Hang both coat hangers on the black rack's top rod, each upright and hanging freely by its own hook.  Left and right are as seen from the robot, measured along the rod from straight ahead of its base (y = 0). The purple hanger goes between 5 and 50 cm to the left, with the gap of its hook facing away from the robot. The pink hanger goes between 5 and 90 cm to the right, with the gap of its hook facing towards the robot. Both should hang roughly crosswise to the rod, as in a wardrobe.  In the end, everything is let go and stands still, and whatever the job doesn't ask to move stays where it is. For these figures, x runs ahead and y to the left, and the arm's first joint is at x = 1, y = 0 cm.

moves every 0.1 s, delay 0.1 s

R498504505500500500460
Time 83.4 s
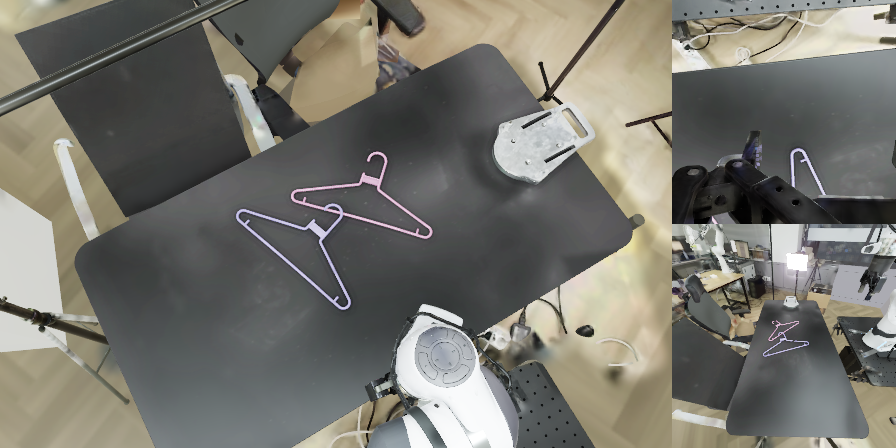C573 R529753259501600496407499462088e582690153

R496507510500500500460
R491516521500500500460
R487523530500500500460
R487524531500499500463
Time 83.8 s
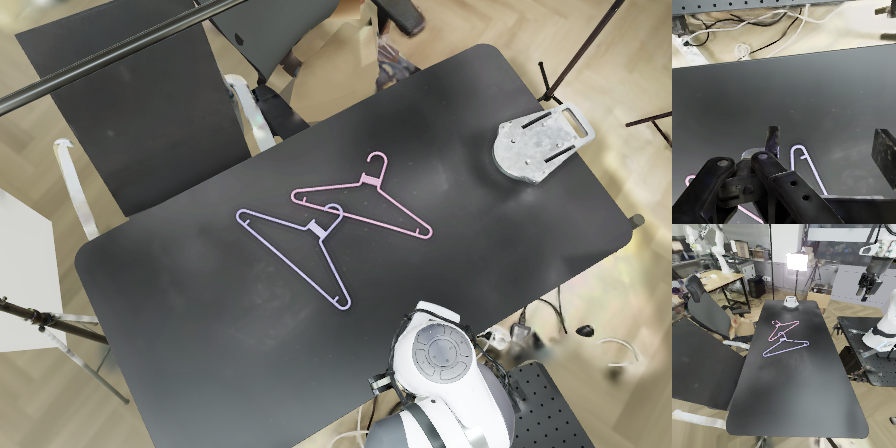C573 R528755262500600497407499462061e581688155

R486527534500499500473
R485528536500498500483
R484529538500498500492
R484530539
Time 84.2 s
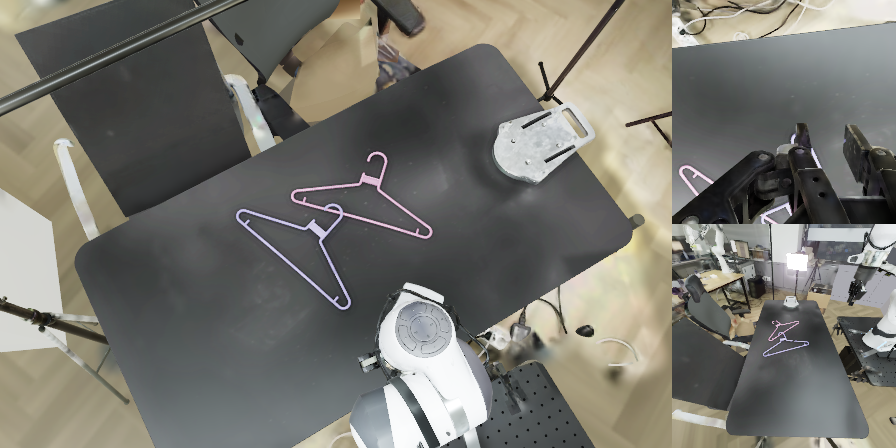C573 R524763271500600498407499463029e577682164

R484531540500497500500
R484530541501497500500
R484529541501497500500
R484529541501497500500
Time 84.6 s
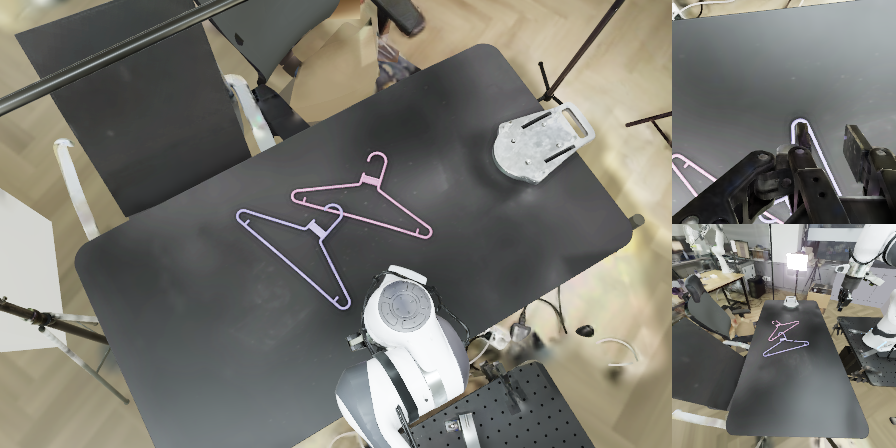C573 R519773281499600500408499462029e571677175

R484529542501497500500
R484531542500497500500
R484532542500496500500
R484533542500496500500
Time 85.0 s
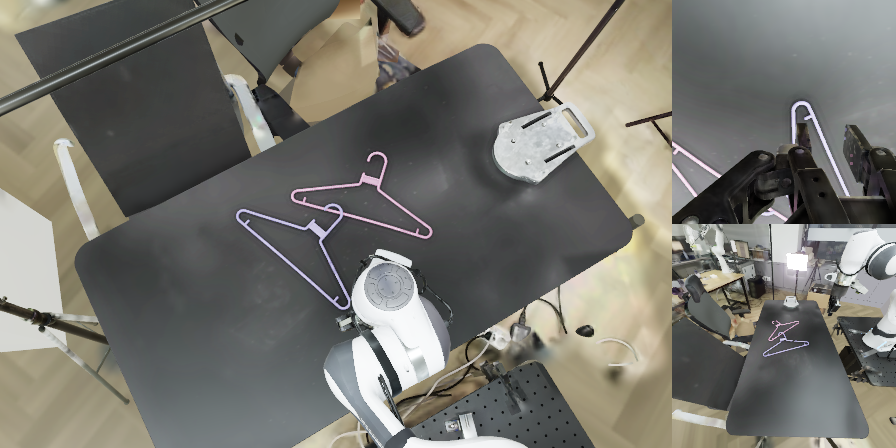C573 R515782291499600501408499461029e565673188

R484534542501497500500
R484535541501497500500
R484535540501497500500
R484536540501497500500
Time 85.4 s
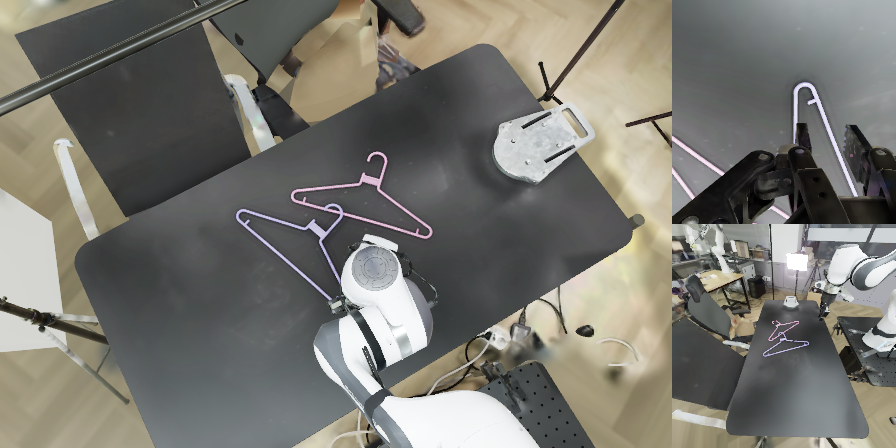C573 R510792301499600503409500459029e558673202

R484537539501497501500
R485538539501497501500
R485539538501497501500
R485540536
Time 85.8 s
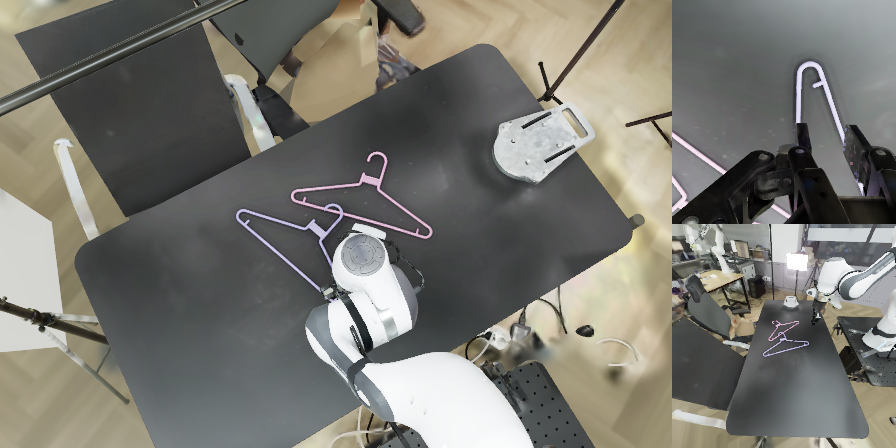C573 R507803310498600504410500457029e551675215

R485541536501497501500
R485542534501497501500
R486544533502497501500
R486544532502498501500
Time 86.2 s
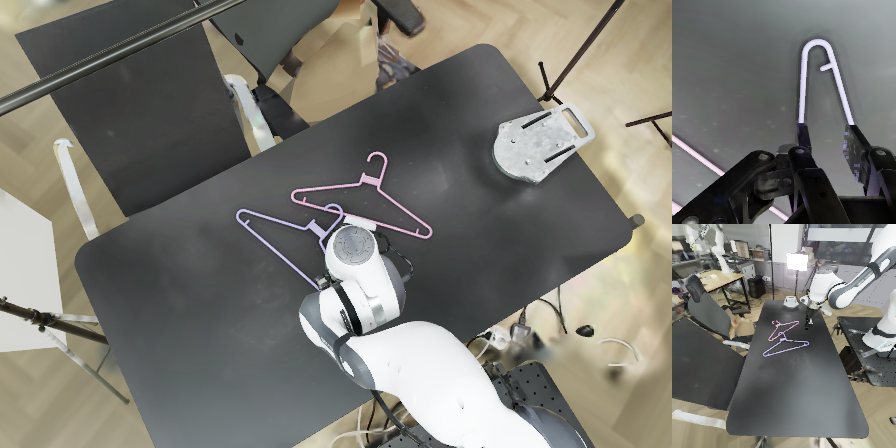C573 R503815318498600506410501456029e545679228

R487546529
R488547527501498501500
R489542524
R491538520
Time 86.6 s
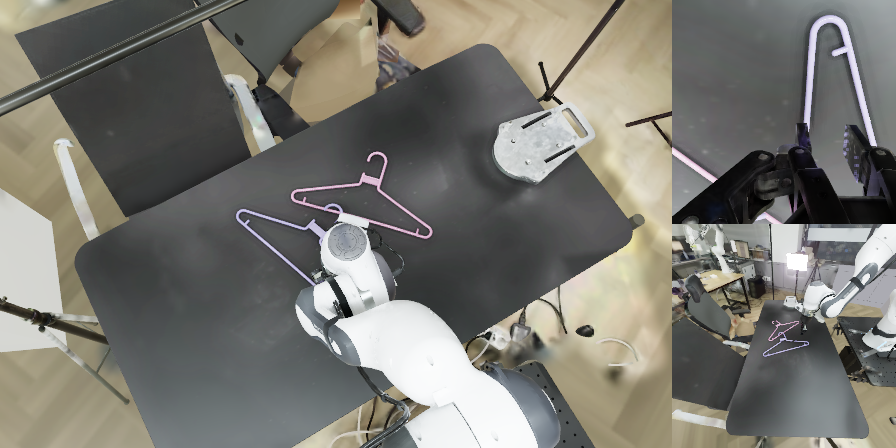C573 R501828324498600507411501455029e539686239

R492533517
R493527514501498502500
R493521512
R494517510
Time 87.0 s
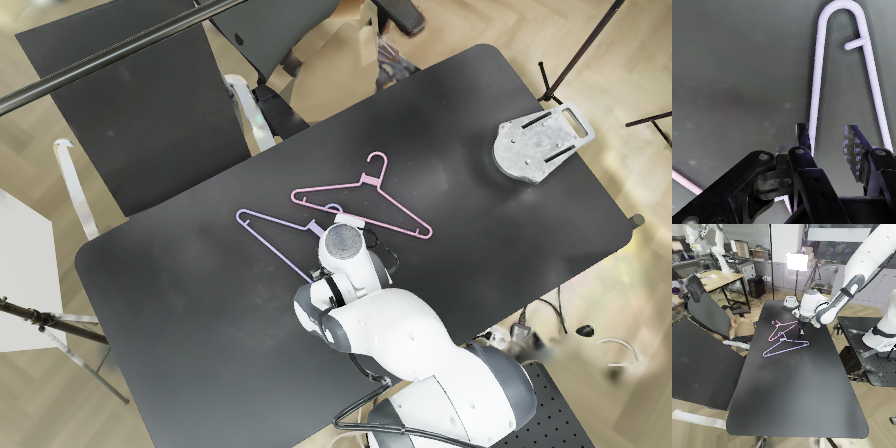C573 R500838327498600507411501455029e535692246

R496513509
R497511508
R497510508
R497510507
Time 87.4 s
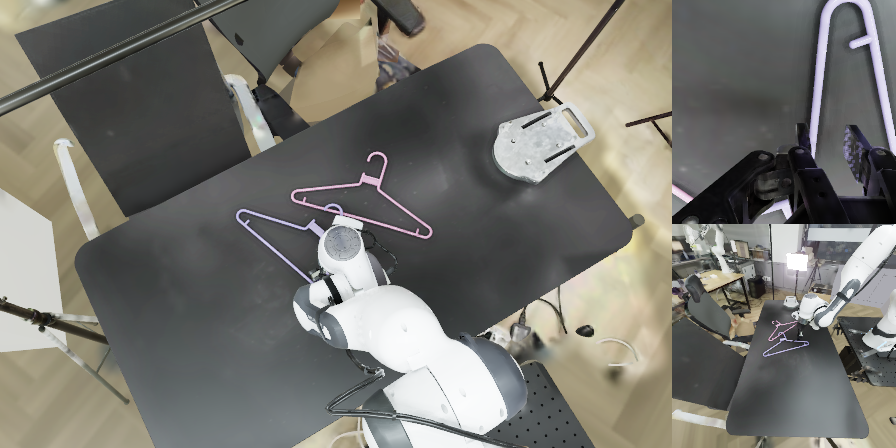C573 R499843328497600507411501454029e534695249

R497510507
R497510507
R498507506
R498504506
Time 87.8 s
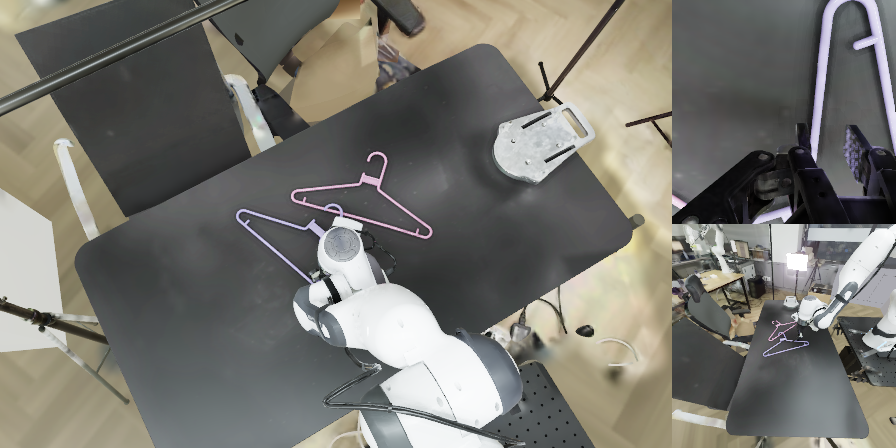C573 R499845328497600507411501454029e533697250

R498501506
R498500506
R498499506
R498500505
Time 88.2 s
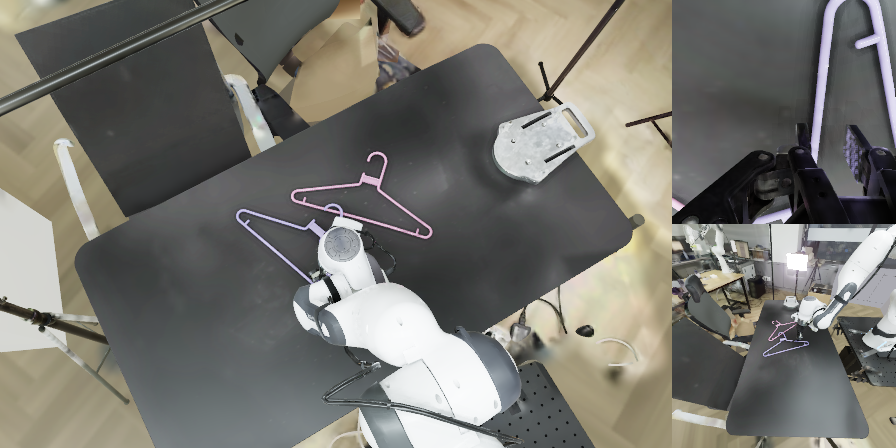C573 R499846329497600507411501454029e533697251

R499501503
R499501501
hold
hold
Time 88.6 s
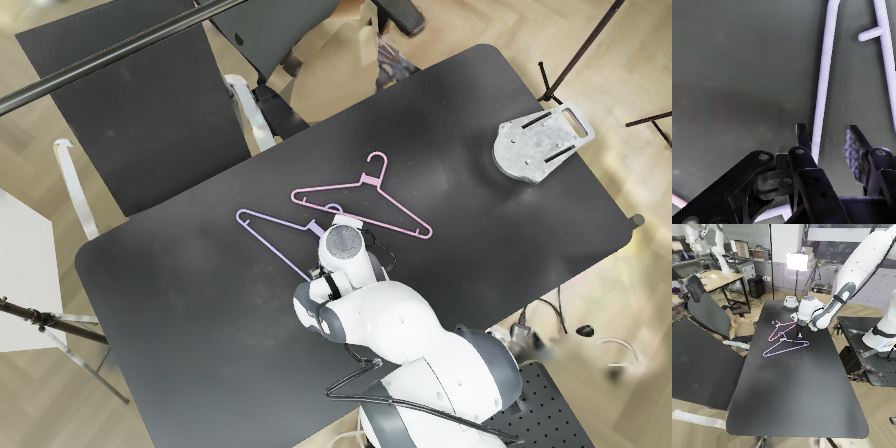C573 R498846330496600508412500453029e533698252

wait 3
R502502498
R503504497
R503505496
R504507495
R504508495
R504508495
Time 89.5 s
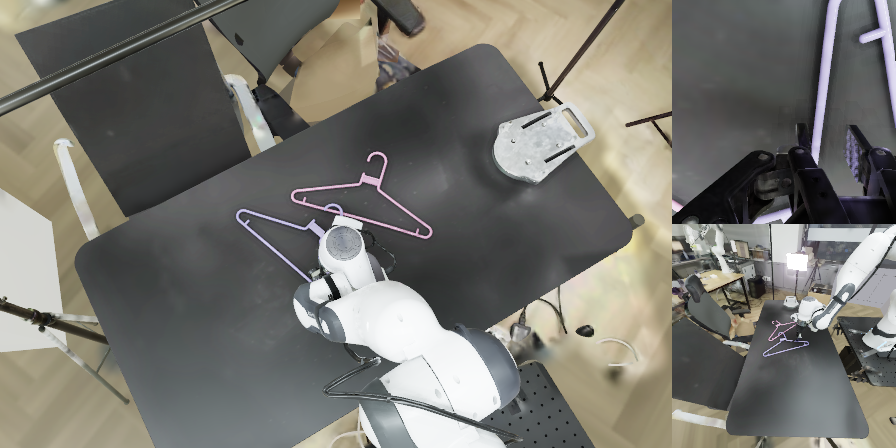C573 R498848329496600508412500453029e533699252

R503508495500501500500
R503509495
R502508495
R502508496
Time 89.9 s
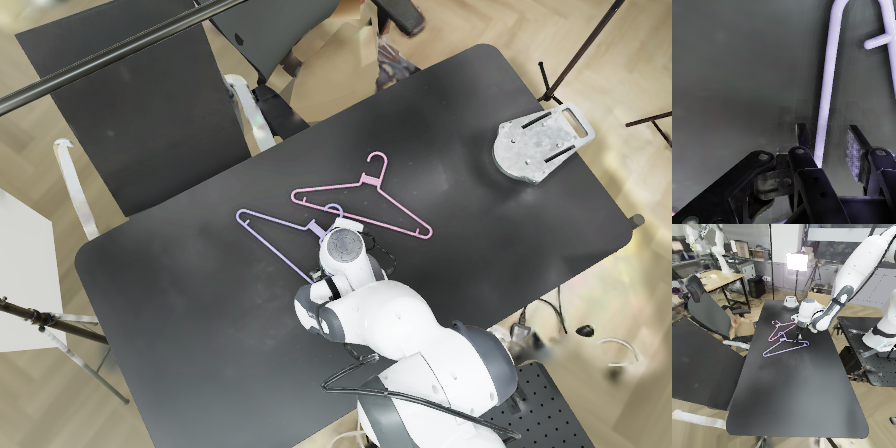C573 R499850329496600508411500454029e533700254

R502508496
R502507497
R501508497
R501509498
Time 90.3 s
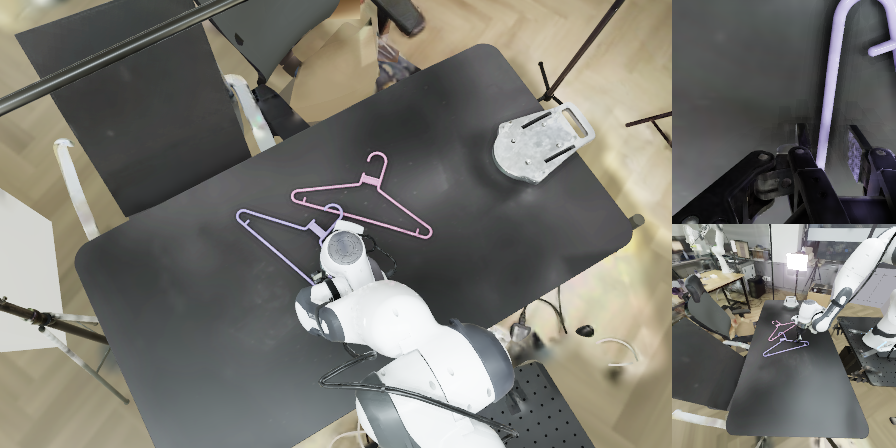C573 R499852328496600508411500454029e532701255

R501508498
R500509499
R500509500
R500508500
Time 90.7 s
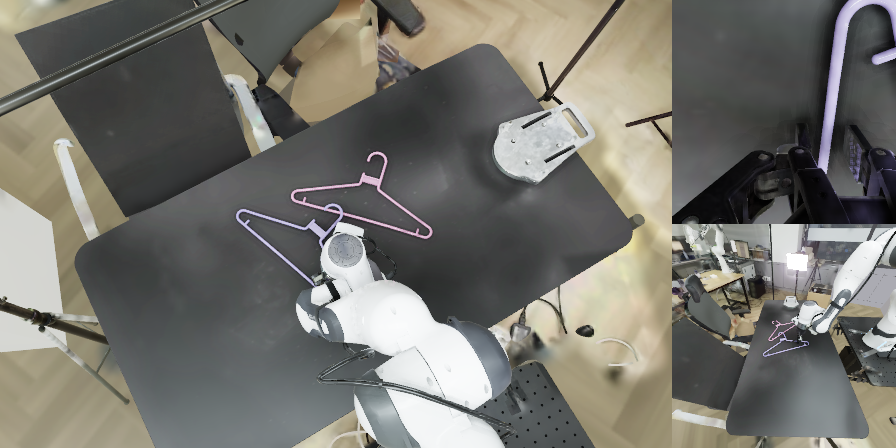C573 R499854328496600508411500454029e532702255

R500511500
R500514499
R500517499
R500500500
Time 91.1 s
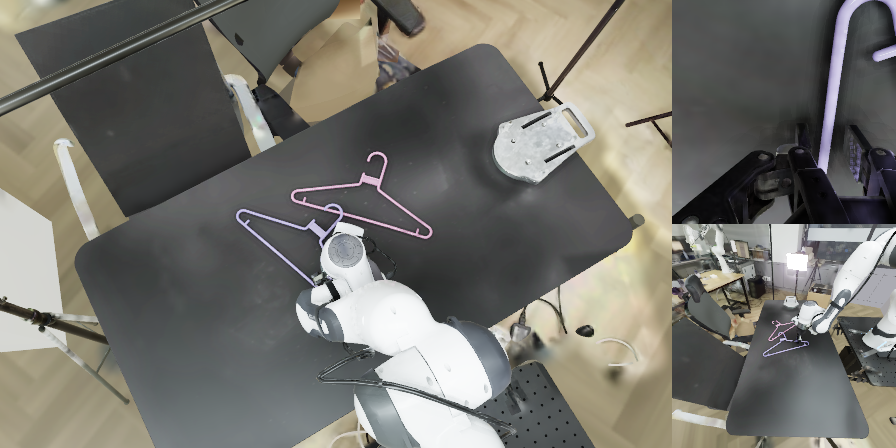C573 R499854328496600508411500454029e532702255

R500500500500500500500
hold
hold
R500500499500500500470
R500500499500500500470
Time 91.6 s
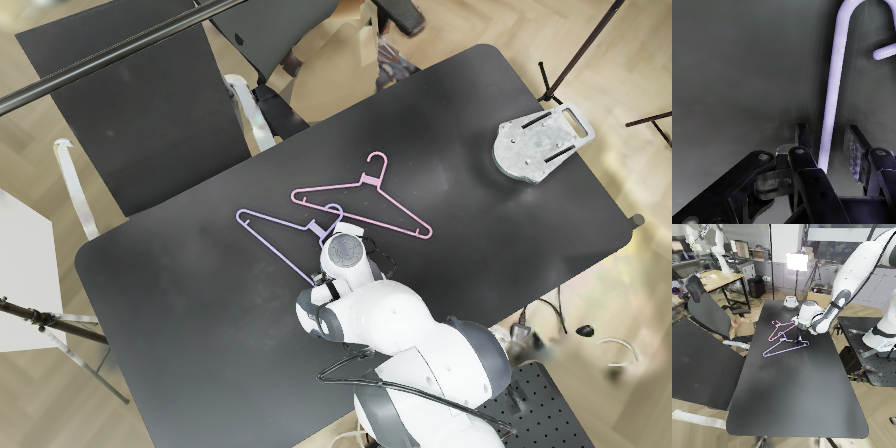C573 R499854329496600509411500454028e532703256

R500500499500500500473
R501500499500500500483
R501500499500500500493
R501500499500500500493
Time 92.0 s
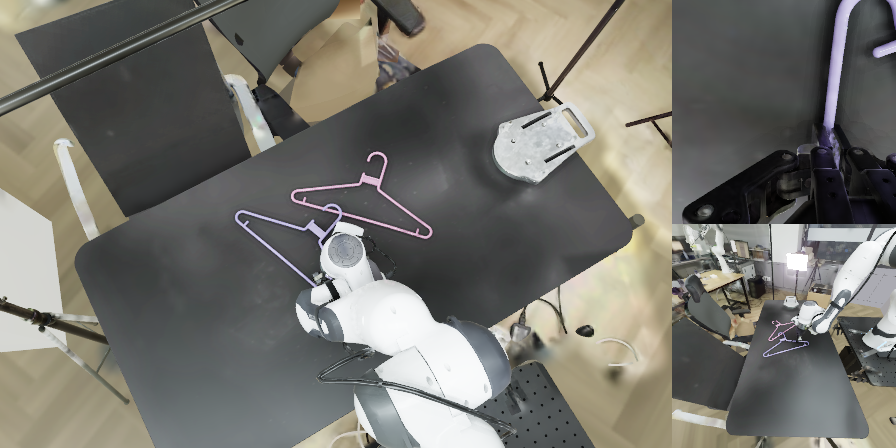C573 R499854329496600509411500454006e532703255

R501500499500500500493
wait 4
R501493498
R501487498
R502467496
R502447495
R503426492502499497493
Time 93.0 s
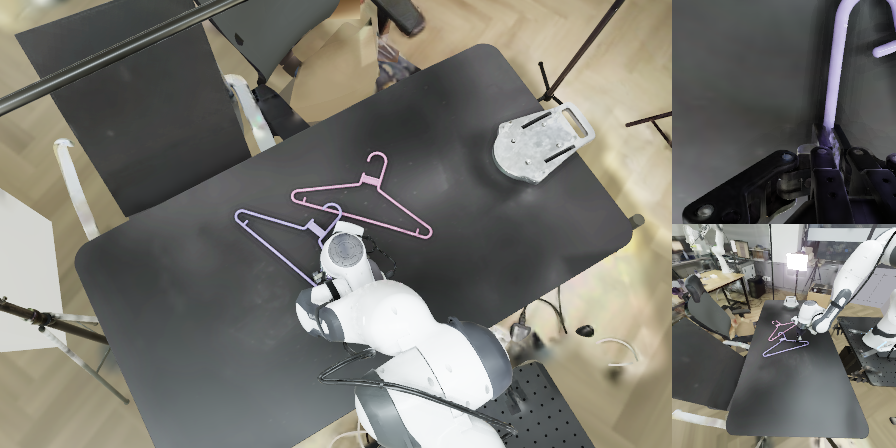C573 R499852329495599510411500454006e532701254

R504413489504499494493
R505431487504499494493
R504431483508501491494
R504430482511501487494
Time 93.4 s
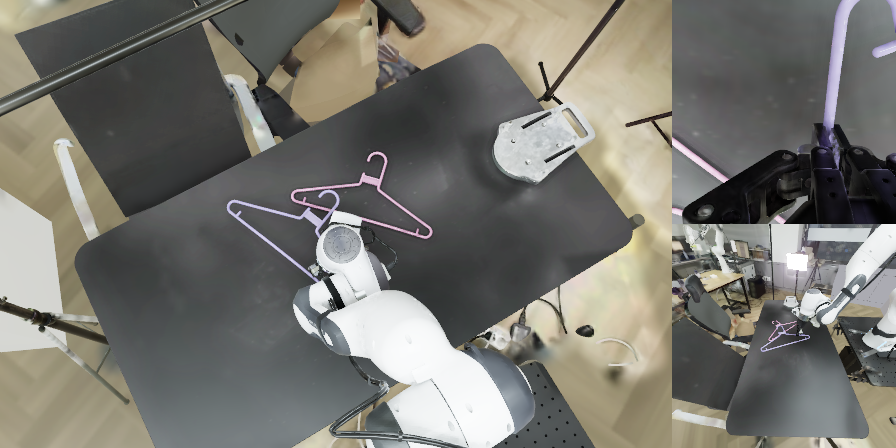C573 R498833330498599514413505452006e535690243

R503423484515501484494
R500416484517502484494
R498411485519502485494
R499411487520502485494
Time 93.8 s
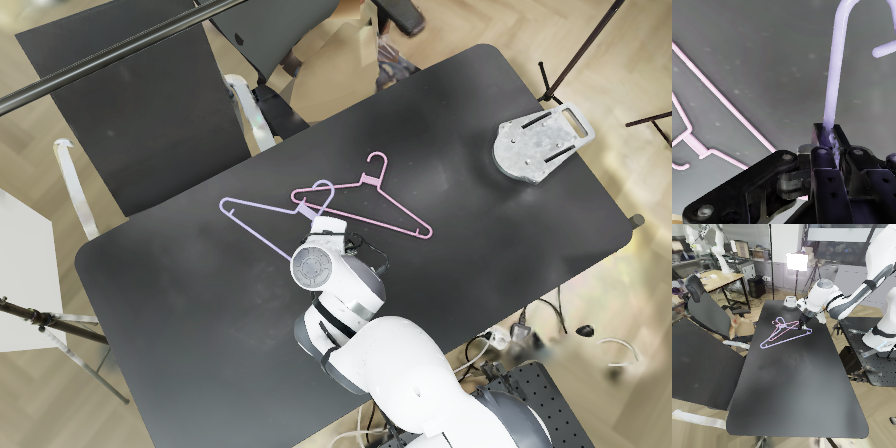C573 R497813328512595529417526451006e537682229

R499411490520502485494
R499412493521502486494
R497412496522502486494
R494412499523502486494
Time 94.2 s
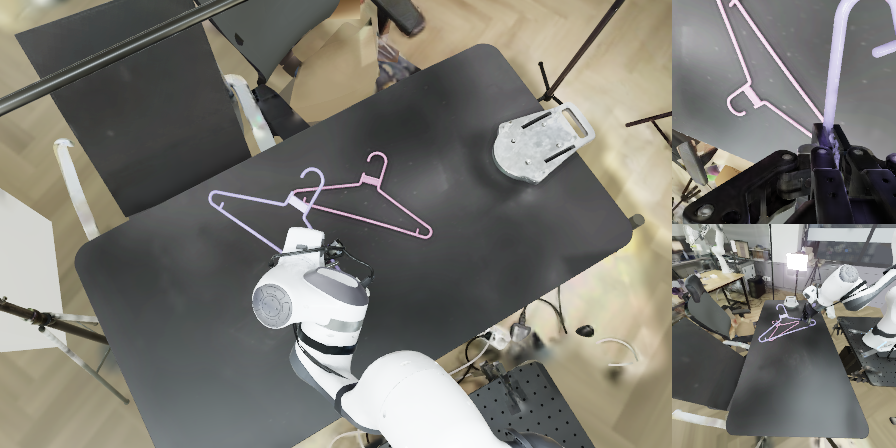C573 R495789326526584547424548456006e545676216

R490411501523502485494
R488411503523501486494
R486412506524501486494
R485412507524501486494
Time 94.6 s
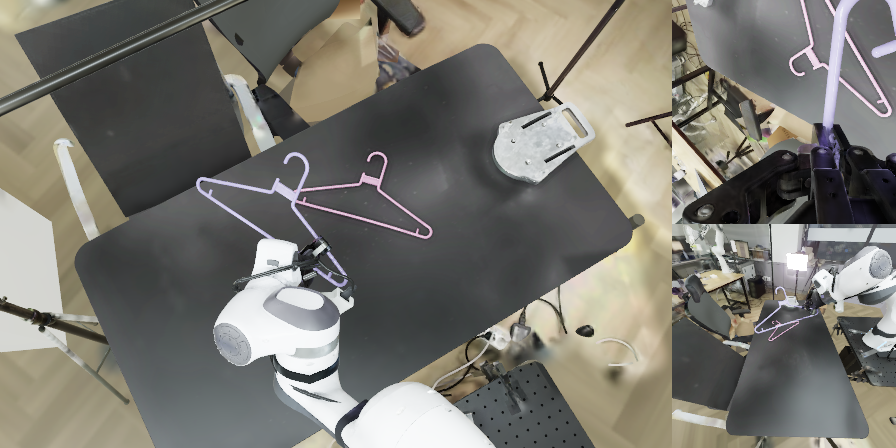C573 R491765325537568563434567467006e550674210

R484413509524501486494
R482413510525501486494
R480413512525501487494
R479414513525501487494
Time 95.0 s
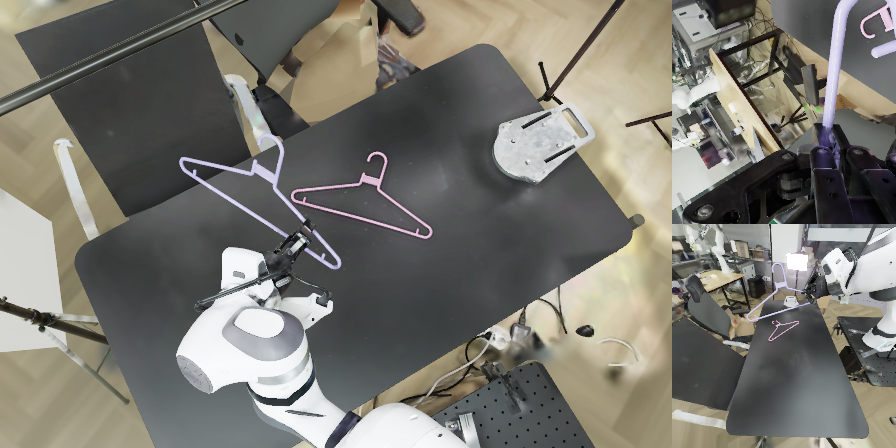C573 R487741327544546577446582481006e549673207

R476415516525500487494
R474417519525500487494
R472420522523500487494
R471421524521501488494
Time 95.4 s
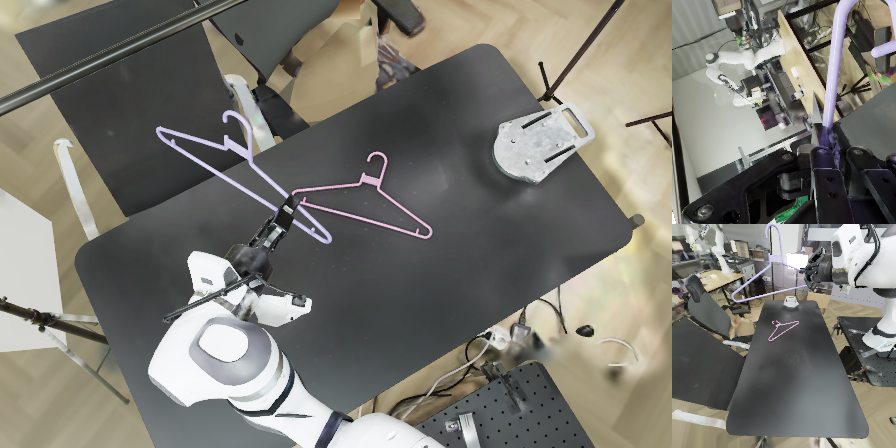C573 R481718331547521586458591500006e546674208

R472429526516501491494
R472435527512502493494
R476446527508502496494
R480455526506503498494
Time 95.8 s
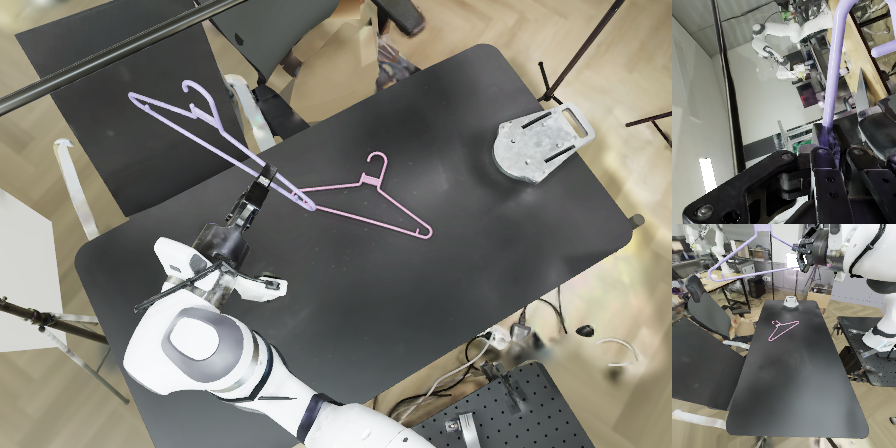C573 R473700337546506588466593512006e541675211

R486466522505503499494
R489474518504502499494
R492481513504502499494
R494484508503501499494
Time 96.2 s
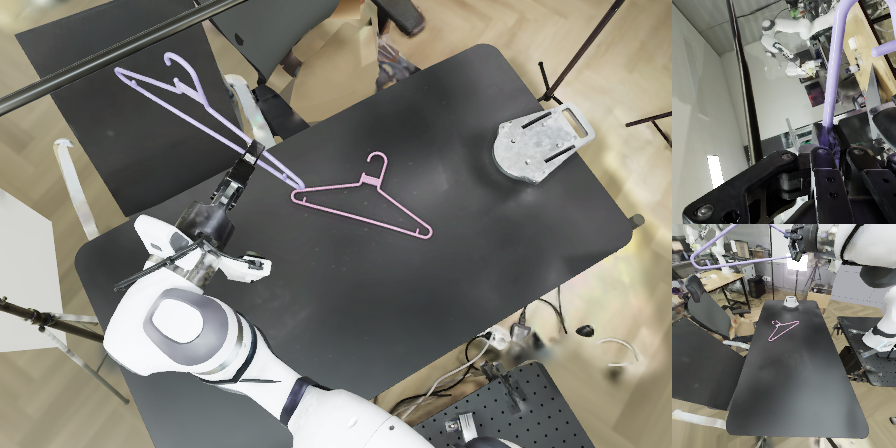C573 R470694343548503588467593514006e536677214

R496486505503501499494
R497486504503501499494
R498486503503501500494
R498487503503501500494
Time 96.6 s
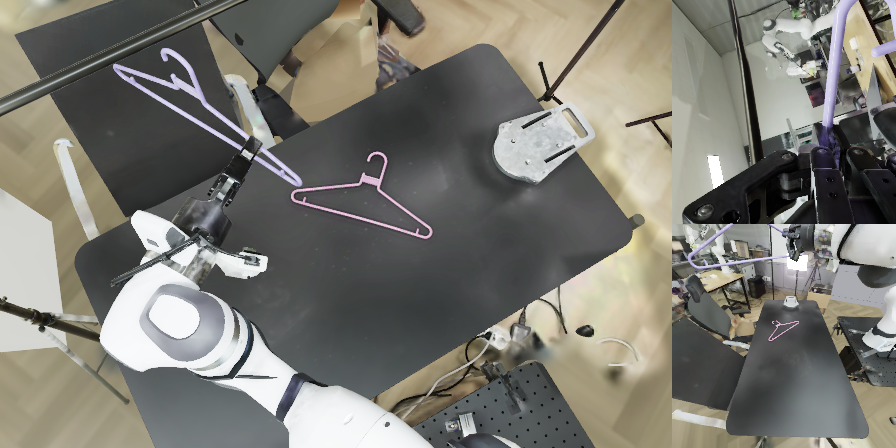C573 R469693344548503588468594514006e535678215

R498489502503501500494
R498493501
R499497500
R499499498
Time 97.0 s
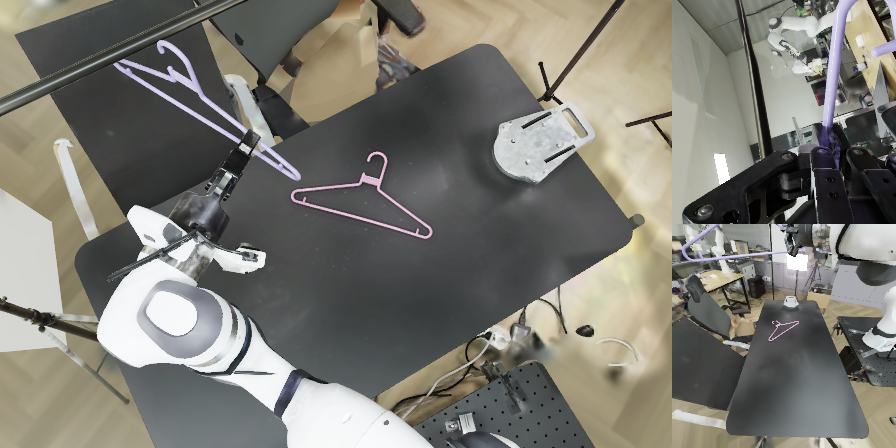C573 R469690345548501588468593516006e534678215

R500500498
hold
hold
hold
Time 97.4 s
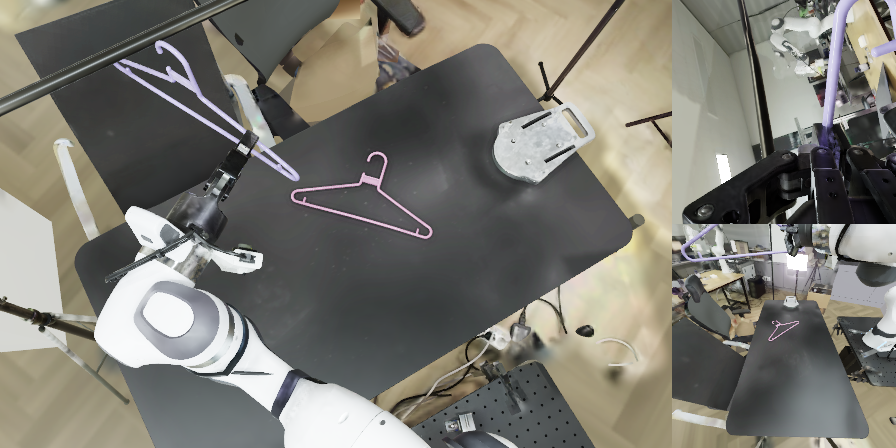C573 R468690344549501587468593517006e533678215

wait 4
R499500502
R497500504
R493500509500502500494
R488500513500503500494
R483501516500506500494
R480502517500508501494
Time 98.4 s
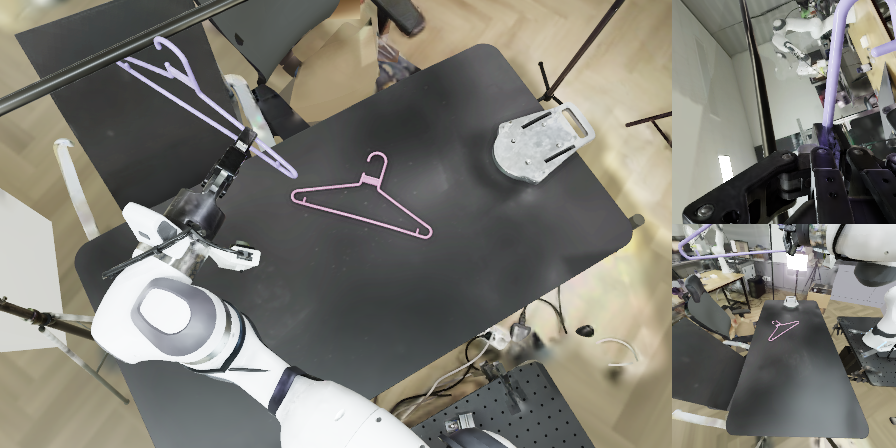C573 R467689346550500587468593518006e531680217

R479503518499510501494
R478505517498511501494
R479505516498511501494
R480505514498510501494
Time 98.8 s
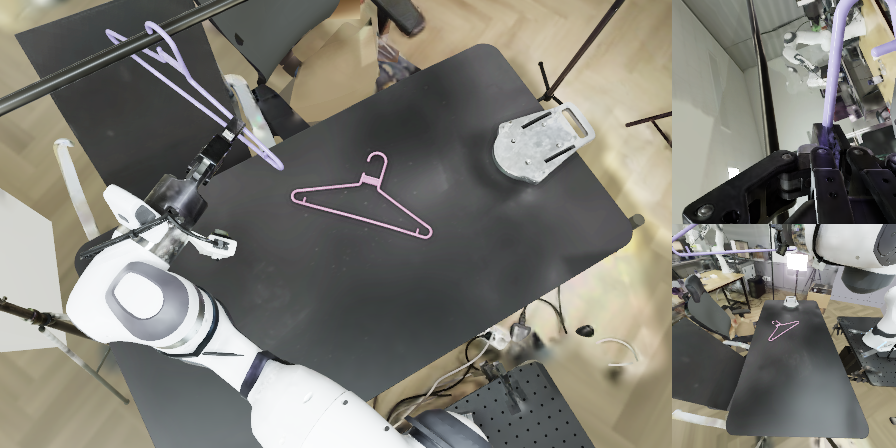C573 R463688350556498583470593523006e522685222

R482506513497509502494
R485506512497508502494
R487507510497507502494
R489508509497506502494
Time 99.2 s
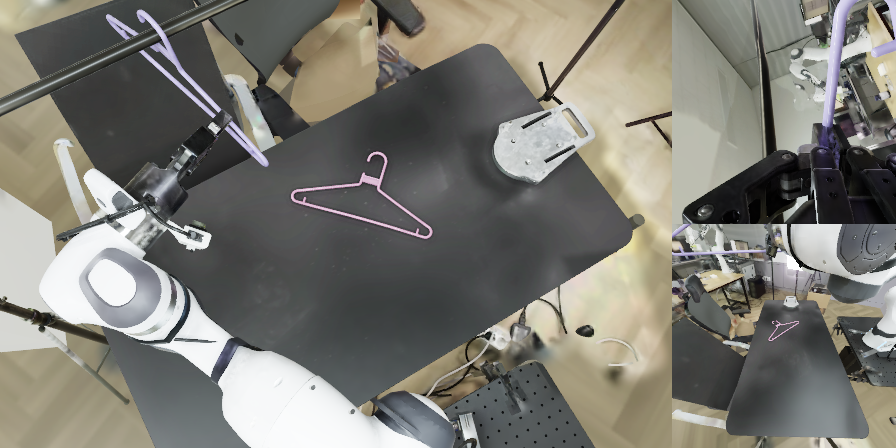C573 R458689352563498578472593525006e513694227

R492512507497506502494
R494514505497506501494
R496517503497506501494
R497518501497505501494
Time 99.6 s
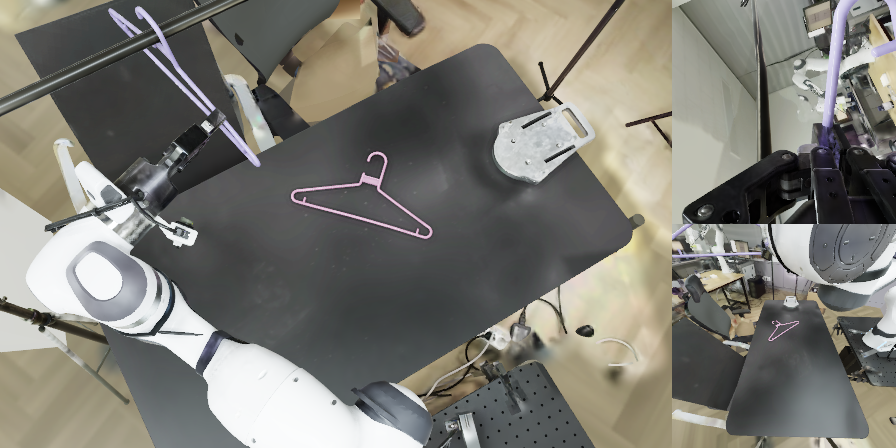C573 R456691354566498575473592527006e507700230

R498515501497504502494
R499513500497503502494
R500512500497502502494
R502513500497502502494
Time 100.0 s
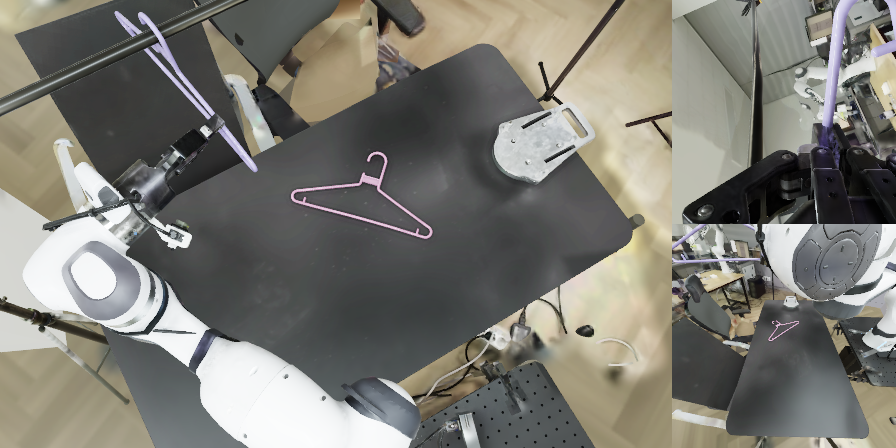C573 R455694353569498573474593528006e504703232

R502514500497501501494
R503514500498501502494
R503514500
R504513500
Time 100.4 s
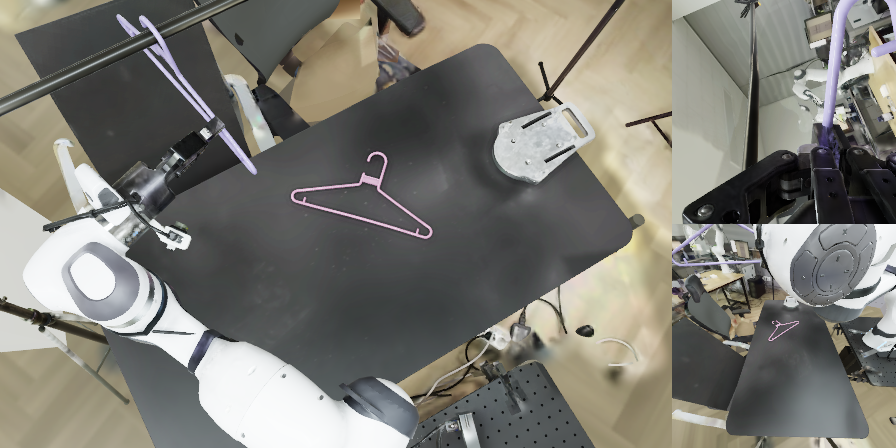C573 R454696353569498572475593527006e504704232

R504511500
R504510500
R504509500
R504509500
R504509500
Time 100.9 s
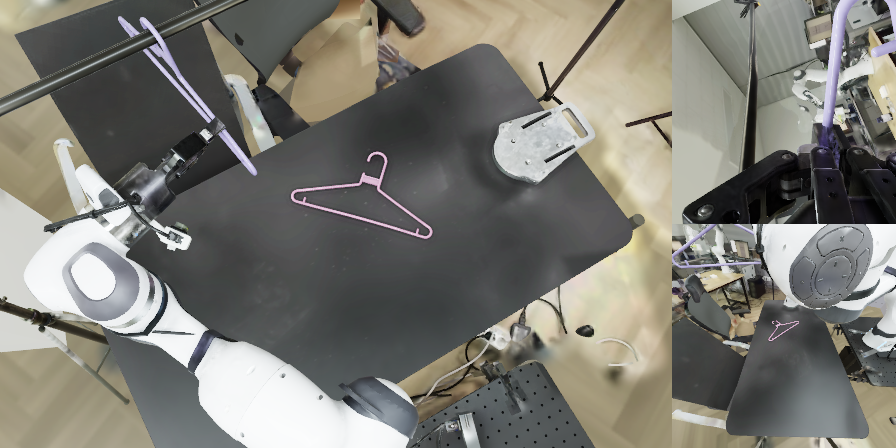C573 R454697353569498572475593527006e504704232

R503508499
R502505499
R501502499
hold
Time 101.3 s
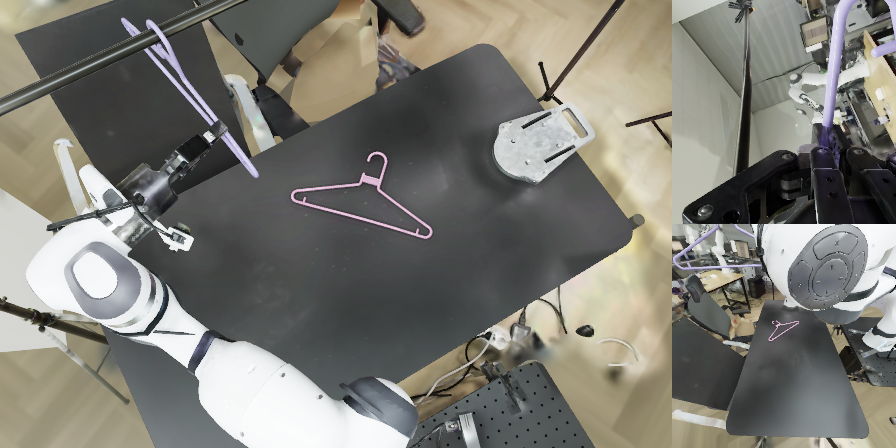C573 R455699353570500572473593527006e504704232

hold
hold
R501500499499500500524
R501500499499500500524
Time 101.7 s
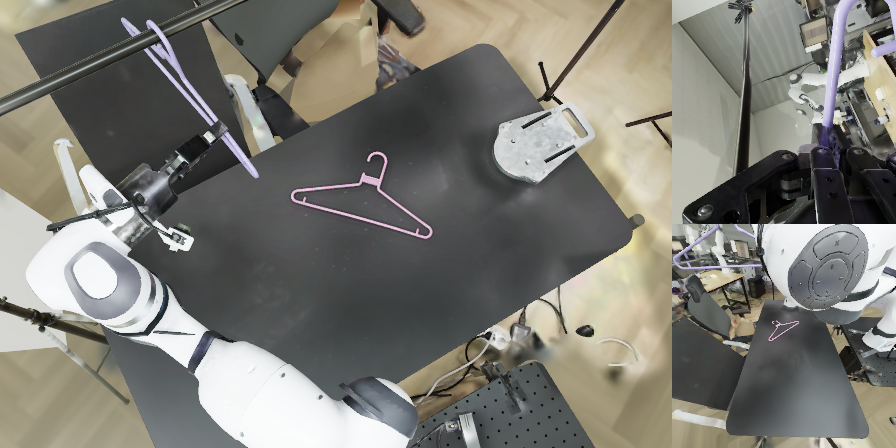C573 R455699353570500572473592527007e504704232

R501500500499500499522
R501499500499500499513
hold
hold
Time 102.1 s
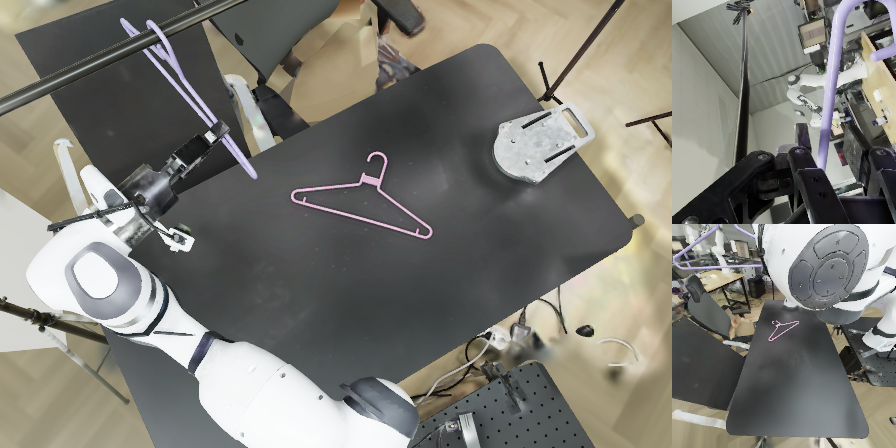C573 R455699353570501571473593526029e504704232

hold
hold
hold
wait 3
R496499497
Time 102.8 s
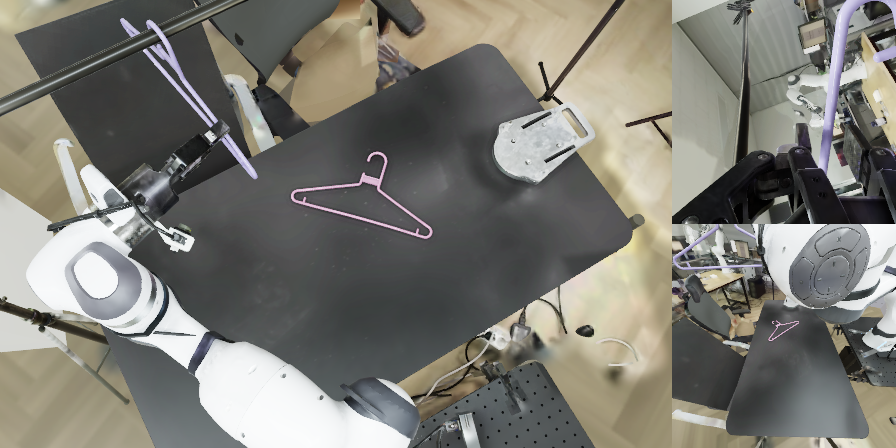C573 R456699353570501571473593525029e504704232

R493499494
R484500483
R477502473
R477515470500500502500
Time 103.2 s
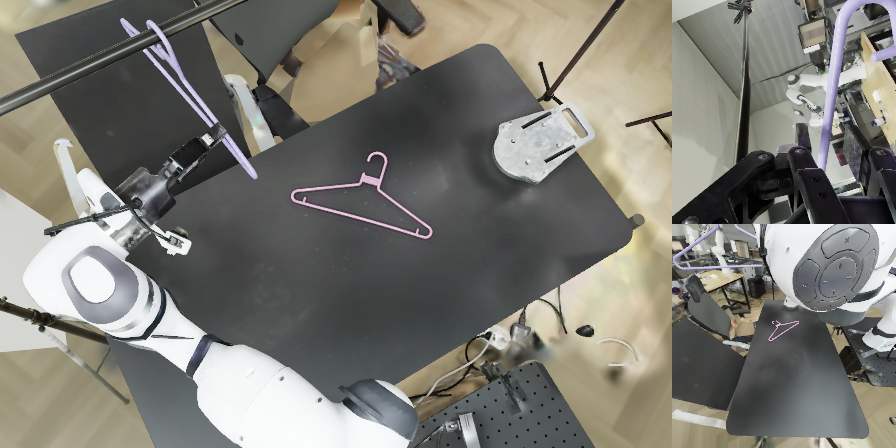C573 R454699350570500572474593525029e503704231

R479528472
R484539478500501504500
R491548487501501506500
R497552494502502507500
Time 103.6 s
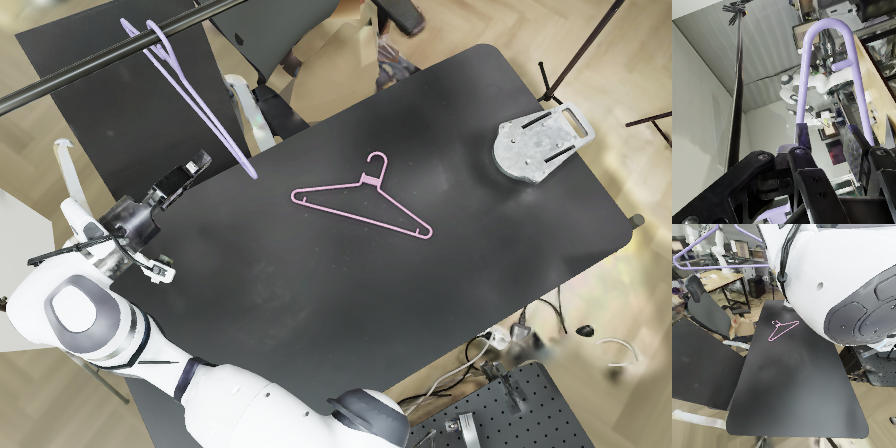C573 R448705341569503572473594523029e501704227

R500554499502503508500
R501541500502502507500
R503541502502503508500
R505543504502503510500
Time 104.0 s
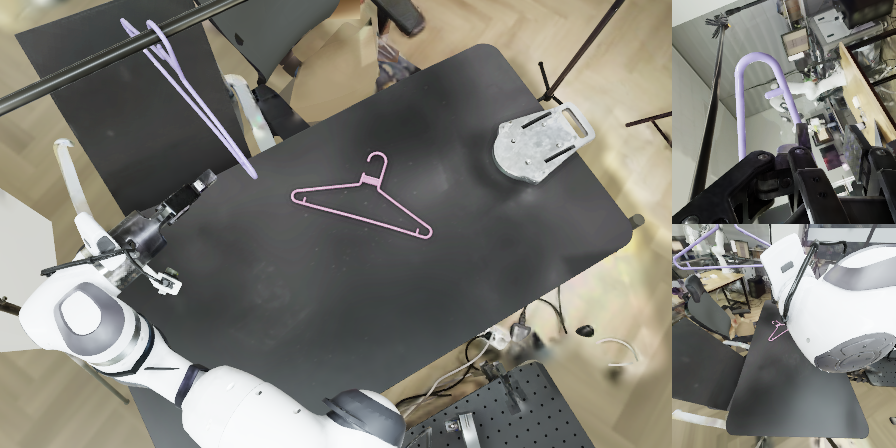C573 R448719340570506571469592523029e501705227

R507549506502504511500
R505541506502503509500
R506543508502504510500
R507545509502504512500
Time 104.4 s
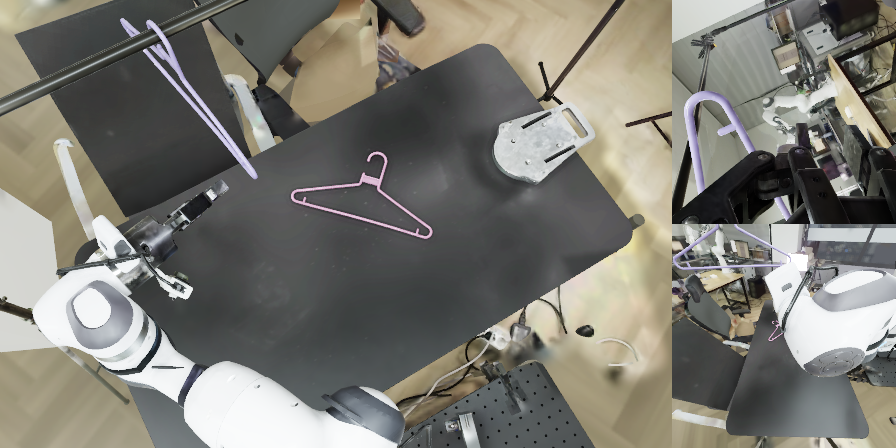C573 R450730340572511568464590524029e500706229

R509550510501505513500
R506541510501503511500
R507542511502504512500
R508544511502505514500
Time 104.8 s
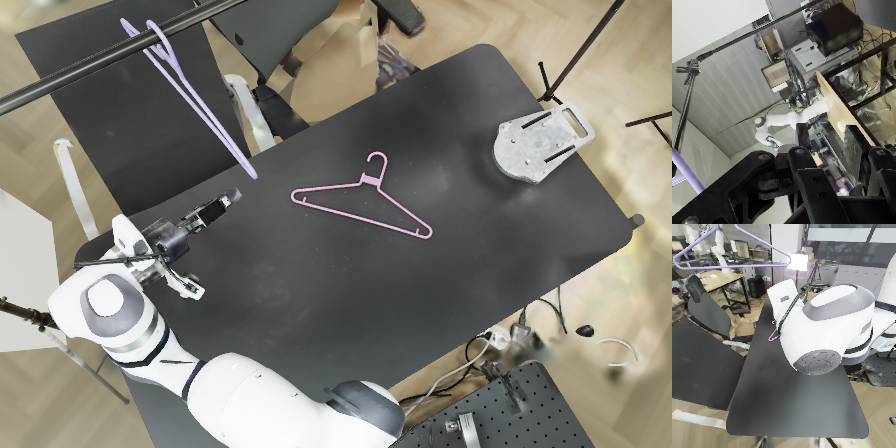C573 R454742341575517564458587525029e500707231

R510549511502506515500
R508541511502505512500
R509542511502506513500
R510545510502507514500
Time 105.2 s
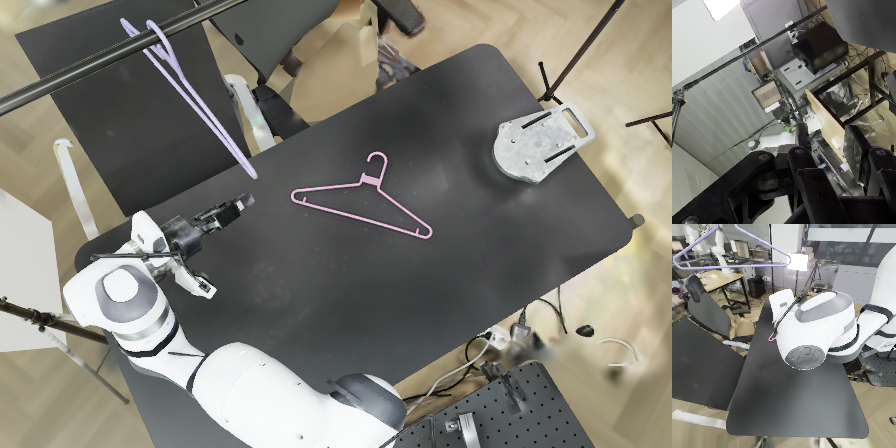C573 R458753343576524560451583528029e501709233

R512549510503509516500
R509540510503507514500
R510541510503508514500
R511544510503510516500
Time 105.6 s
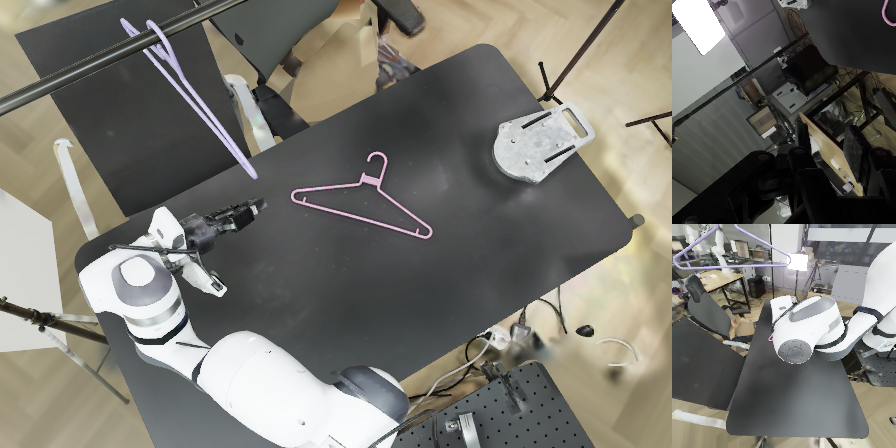C573 R463764344577533554445577532029e502710236

R512546509503511516500
R514549510504512518500
R515551511504514518500
R513545510504513516500
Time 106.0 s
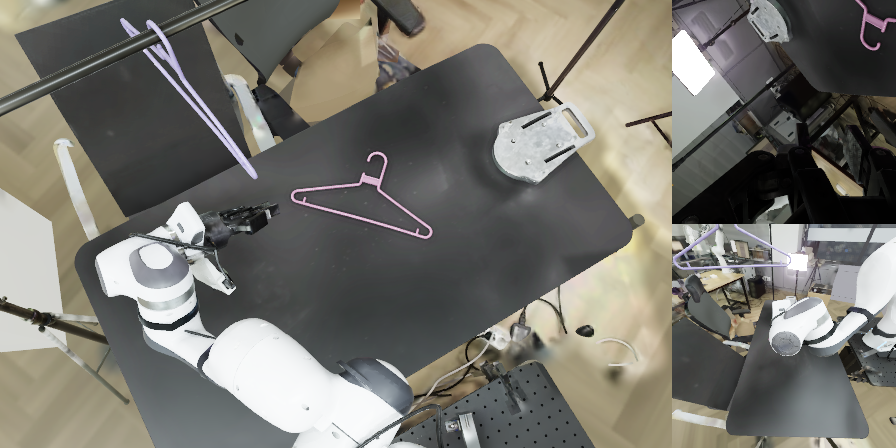C573 R468775345578543546439569539029e503712240

R513545510505514517500
R513547509505516519500
R508538508505513516500
R509539509505515516500
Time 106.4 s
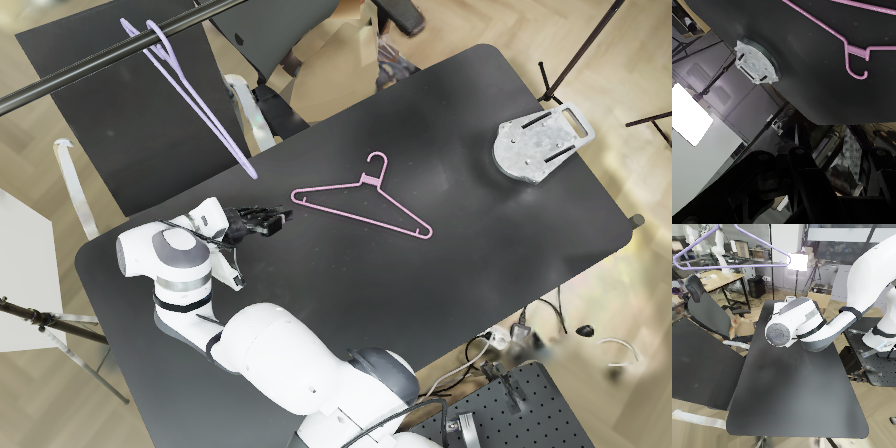C573 R474787347577553537436559549029e505713244

R510541509506517517500
R511545509506520519500
R512547511506522520500
R511546513507523520500
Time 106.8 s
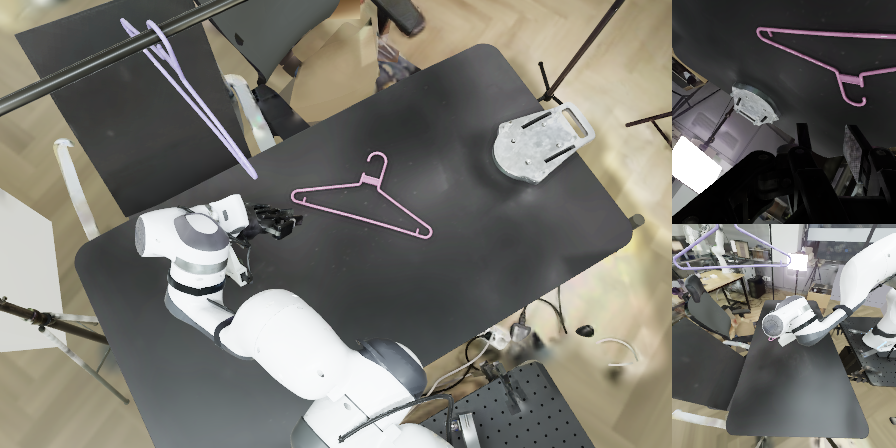C573 R478797347573563526437547561029e507715248

R510544514507523519500
R507541515508524519500
R505539515508524518500
R504537517508525518500
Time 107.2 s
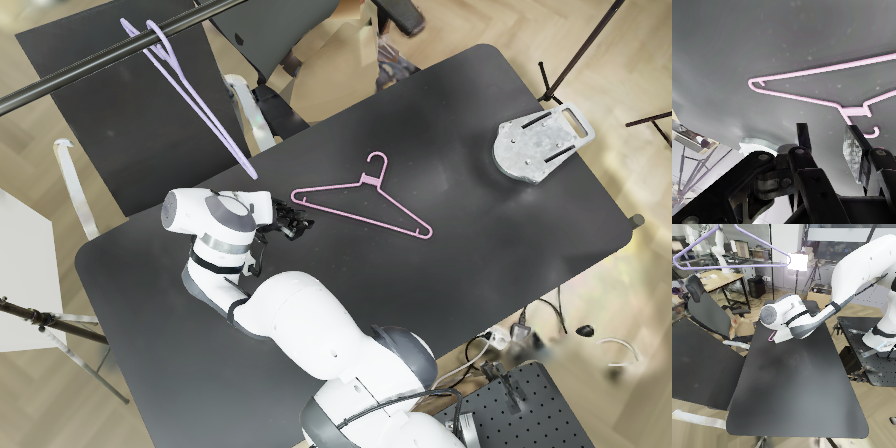C573 R484808349566574514445534576029e511717253

R503536518508525517500
R502535520508526517500
R502534521508526517500
R501533523507526517500
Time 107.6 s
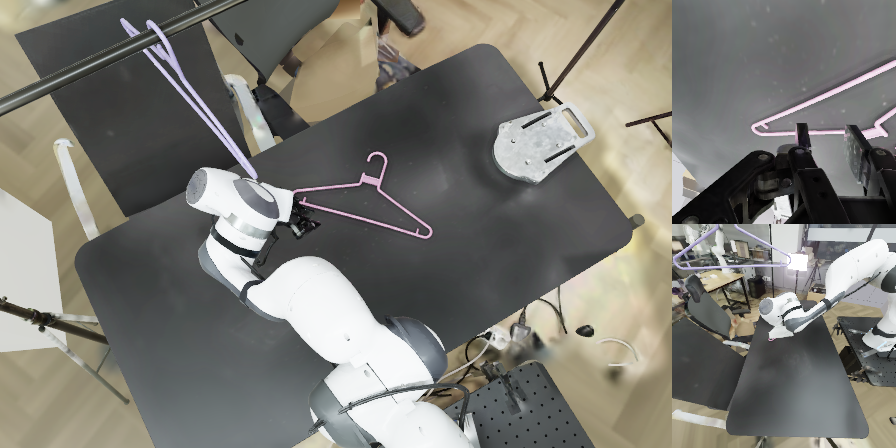C573 R487817352556583505460522589029e515719257

R501532524507526516500
R501531526508527516500
R501531528508527515500
R502531529508527515500
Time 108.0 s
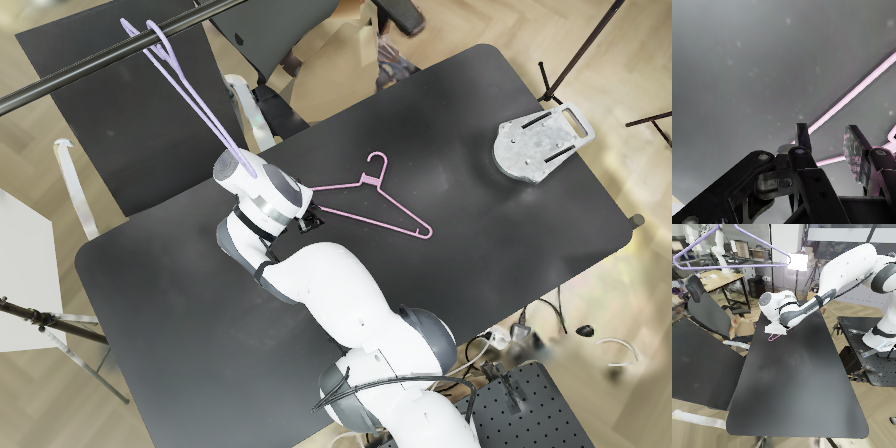C573 R490824357544590498480512597029e519722262

R502532530508527515500
R502533531507527514500
R502534531507526513500
R501534530506523512500
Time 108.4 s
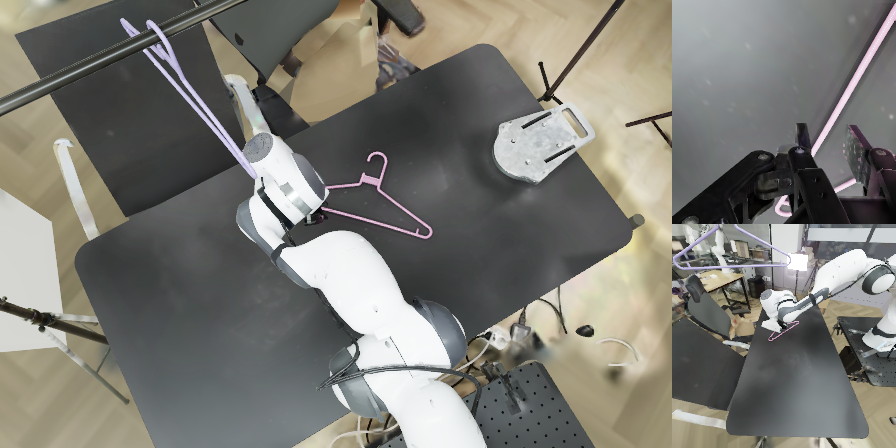C573 R492831363531595494503505600029e523726266

R499533527506519510500
R498530523505516508500
R496526519504512506500
R495523516503510505500
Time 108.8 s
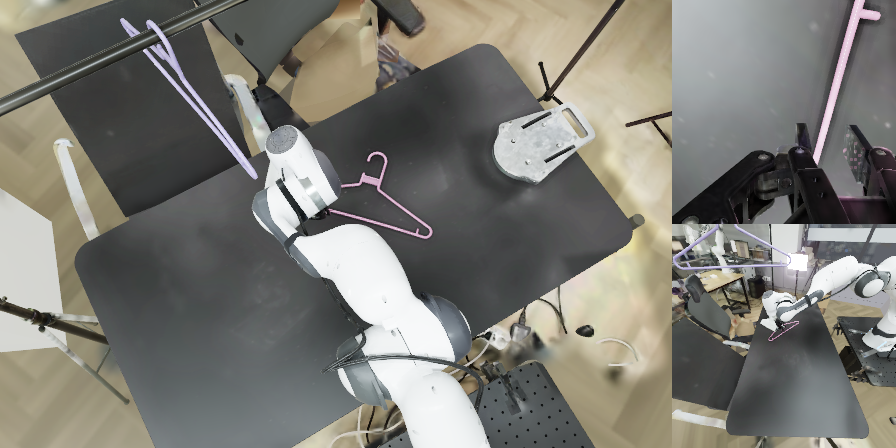C573 R494839368522597493518503598029e526732270

R494519514503508504500
R495518513503507503500
R496517512502506503500
R497514512502506503500
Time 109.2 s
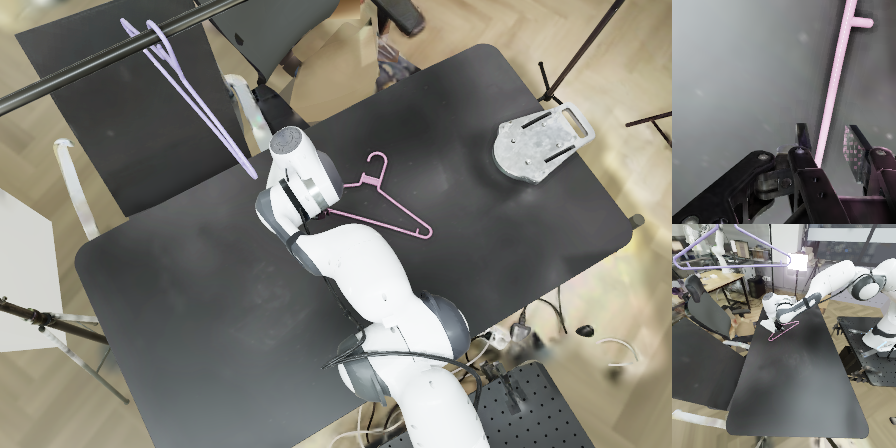C573 R494843369520598494522502598029e526735271

R497514511502505503500
R497515511502505503500
R497513510502505503500
R497511510502504502500
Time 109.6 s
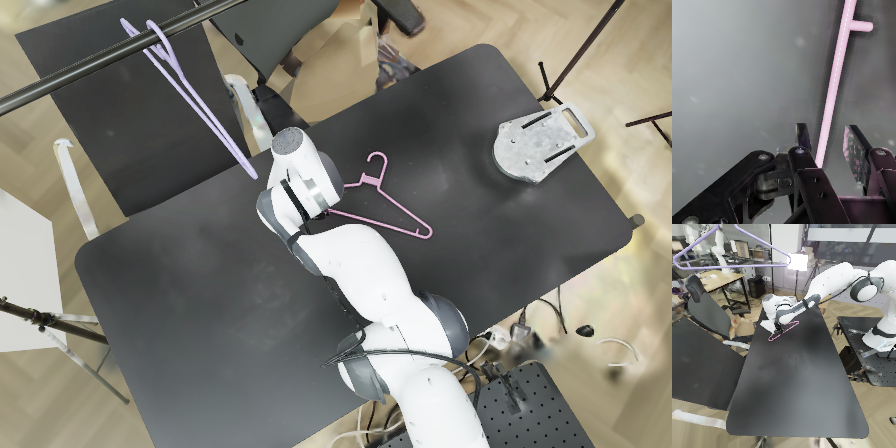C573 R494845369519598493523502597029e526737271

R497509510502504502500
R497507510502504502500
R497507509502504502500
R497507509502504502500
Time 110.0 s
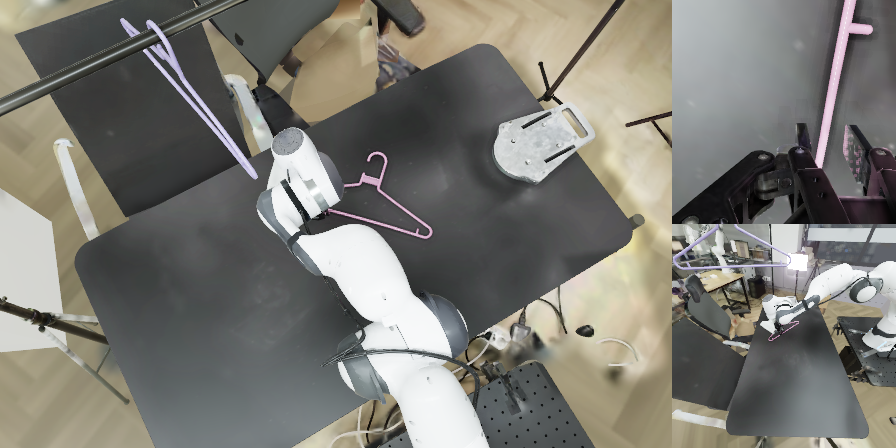C573 R494846370519598494523502597029e526738272

R498506508502504502500
R498505506501503502500
R499502504
R499500502
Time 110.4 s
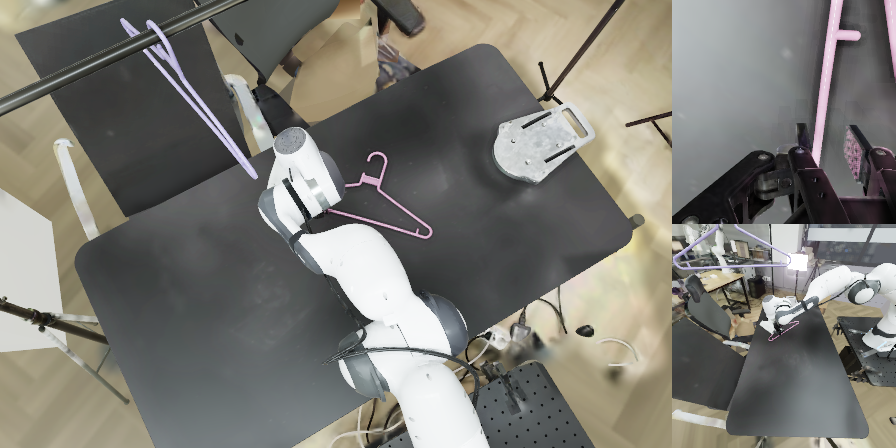C573 R494848372517598494526501596029e527741272

hold
R499498498
R499499498
R500499497
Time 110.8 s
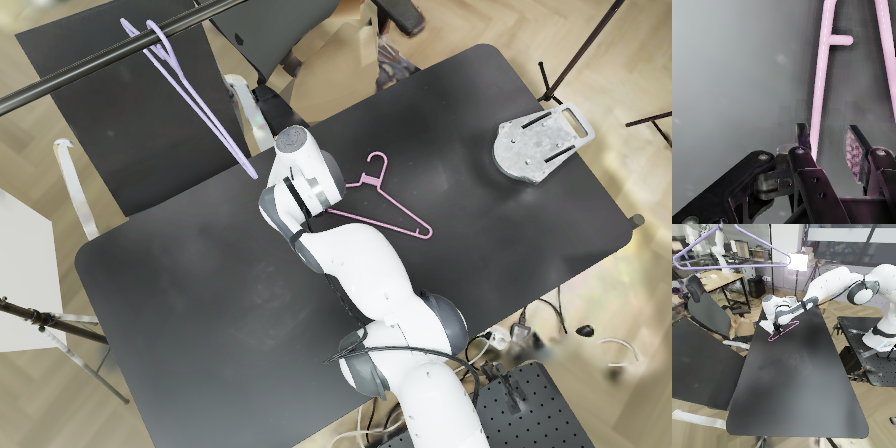C573 R493848372516598495527501596029e527742272

R501499498
R501499498
R501499498
R501499498
R501499498
R501499498
R501499498
R501499498
R501499498
R501499499
R501499499
R502499499
R501501498
R501504497
R501505497
R501507498
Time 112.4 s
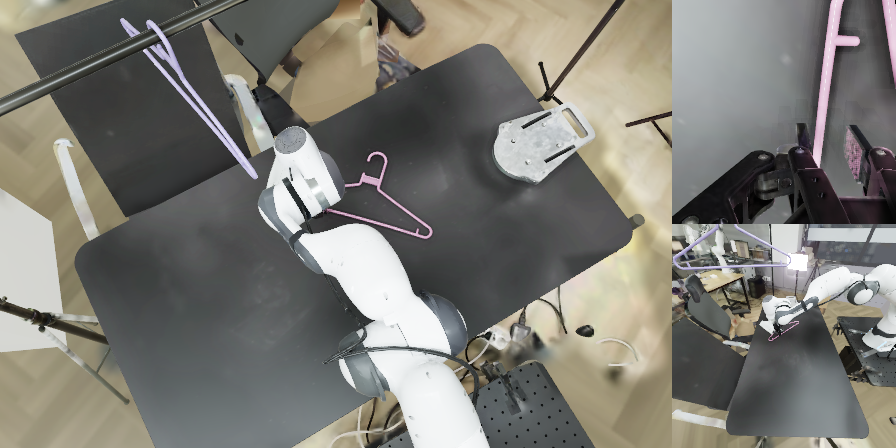C573 R493849371517598494527502596029e527742272

R500508499
R500508501
R499509502
R499511503
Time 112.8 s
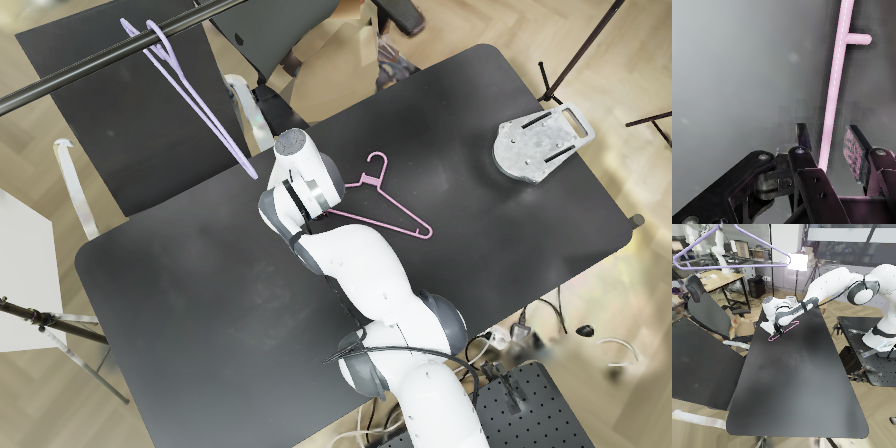C573 R493850370517598493526503596029e527742272

R499511504
R499514504
R498515505
R498514506
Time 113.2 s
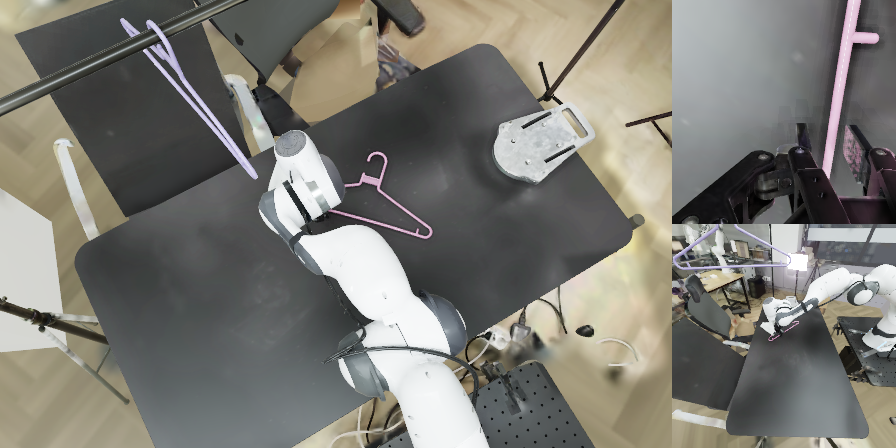C573 R494851369518598492526503596029e527742272

R497514506503500501500
R497514507503500501500
R497515507503500501500
R497516507
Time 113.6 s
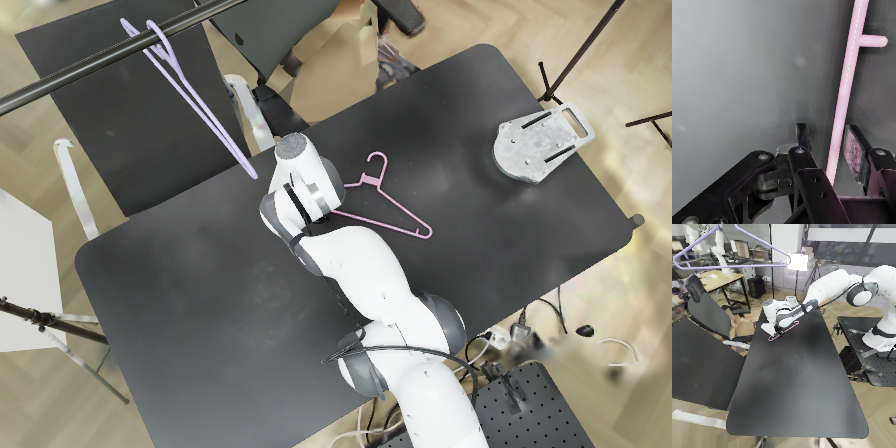C573 R494854369518598492526503596029e527744272

R497514508503500501500
R497517508
R500500500500500500500
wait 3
R500500500500500500470
R500500500500500500470
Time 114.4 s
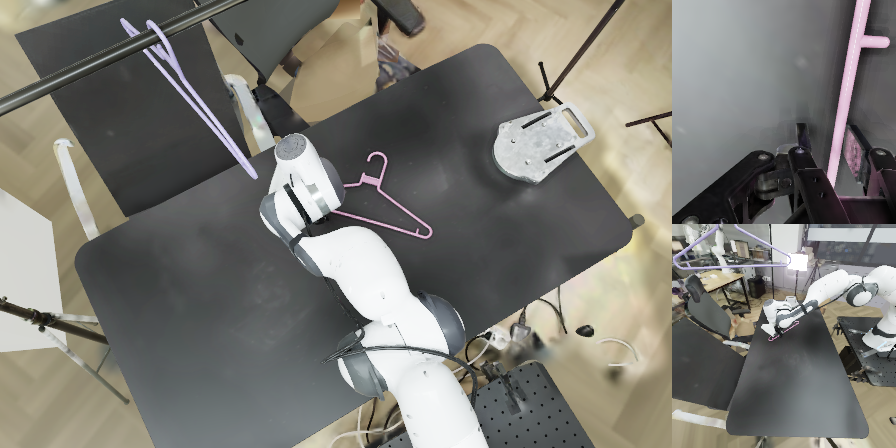C573 R494854369518598492527503596028e526744272

R500500500500500500473
R500500500500500500483
R500500500500500500493
R500500500500500500493
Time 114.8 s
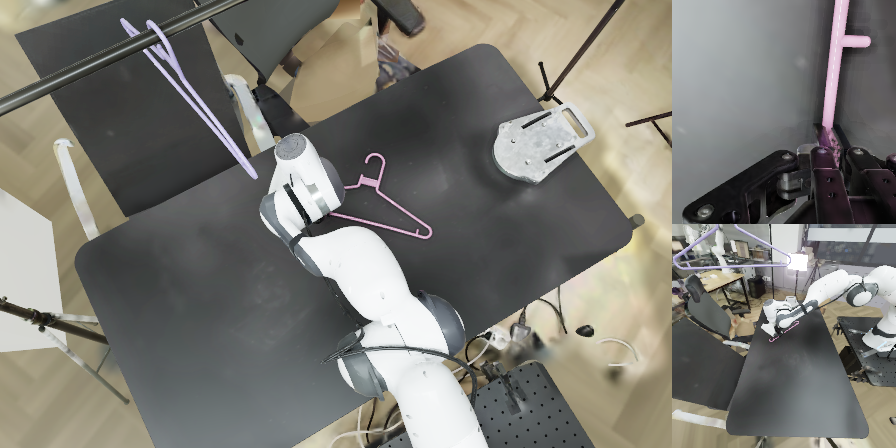C573 R494854369518598492527503596006e526744272

R500500500500500500494
R501493499
R501486498
R503467494500496500494
R505449488500492500494
R507441483500484500494
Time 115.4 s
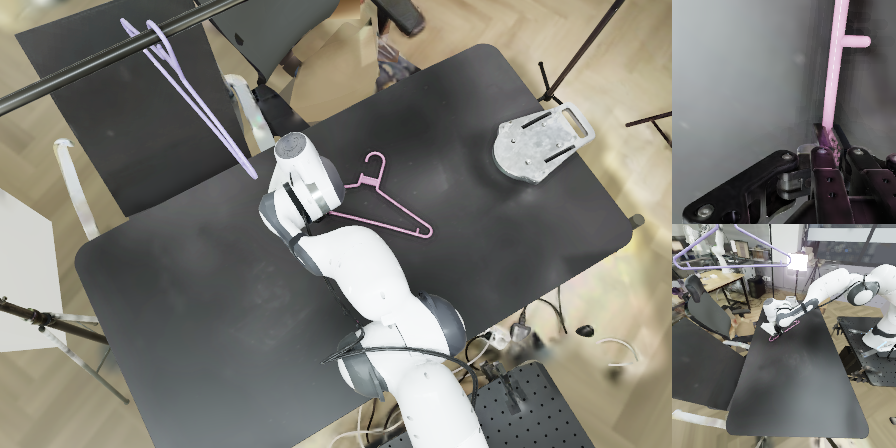C573 R494851369518598492526503597006e526740272

R509439479500477500494
R512444476500472499494
R514451474500470499494
R513456472501469499494
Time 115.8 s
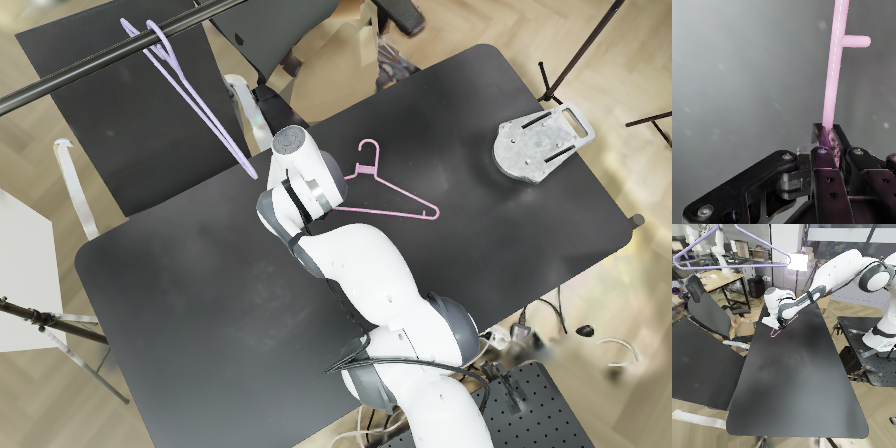C573 R495834366519598495508504600006e528724267

R512458472501468500494
R511458471501468500494
R511457472501467500494
R511456473503467501494
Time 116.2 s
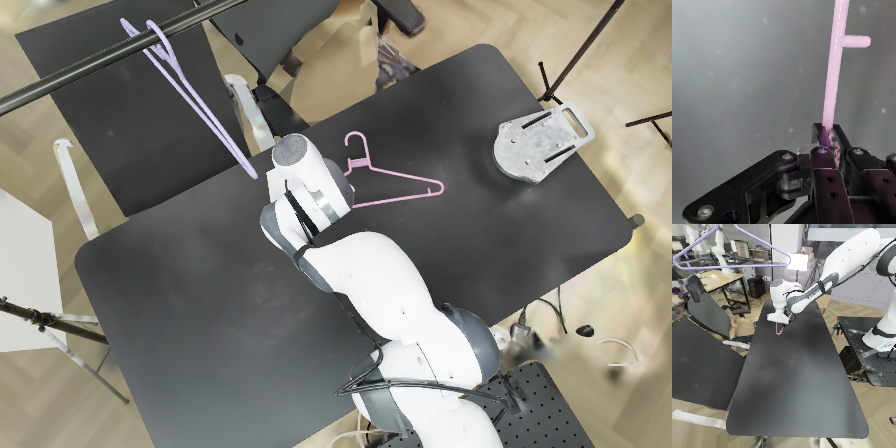C573 R498822359520598500480504598006e531708260

R511455475504468502494
R511457476508469504494
R510458478511470505494
R509460479514472507494
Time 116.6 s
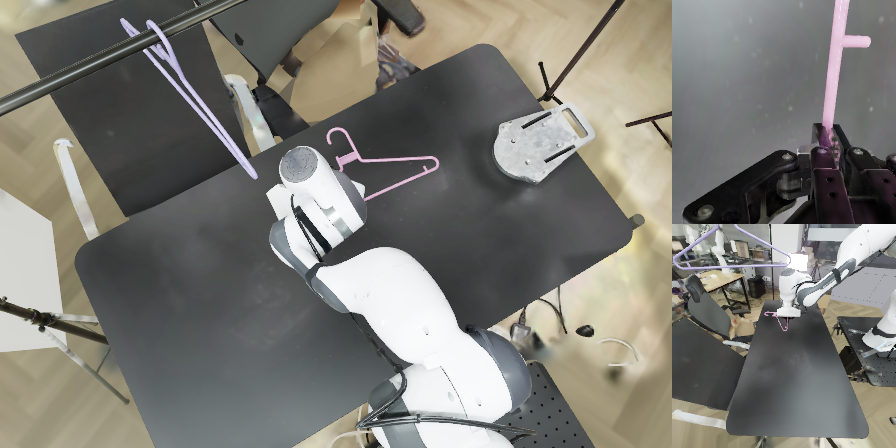C573 R500810354516598508454500589006e537695250

R508462480515473508494
R507462482516473510494
R506461483516474511494
R503460485515475512494
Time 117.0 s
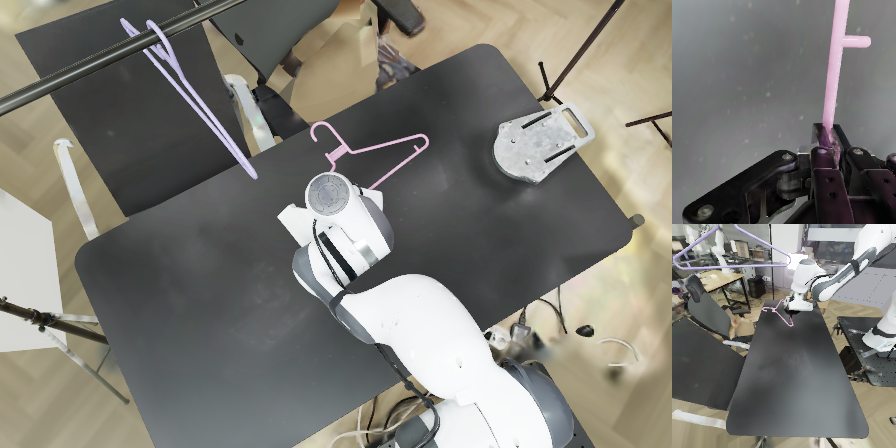C573 R502800350503597524435484574006e544684238

R502459488515475513494
R499458492514475514494
R499458496514475513494
R498460500514477512494
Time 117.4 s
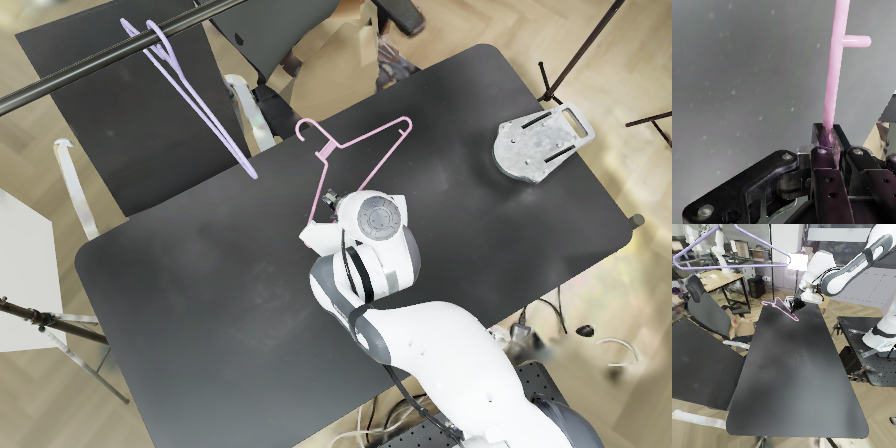C573 R503790347481592533425465556006e550678228

R498468502512482508494
R497468506512482509494
R495467509511481510494
R493464512511478513494
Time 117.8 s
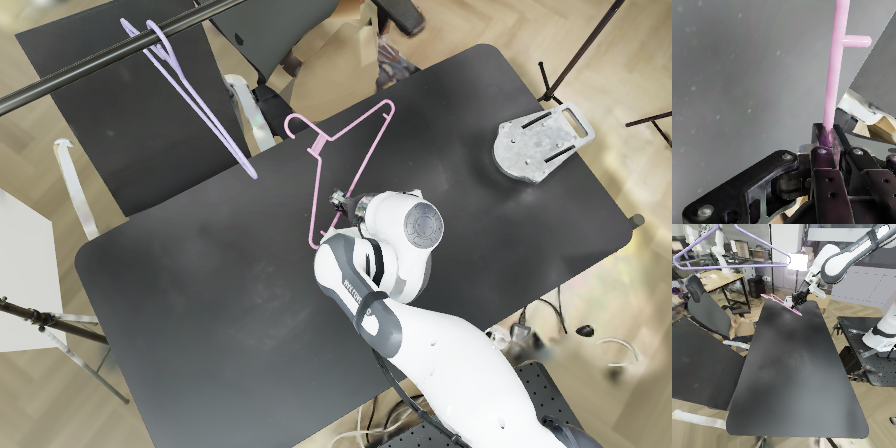C573 R502781347463585537423450539006e552676222

R492461517510477515494
R490459522509476516494
R489460525508476517494
R489462528508477517494
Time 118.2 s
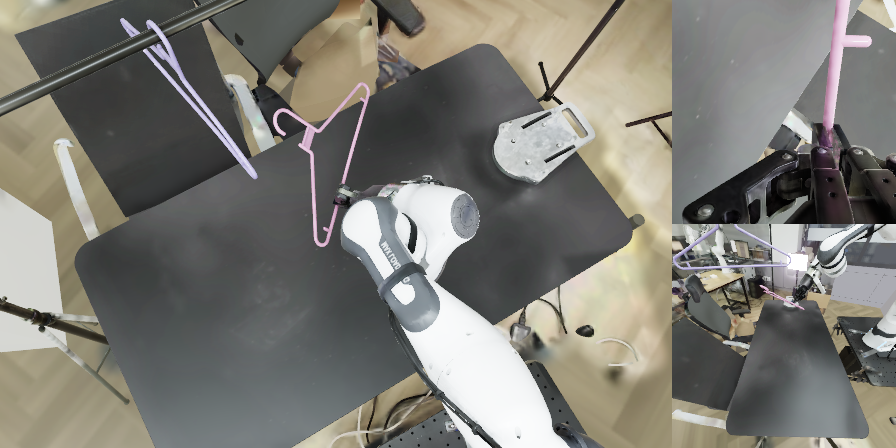C573 R500772349443575532426435520006e553676222

R489467531507477518494
R489471533505477518494
R488473536504478519494
R488473539503479519494
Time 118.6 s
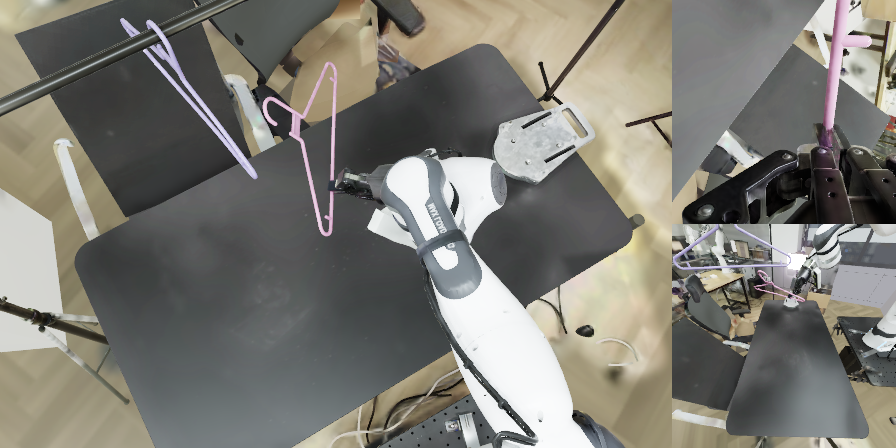C573 R497761352424562520438422503006e557678228

R487471542502482521494
R486469545501485523494
R486467548500490526494
R485466550499494527494
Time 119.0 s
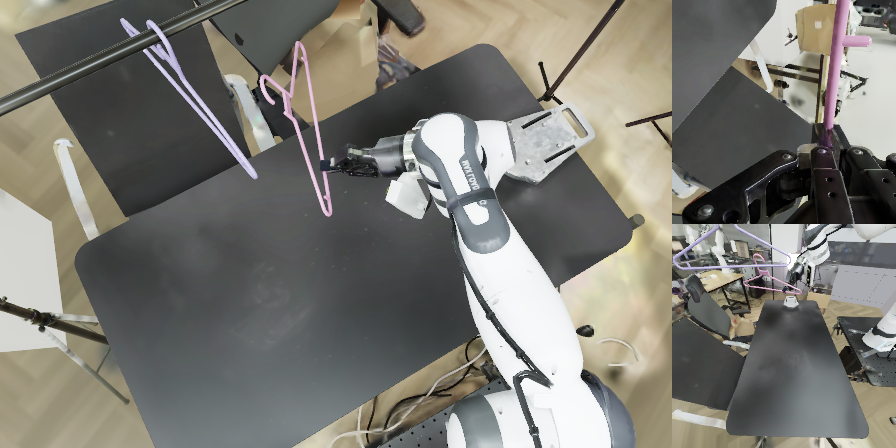C573 R493752360410544506456410495006e561685241

R485465550499496528494
R485464549498498528494
R485463548498499525494
R485463548498499521494
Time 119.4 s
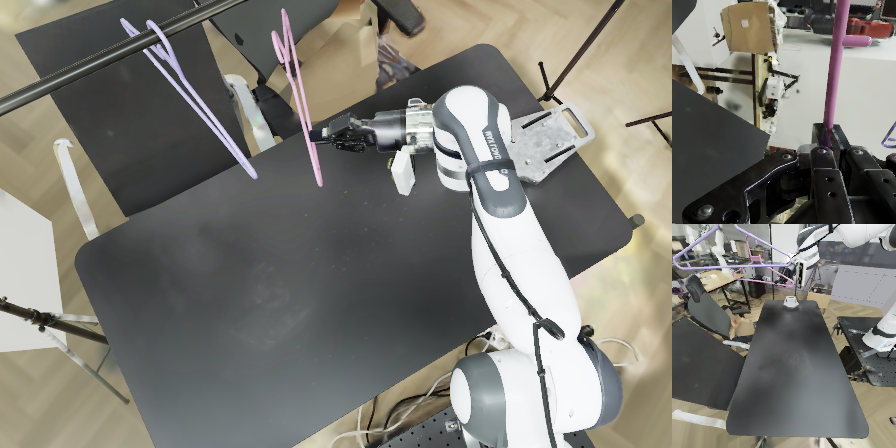C573 R487742371402518502482402496006e564694254

R487465544498499514494
R490468541499499509494
R493476533499499505494
R496482526
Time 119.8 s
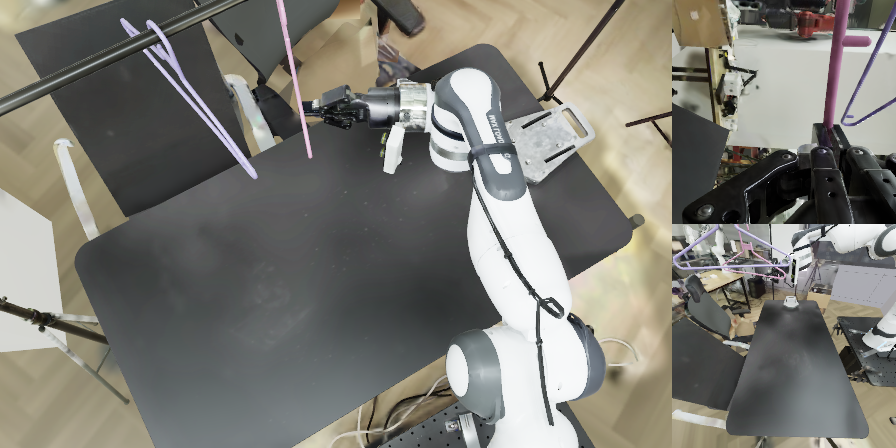C573 R483732380400504501496400497006e564703262

R499491519
R501497514
R503500511
R504501509
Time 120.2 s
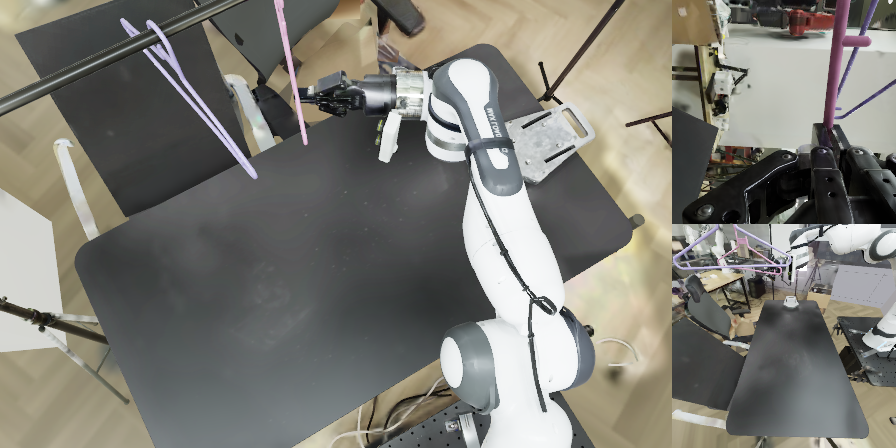C573 R481729384400502501498400497006e563707265

R504501508
R504501507
R503502506
R502502504
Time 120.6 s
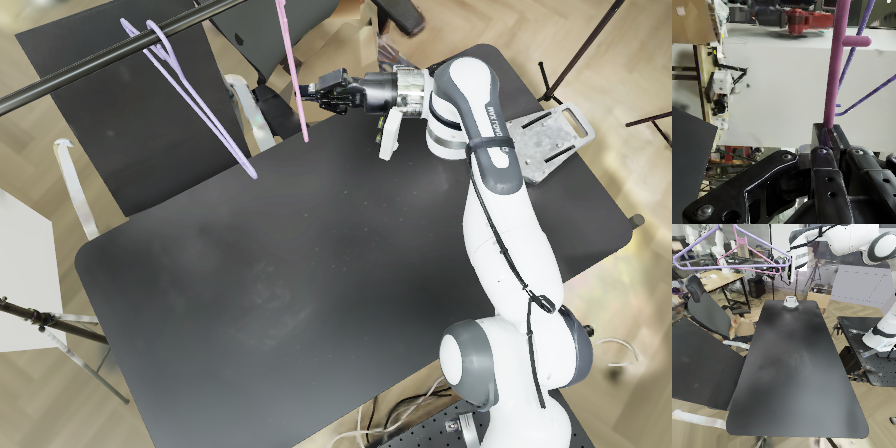C573 R481729385400502501498400498006e563708266

R502501502
hold
hold
R501499499
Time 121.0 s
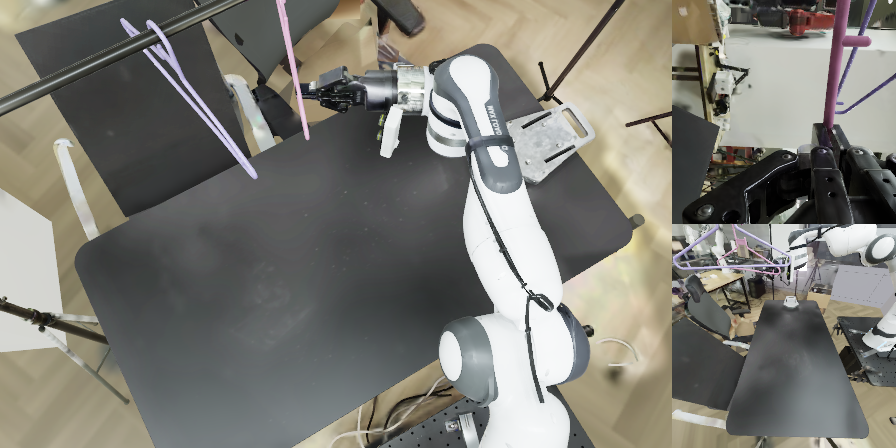C573 R482729386400502501498400498006e564710267

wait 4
R498498501
R497495504
R495485507
R493476511500501499494
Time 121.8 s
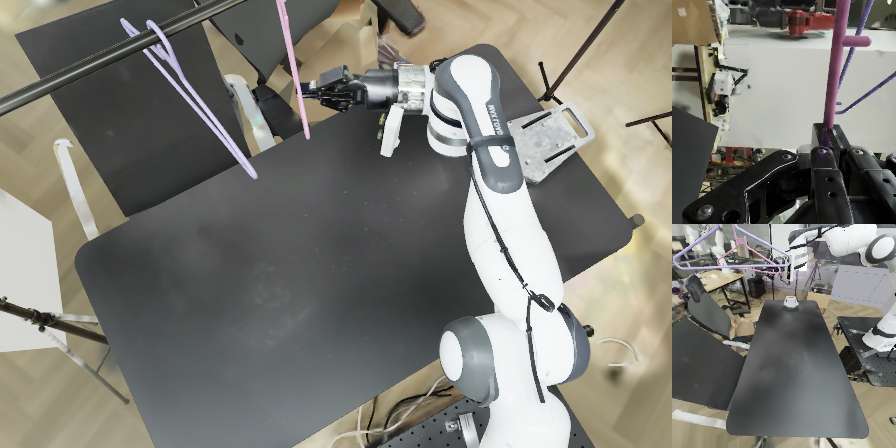C573 R482728386400502500498400498006e564710267

R493470511
R493467510500502498494
R494469508
R496471506499502498494
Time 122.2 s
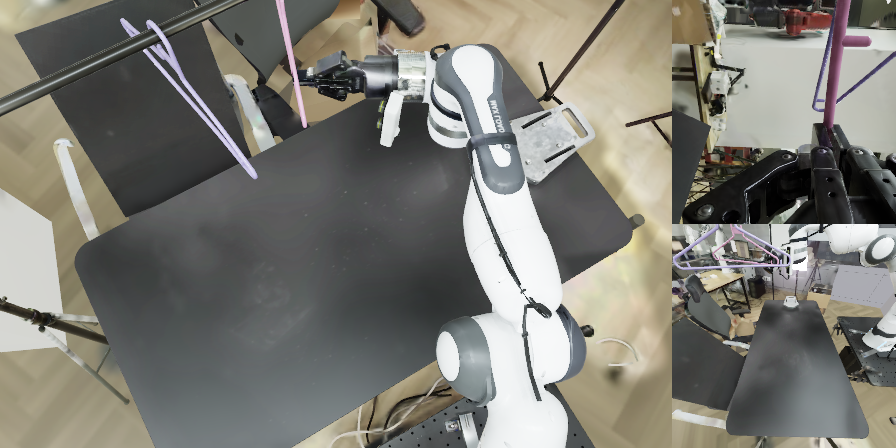C573 R481719388400503500497400498006e562711267

R497473505
R498474504
R500476501
R502478497500500499494
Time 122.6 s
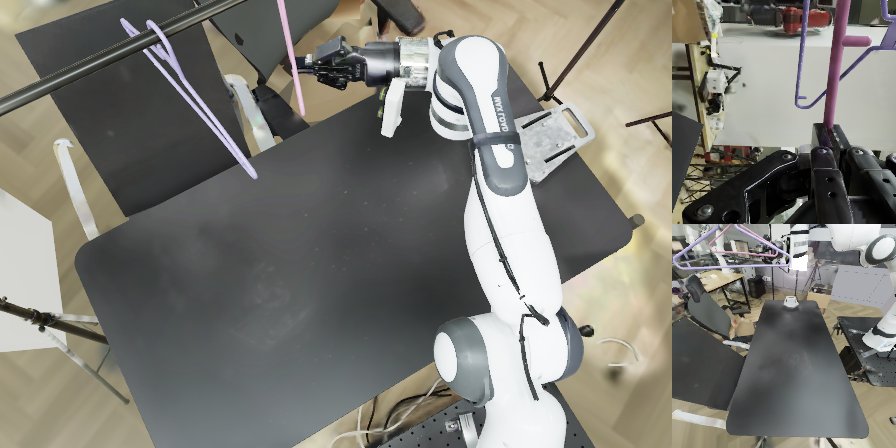C573 R481710388400503501497400499006e562711267

R505484492500498499494
R509489488500496499494
R512494485500495498494
R515497484500495498494
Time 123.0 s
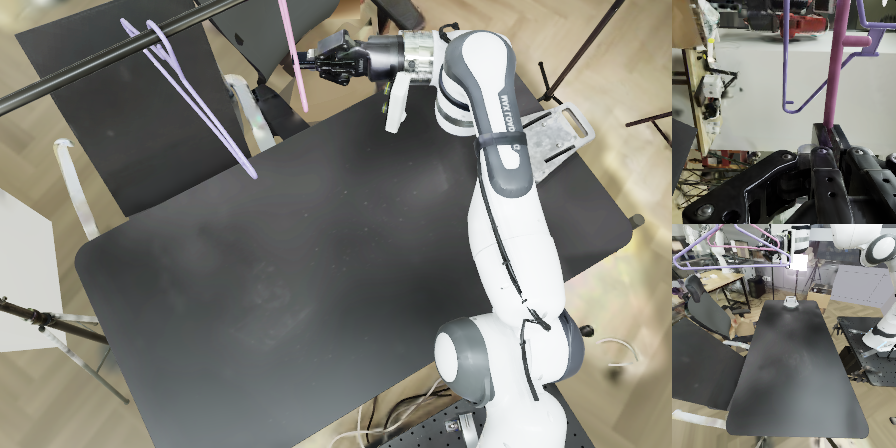C573 R482706386400503498497400499006e562710267

R515498484500495499494
R514498484500495499494
R511499485500496499494
R509499486501496499494
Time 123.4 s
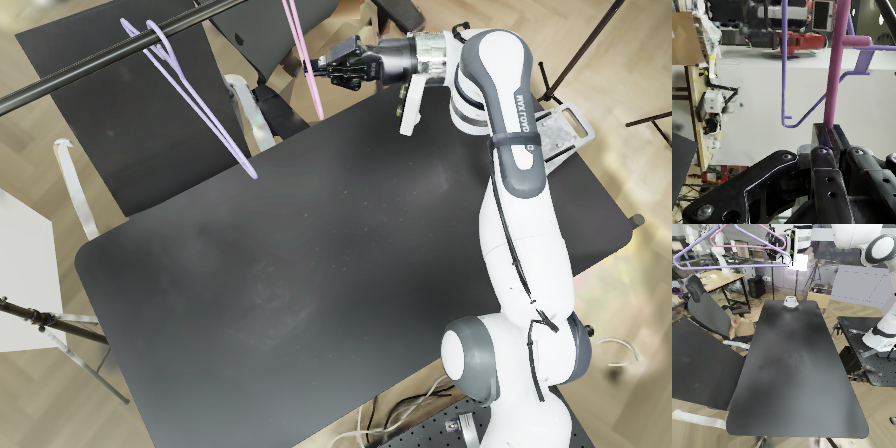C573 R487705382400503492497400499006e564710267

R507499488501497499494
R506500488501497499494
R506502490
R505504491501498499494
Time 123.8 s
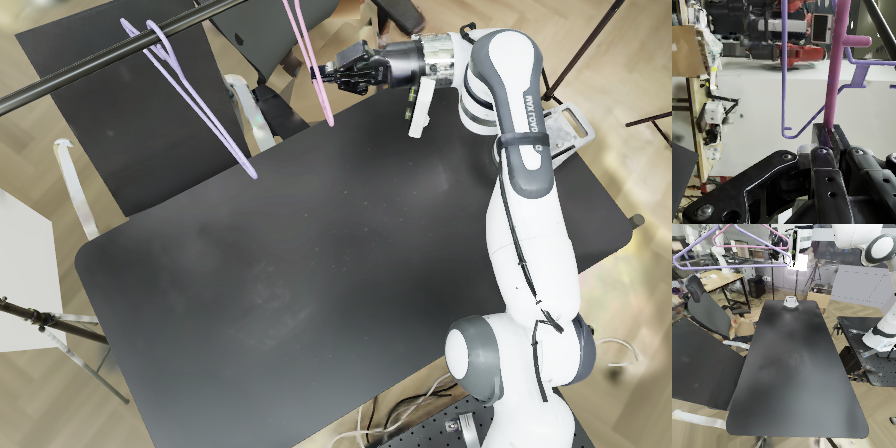C573 R490705379401503488497400499006e566710267

R504507493
R502510494501498499494
R501513496
R500515498
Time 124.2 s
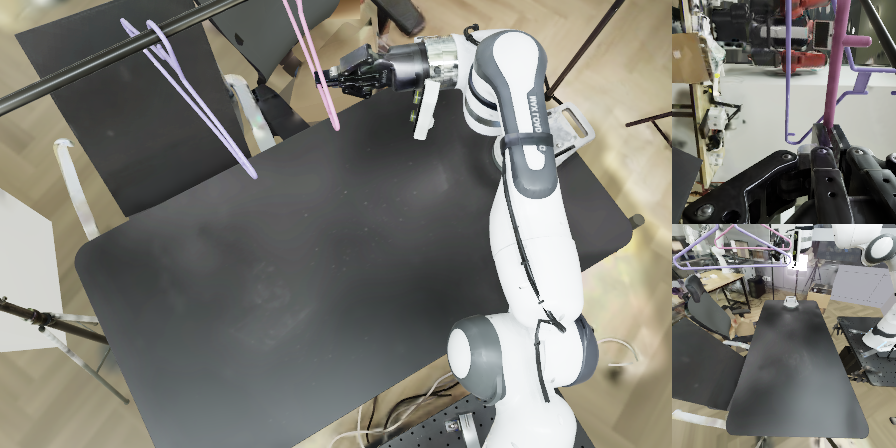C573 R491707378401504486496400500006e567710267

R499513500
R499512500
R498512500
R498512500503499500494
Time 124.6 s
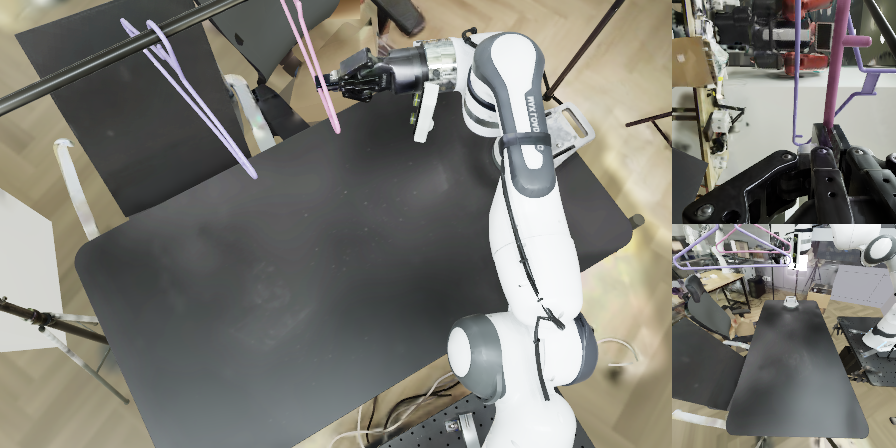C573 R491710378401504485496400501006e567711267

R498512501503499500494
R498511501503500500494
R497510502504500501494
R497507501504500501494
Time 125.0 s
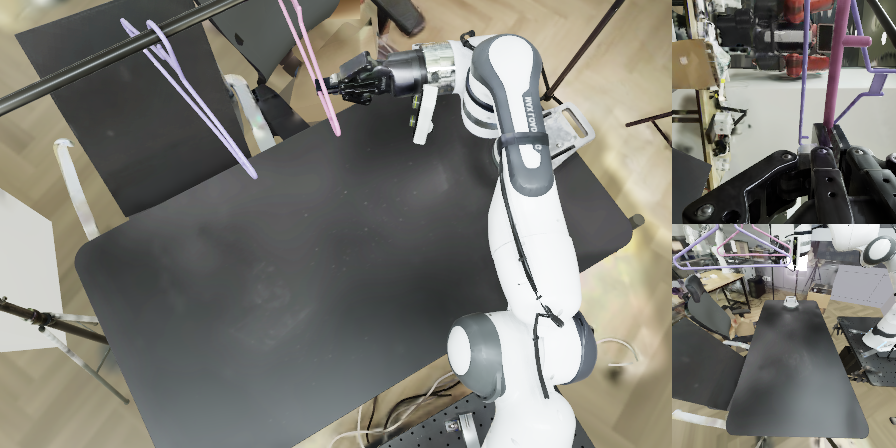C573 R491712378401504485496400502006e567712268

R497506501504500500494
R497504501503500500494
R497503500503500500494
R497502500503500500494
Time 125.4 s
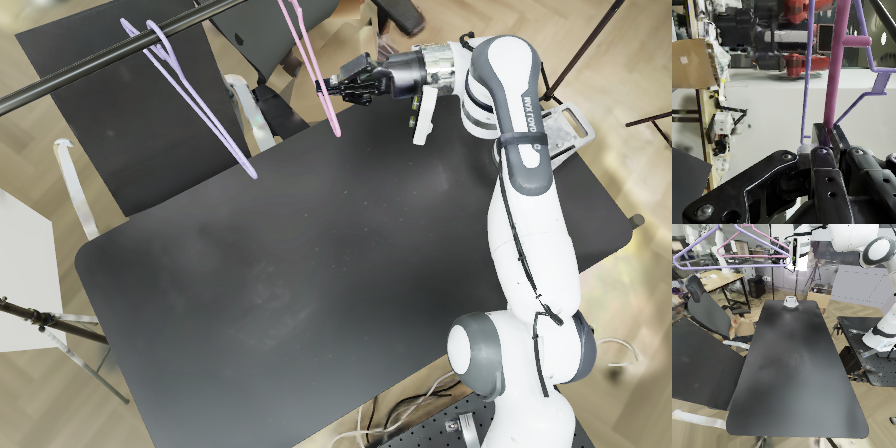C573 R491713378401504485496400501006e567712268

R497502500503500500494
R497502500503500500494
R498502501
hold
hold
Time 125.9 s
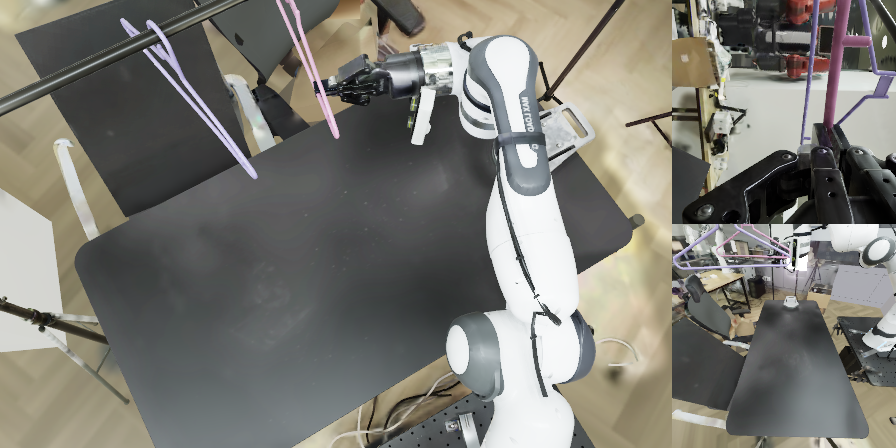C573 R491714378401504484496400499006e567712268

hold
R501498501
R500498500
R500498500
R500498500
R500498500
hold
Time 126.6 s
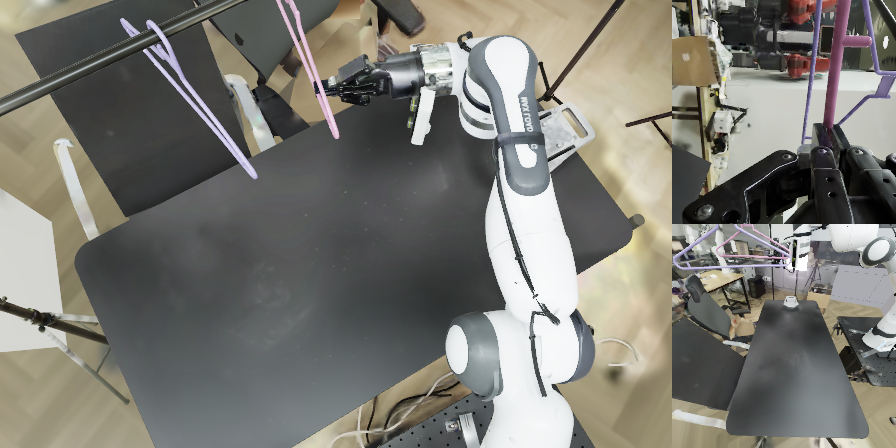C573 R491714378401505485496400498006e567712268

hold
hold
hold
hold
R500500500500500500524
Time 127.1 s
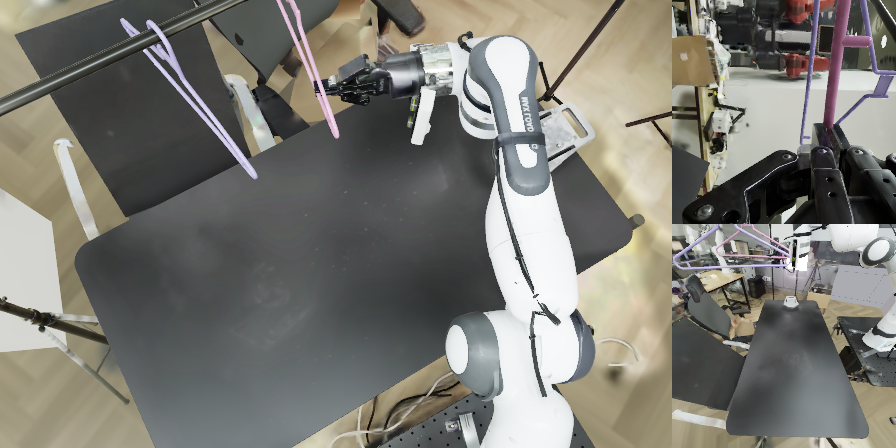C573 R491714378401504485496400498006e567712268

R500500500500500500524
R500500500500500500522
R500500500500500500513
hold
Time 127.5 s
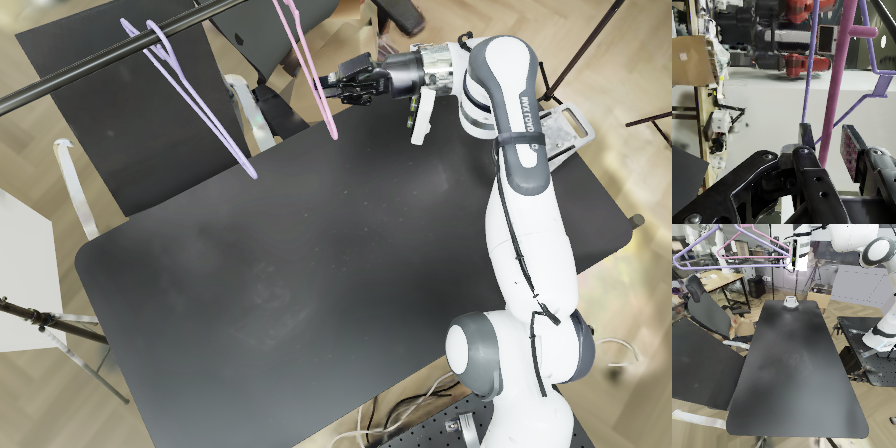C573 R491714378401504485496400498027e567712268

hold
hold
hold
hold
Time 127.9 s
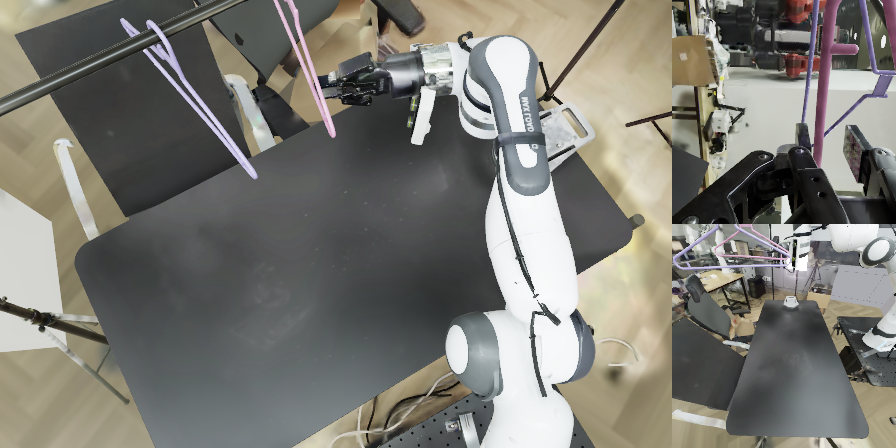C573 R491714378401504485496400498029e567712268

hold
hold
hold
R505500500
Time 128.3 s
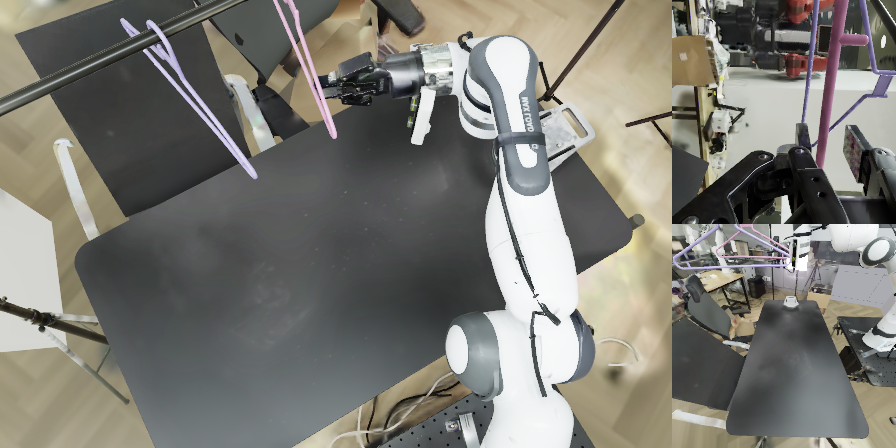C573 R491714378401504485496400498029e567712268

R510500500
R523499497500500500540
R536497494500500500540
R544494486500500500540
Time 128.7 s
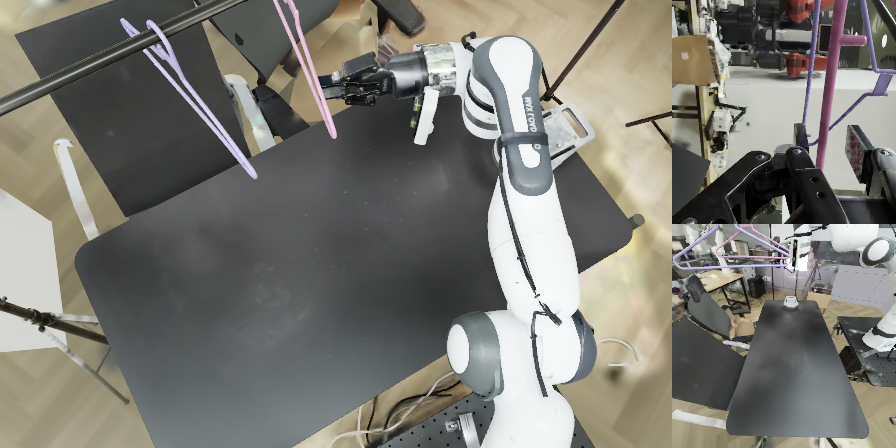C573 R493714378401504485496400498037e568712268

R547491479500500500540
R540491477500500500538
R534487472499500500529
R527486470499500500520
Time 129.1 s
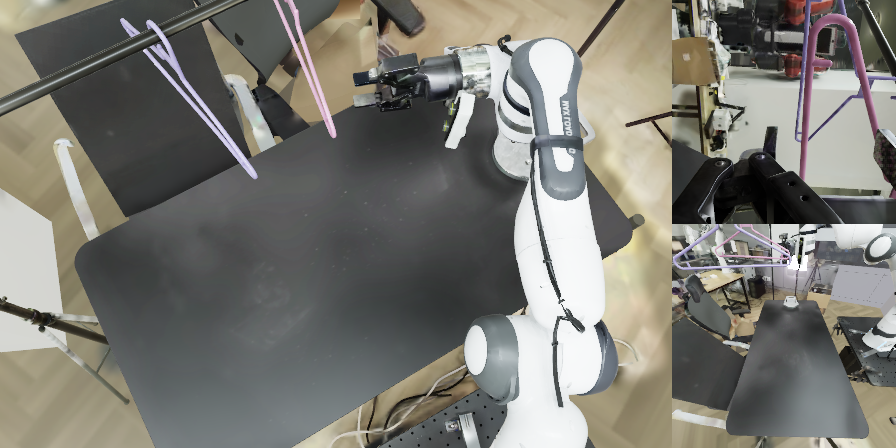C573 R507712375401504485496400498073e573709265

R522486470499500500511
R515490476
R514485476
R513480475
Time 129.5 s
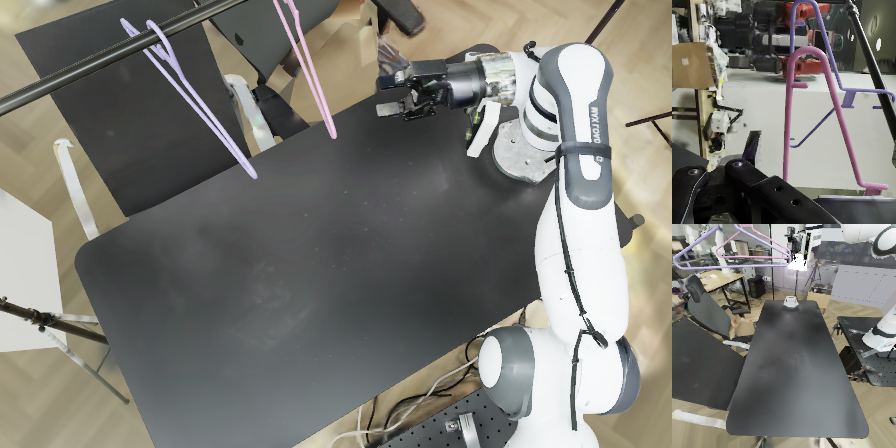C573 R515707369401504485497400498088e576702259

R510481477
R508483481
R504490486
R501496491
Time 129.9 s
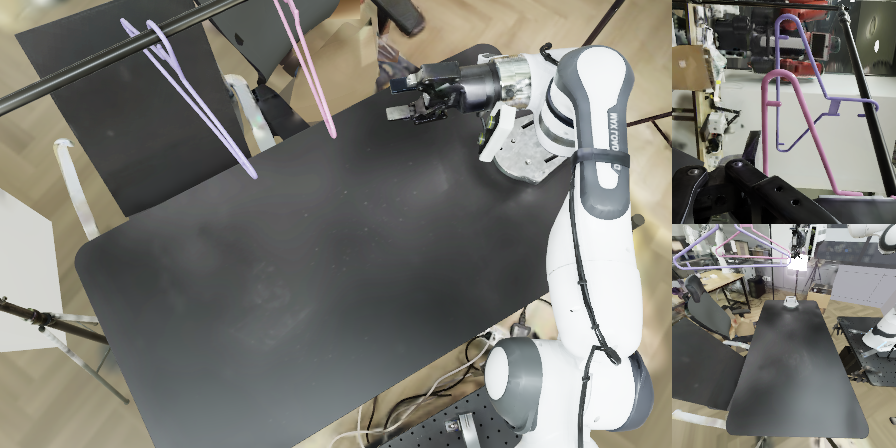C573 R518701364401504485496400497088e577698255

R499500494
R499501495
R499501496
R499500496
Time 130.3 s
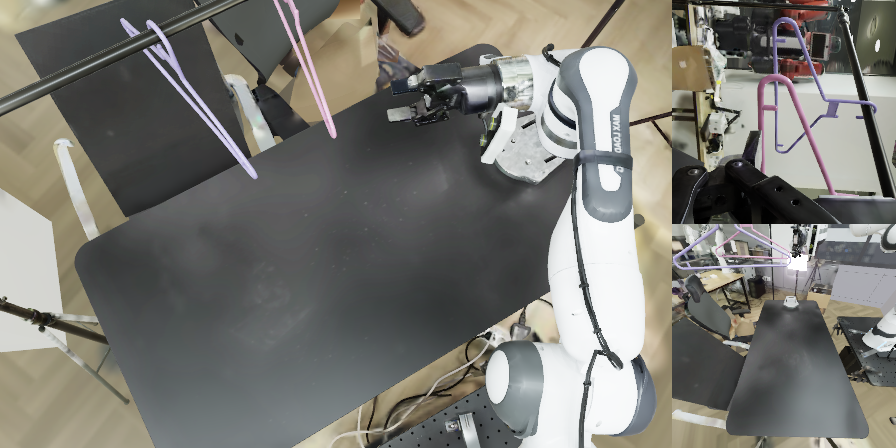C573 R518701363401504485496400497088e577696254

R500500496
R500499496
R500499497
hold
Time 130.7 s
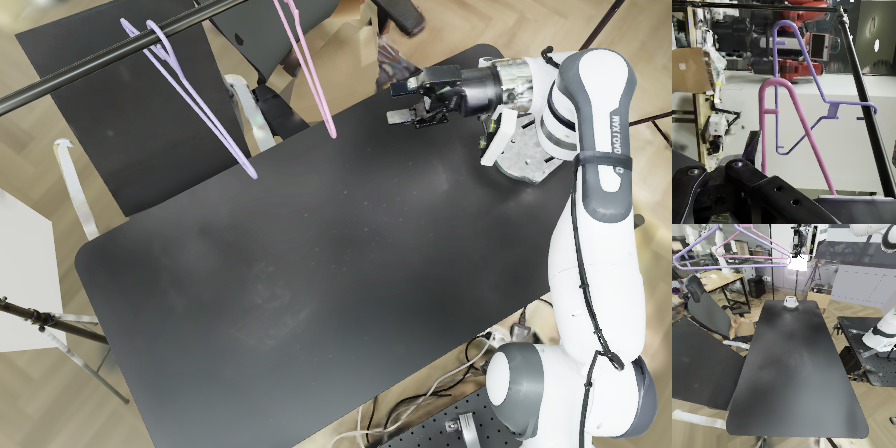C573 R518701362401504485496400498088e576696253

hold
hold
hold
hold
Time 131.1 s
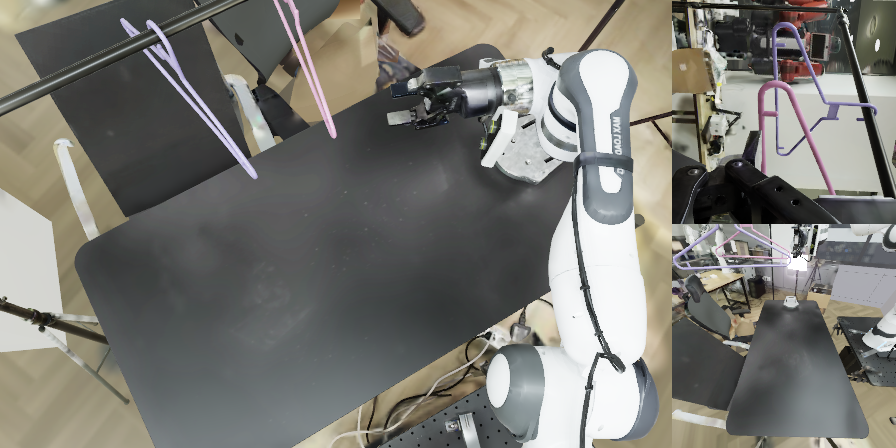C573 R518701362401504485496400498088e576695252

hold
hold
hold
hold
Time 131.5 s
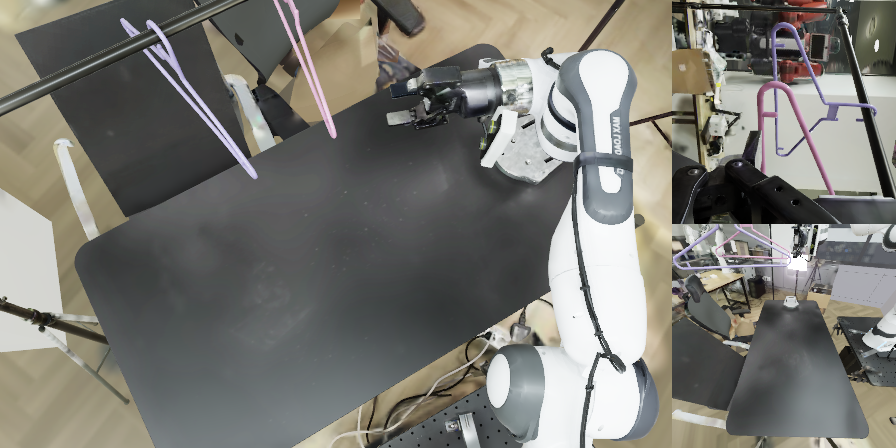C573 R518701362401504485496400498088e576695252

hold
hold
hold
hold
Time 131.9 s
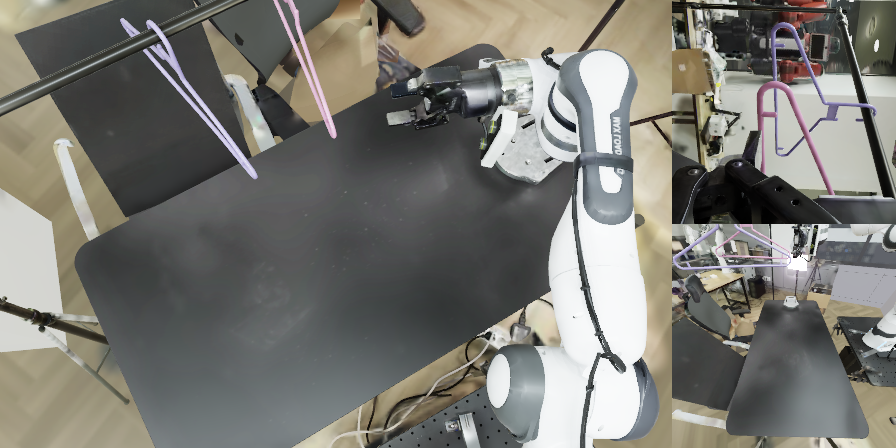C573 R518701362401504485496400498088e576695252

hold
hold
hold
hold
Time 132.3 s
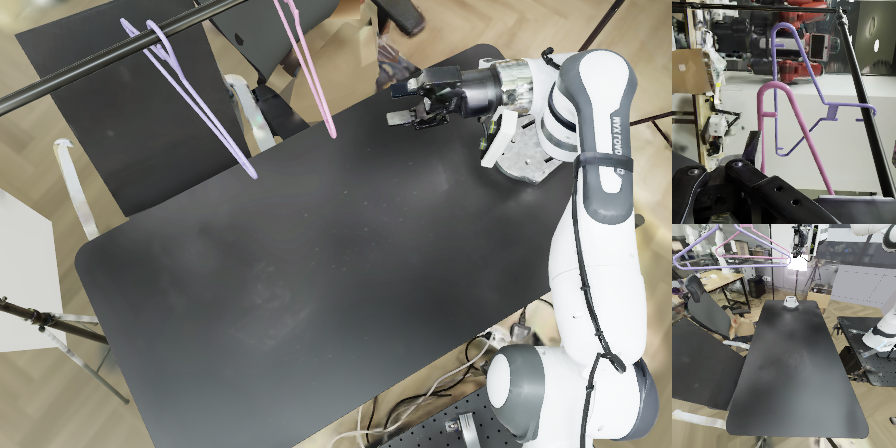C573 R518701362401504485496400498088e576695252

done
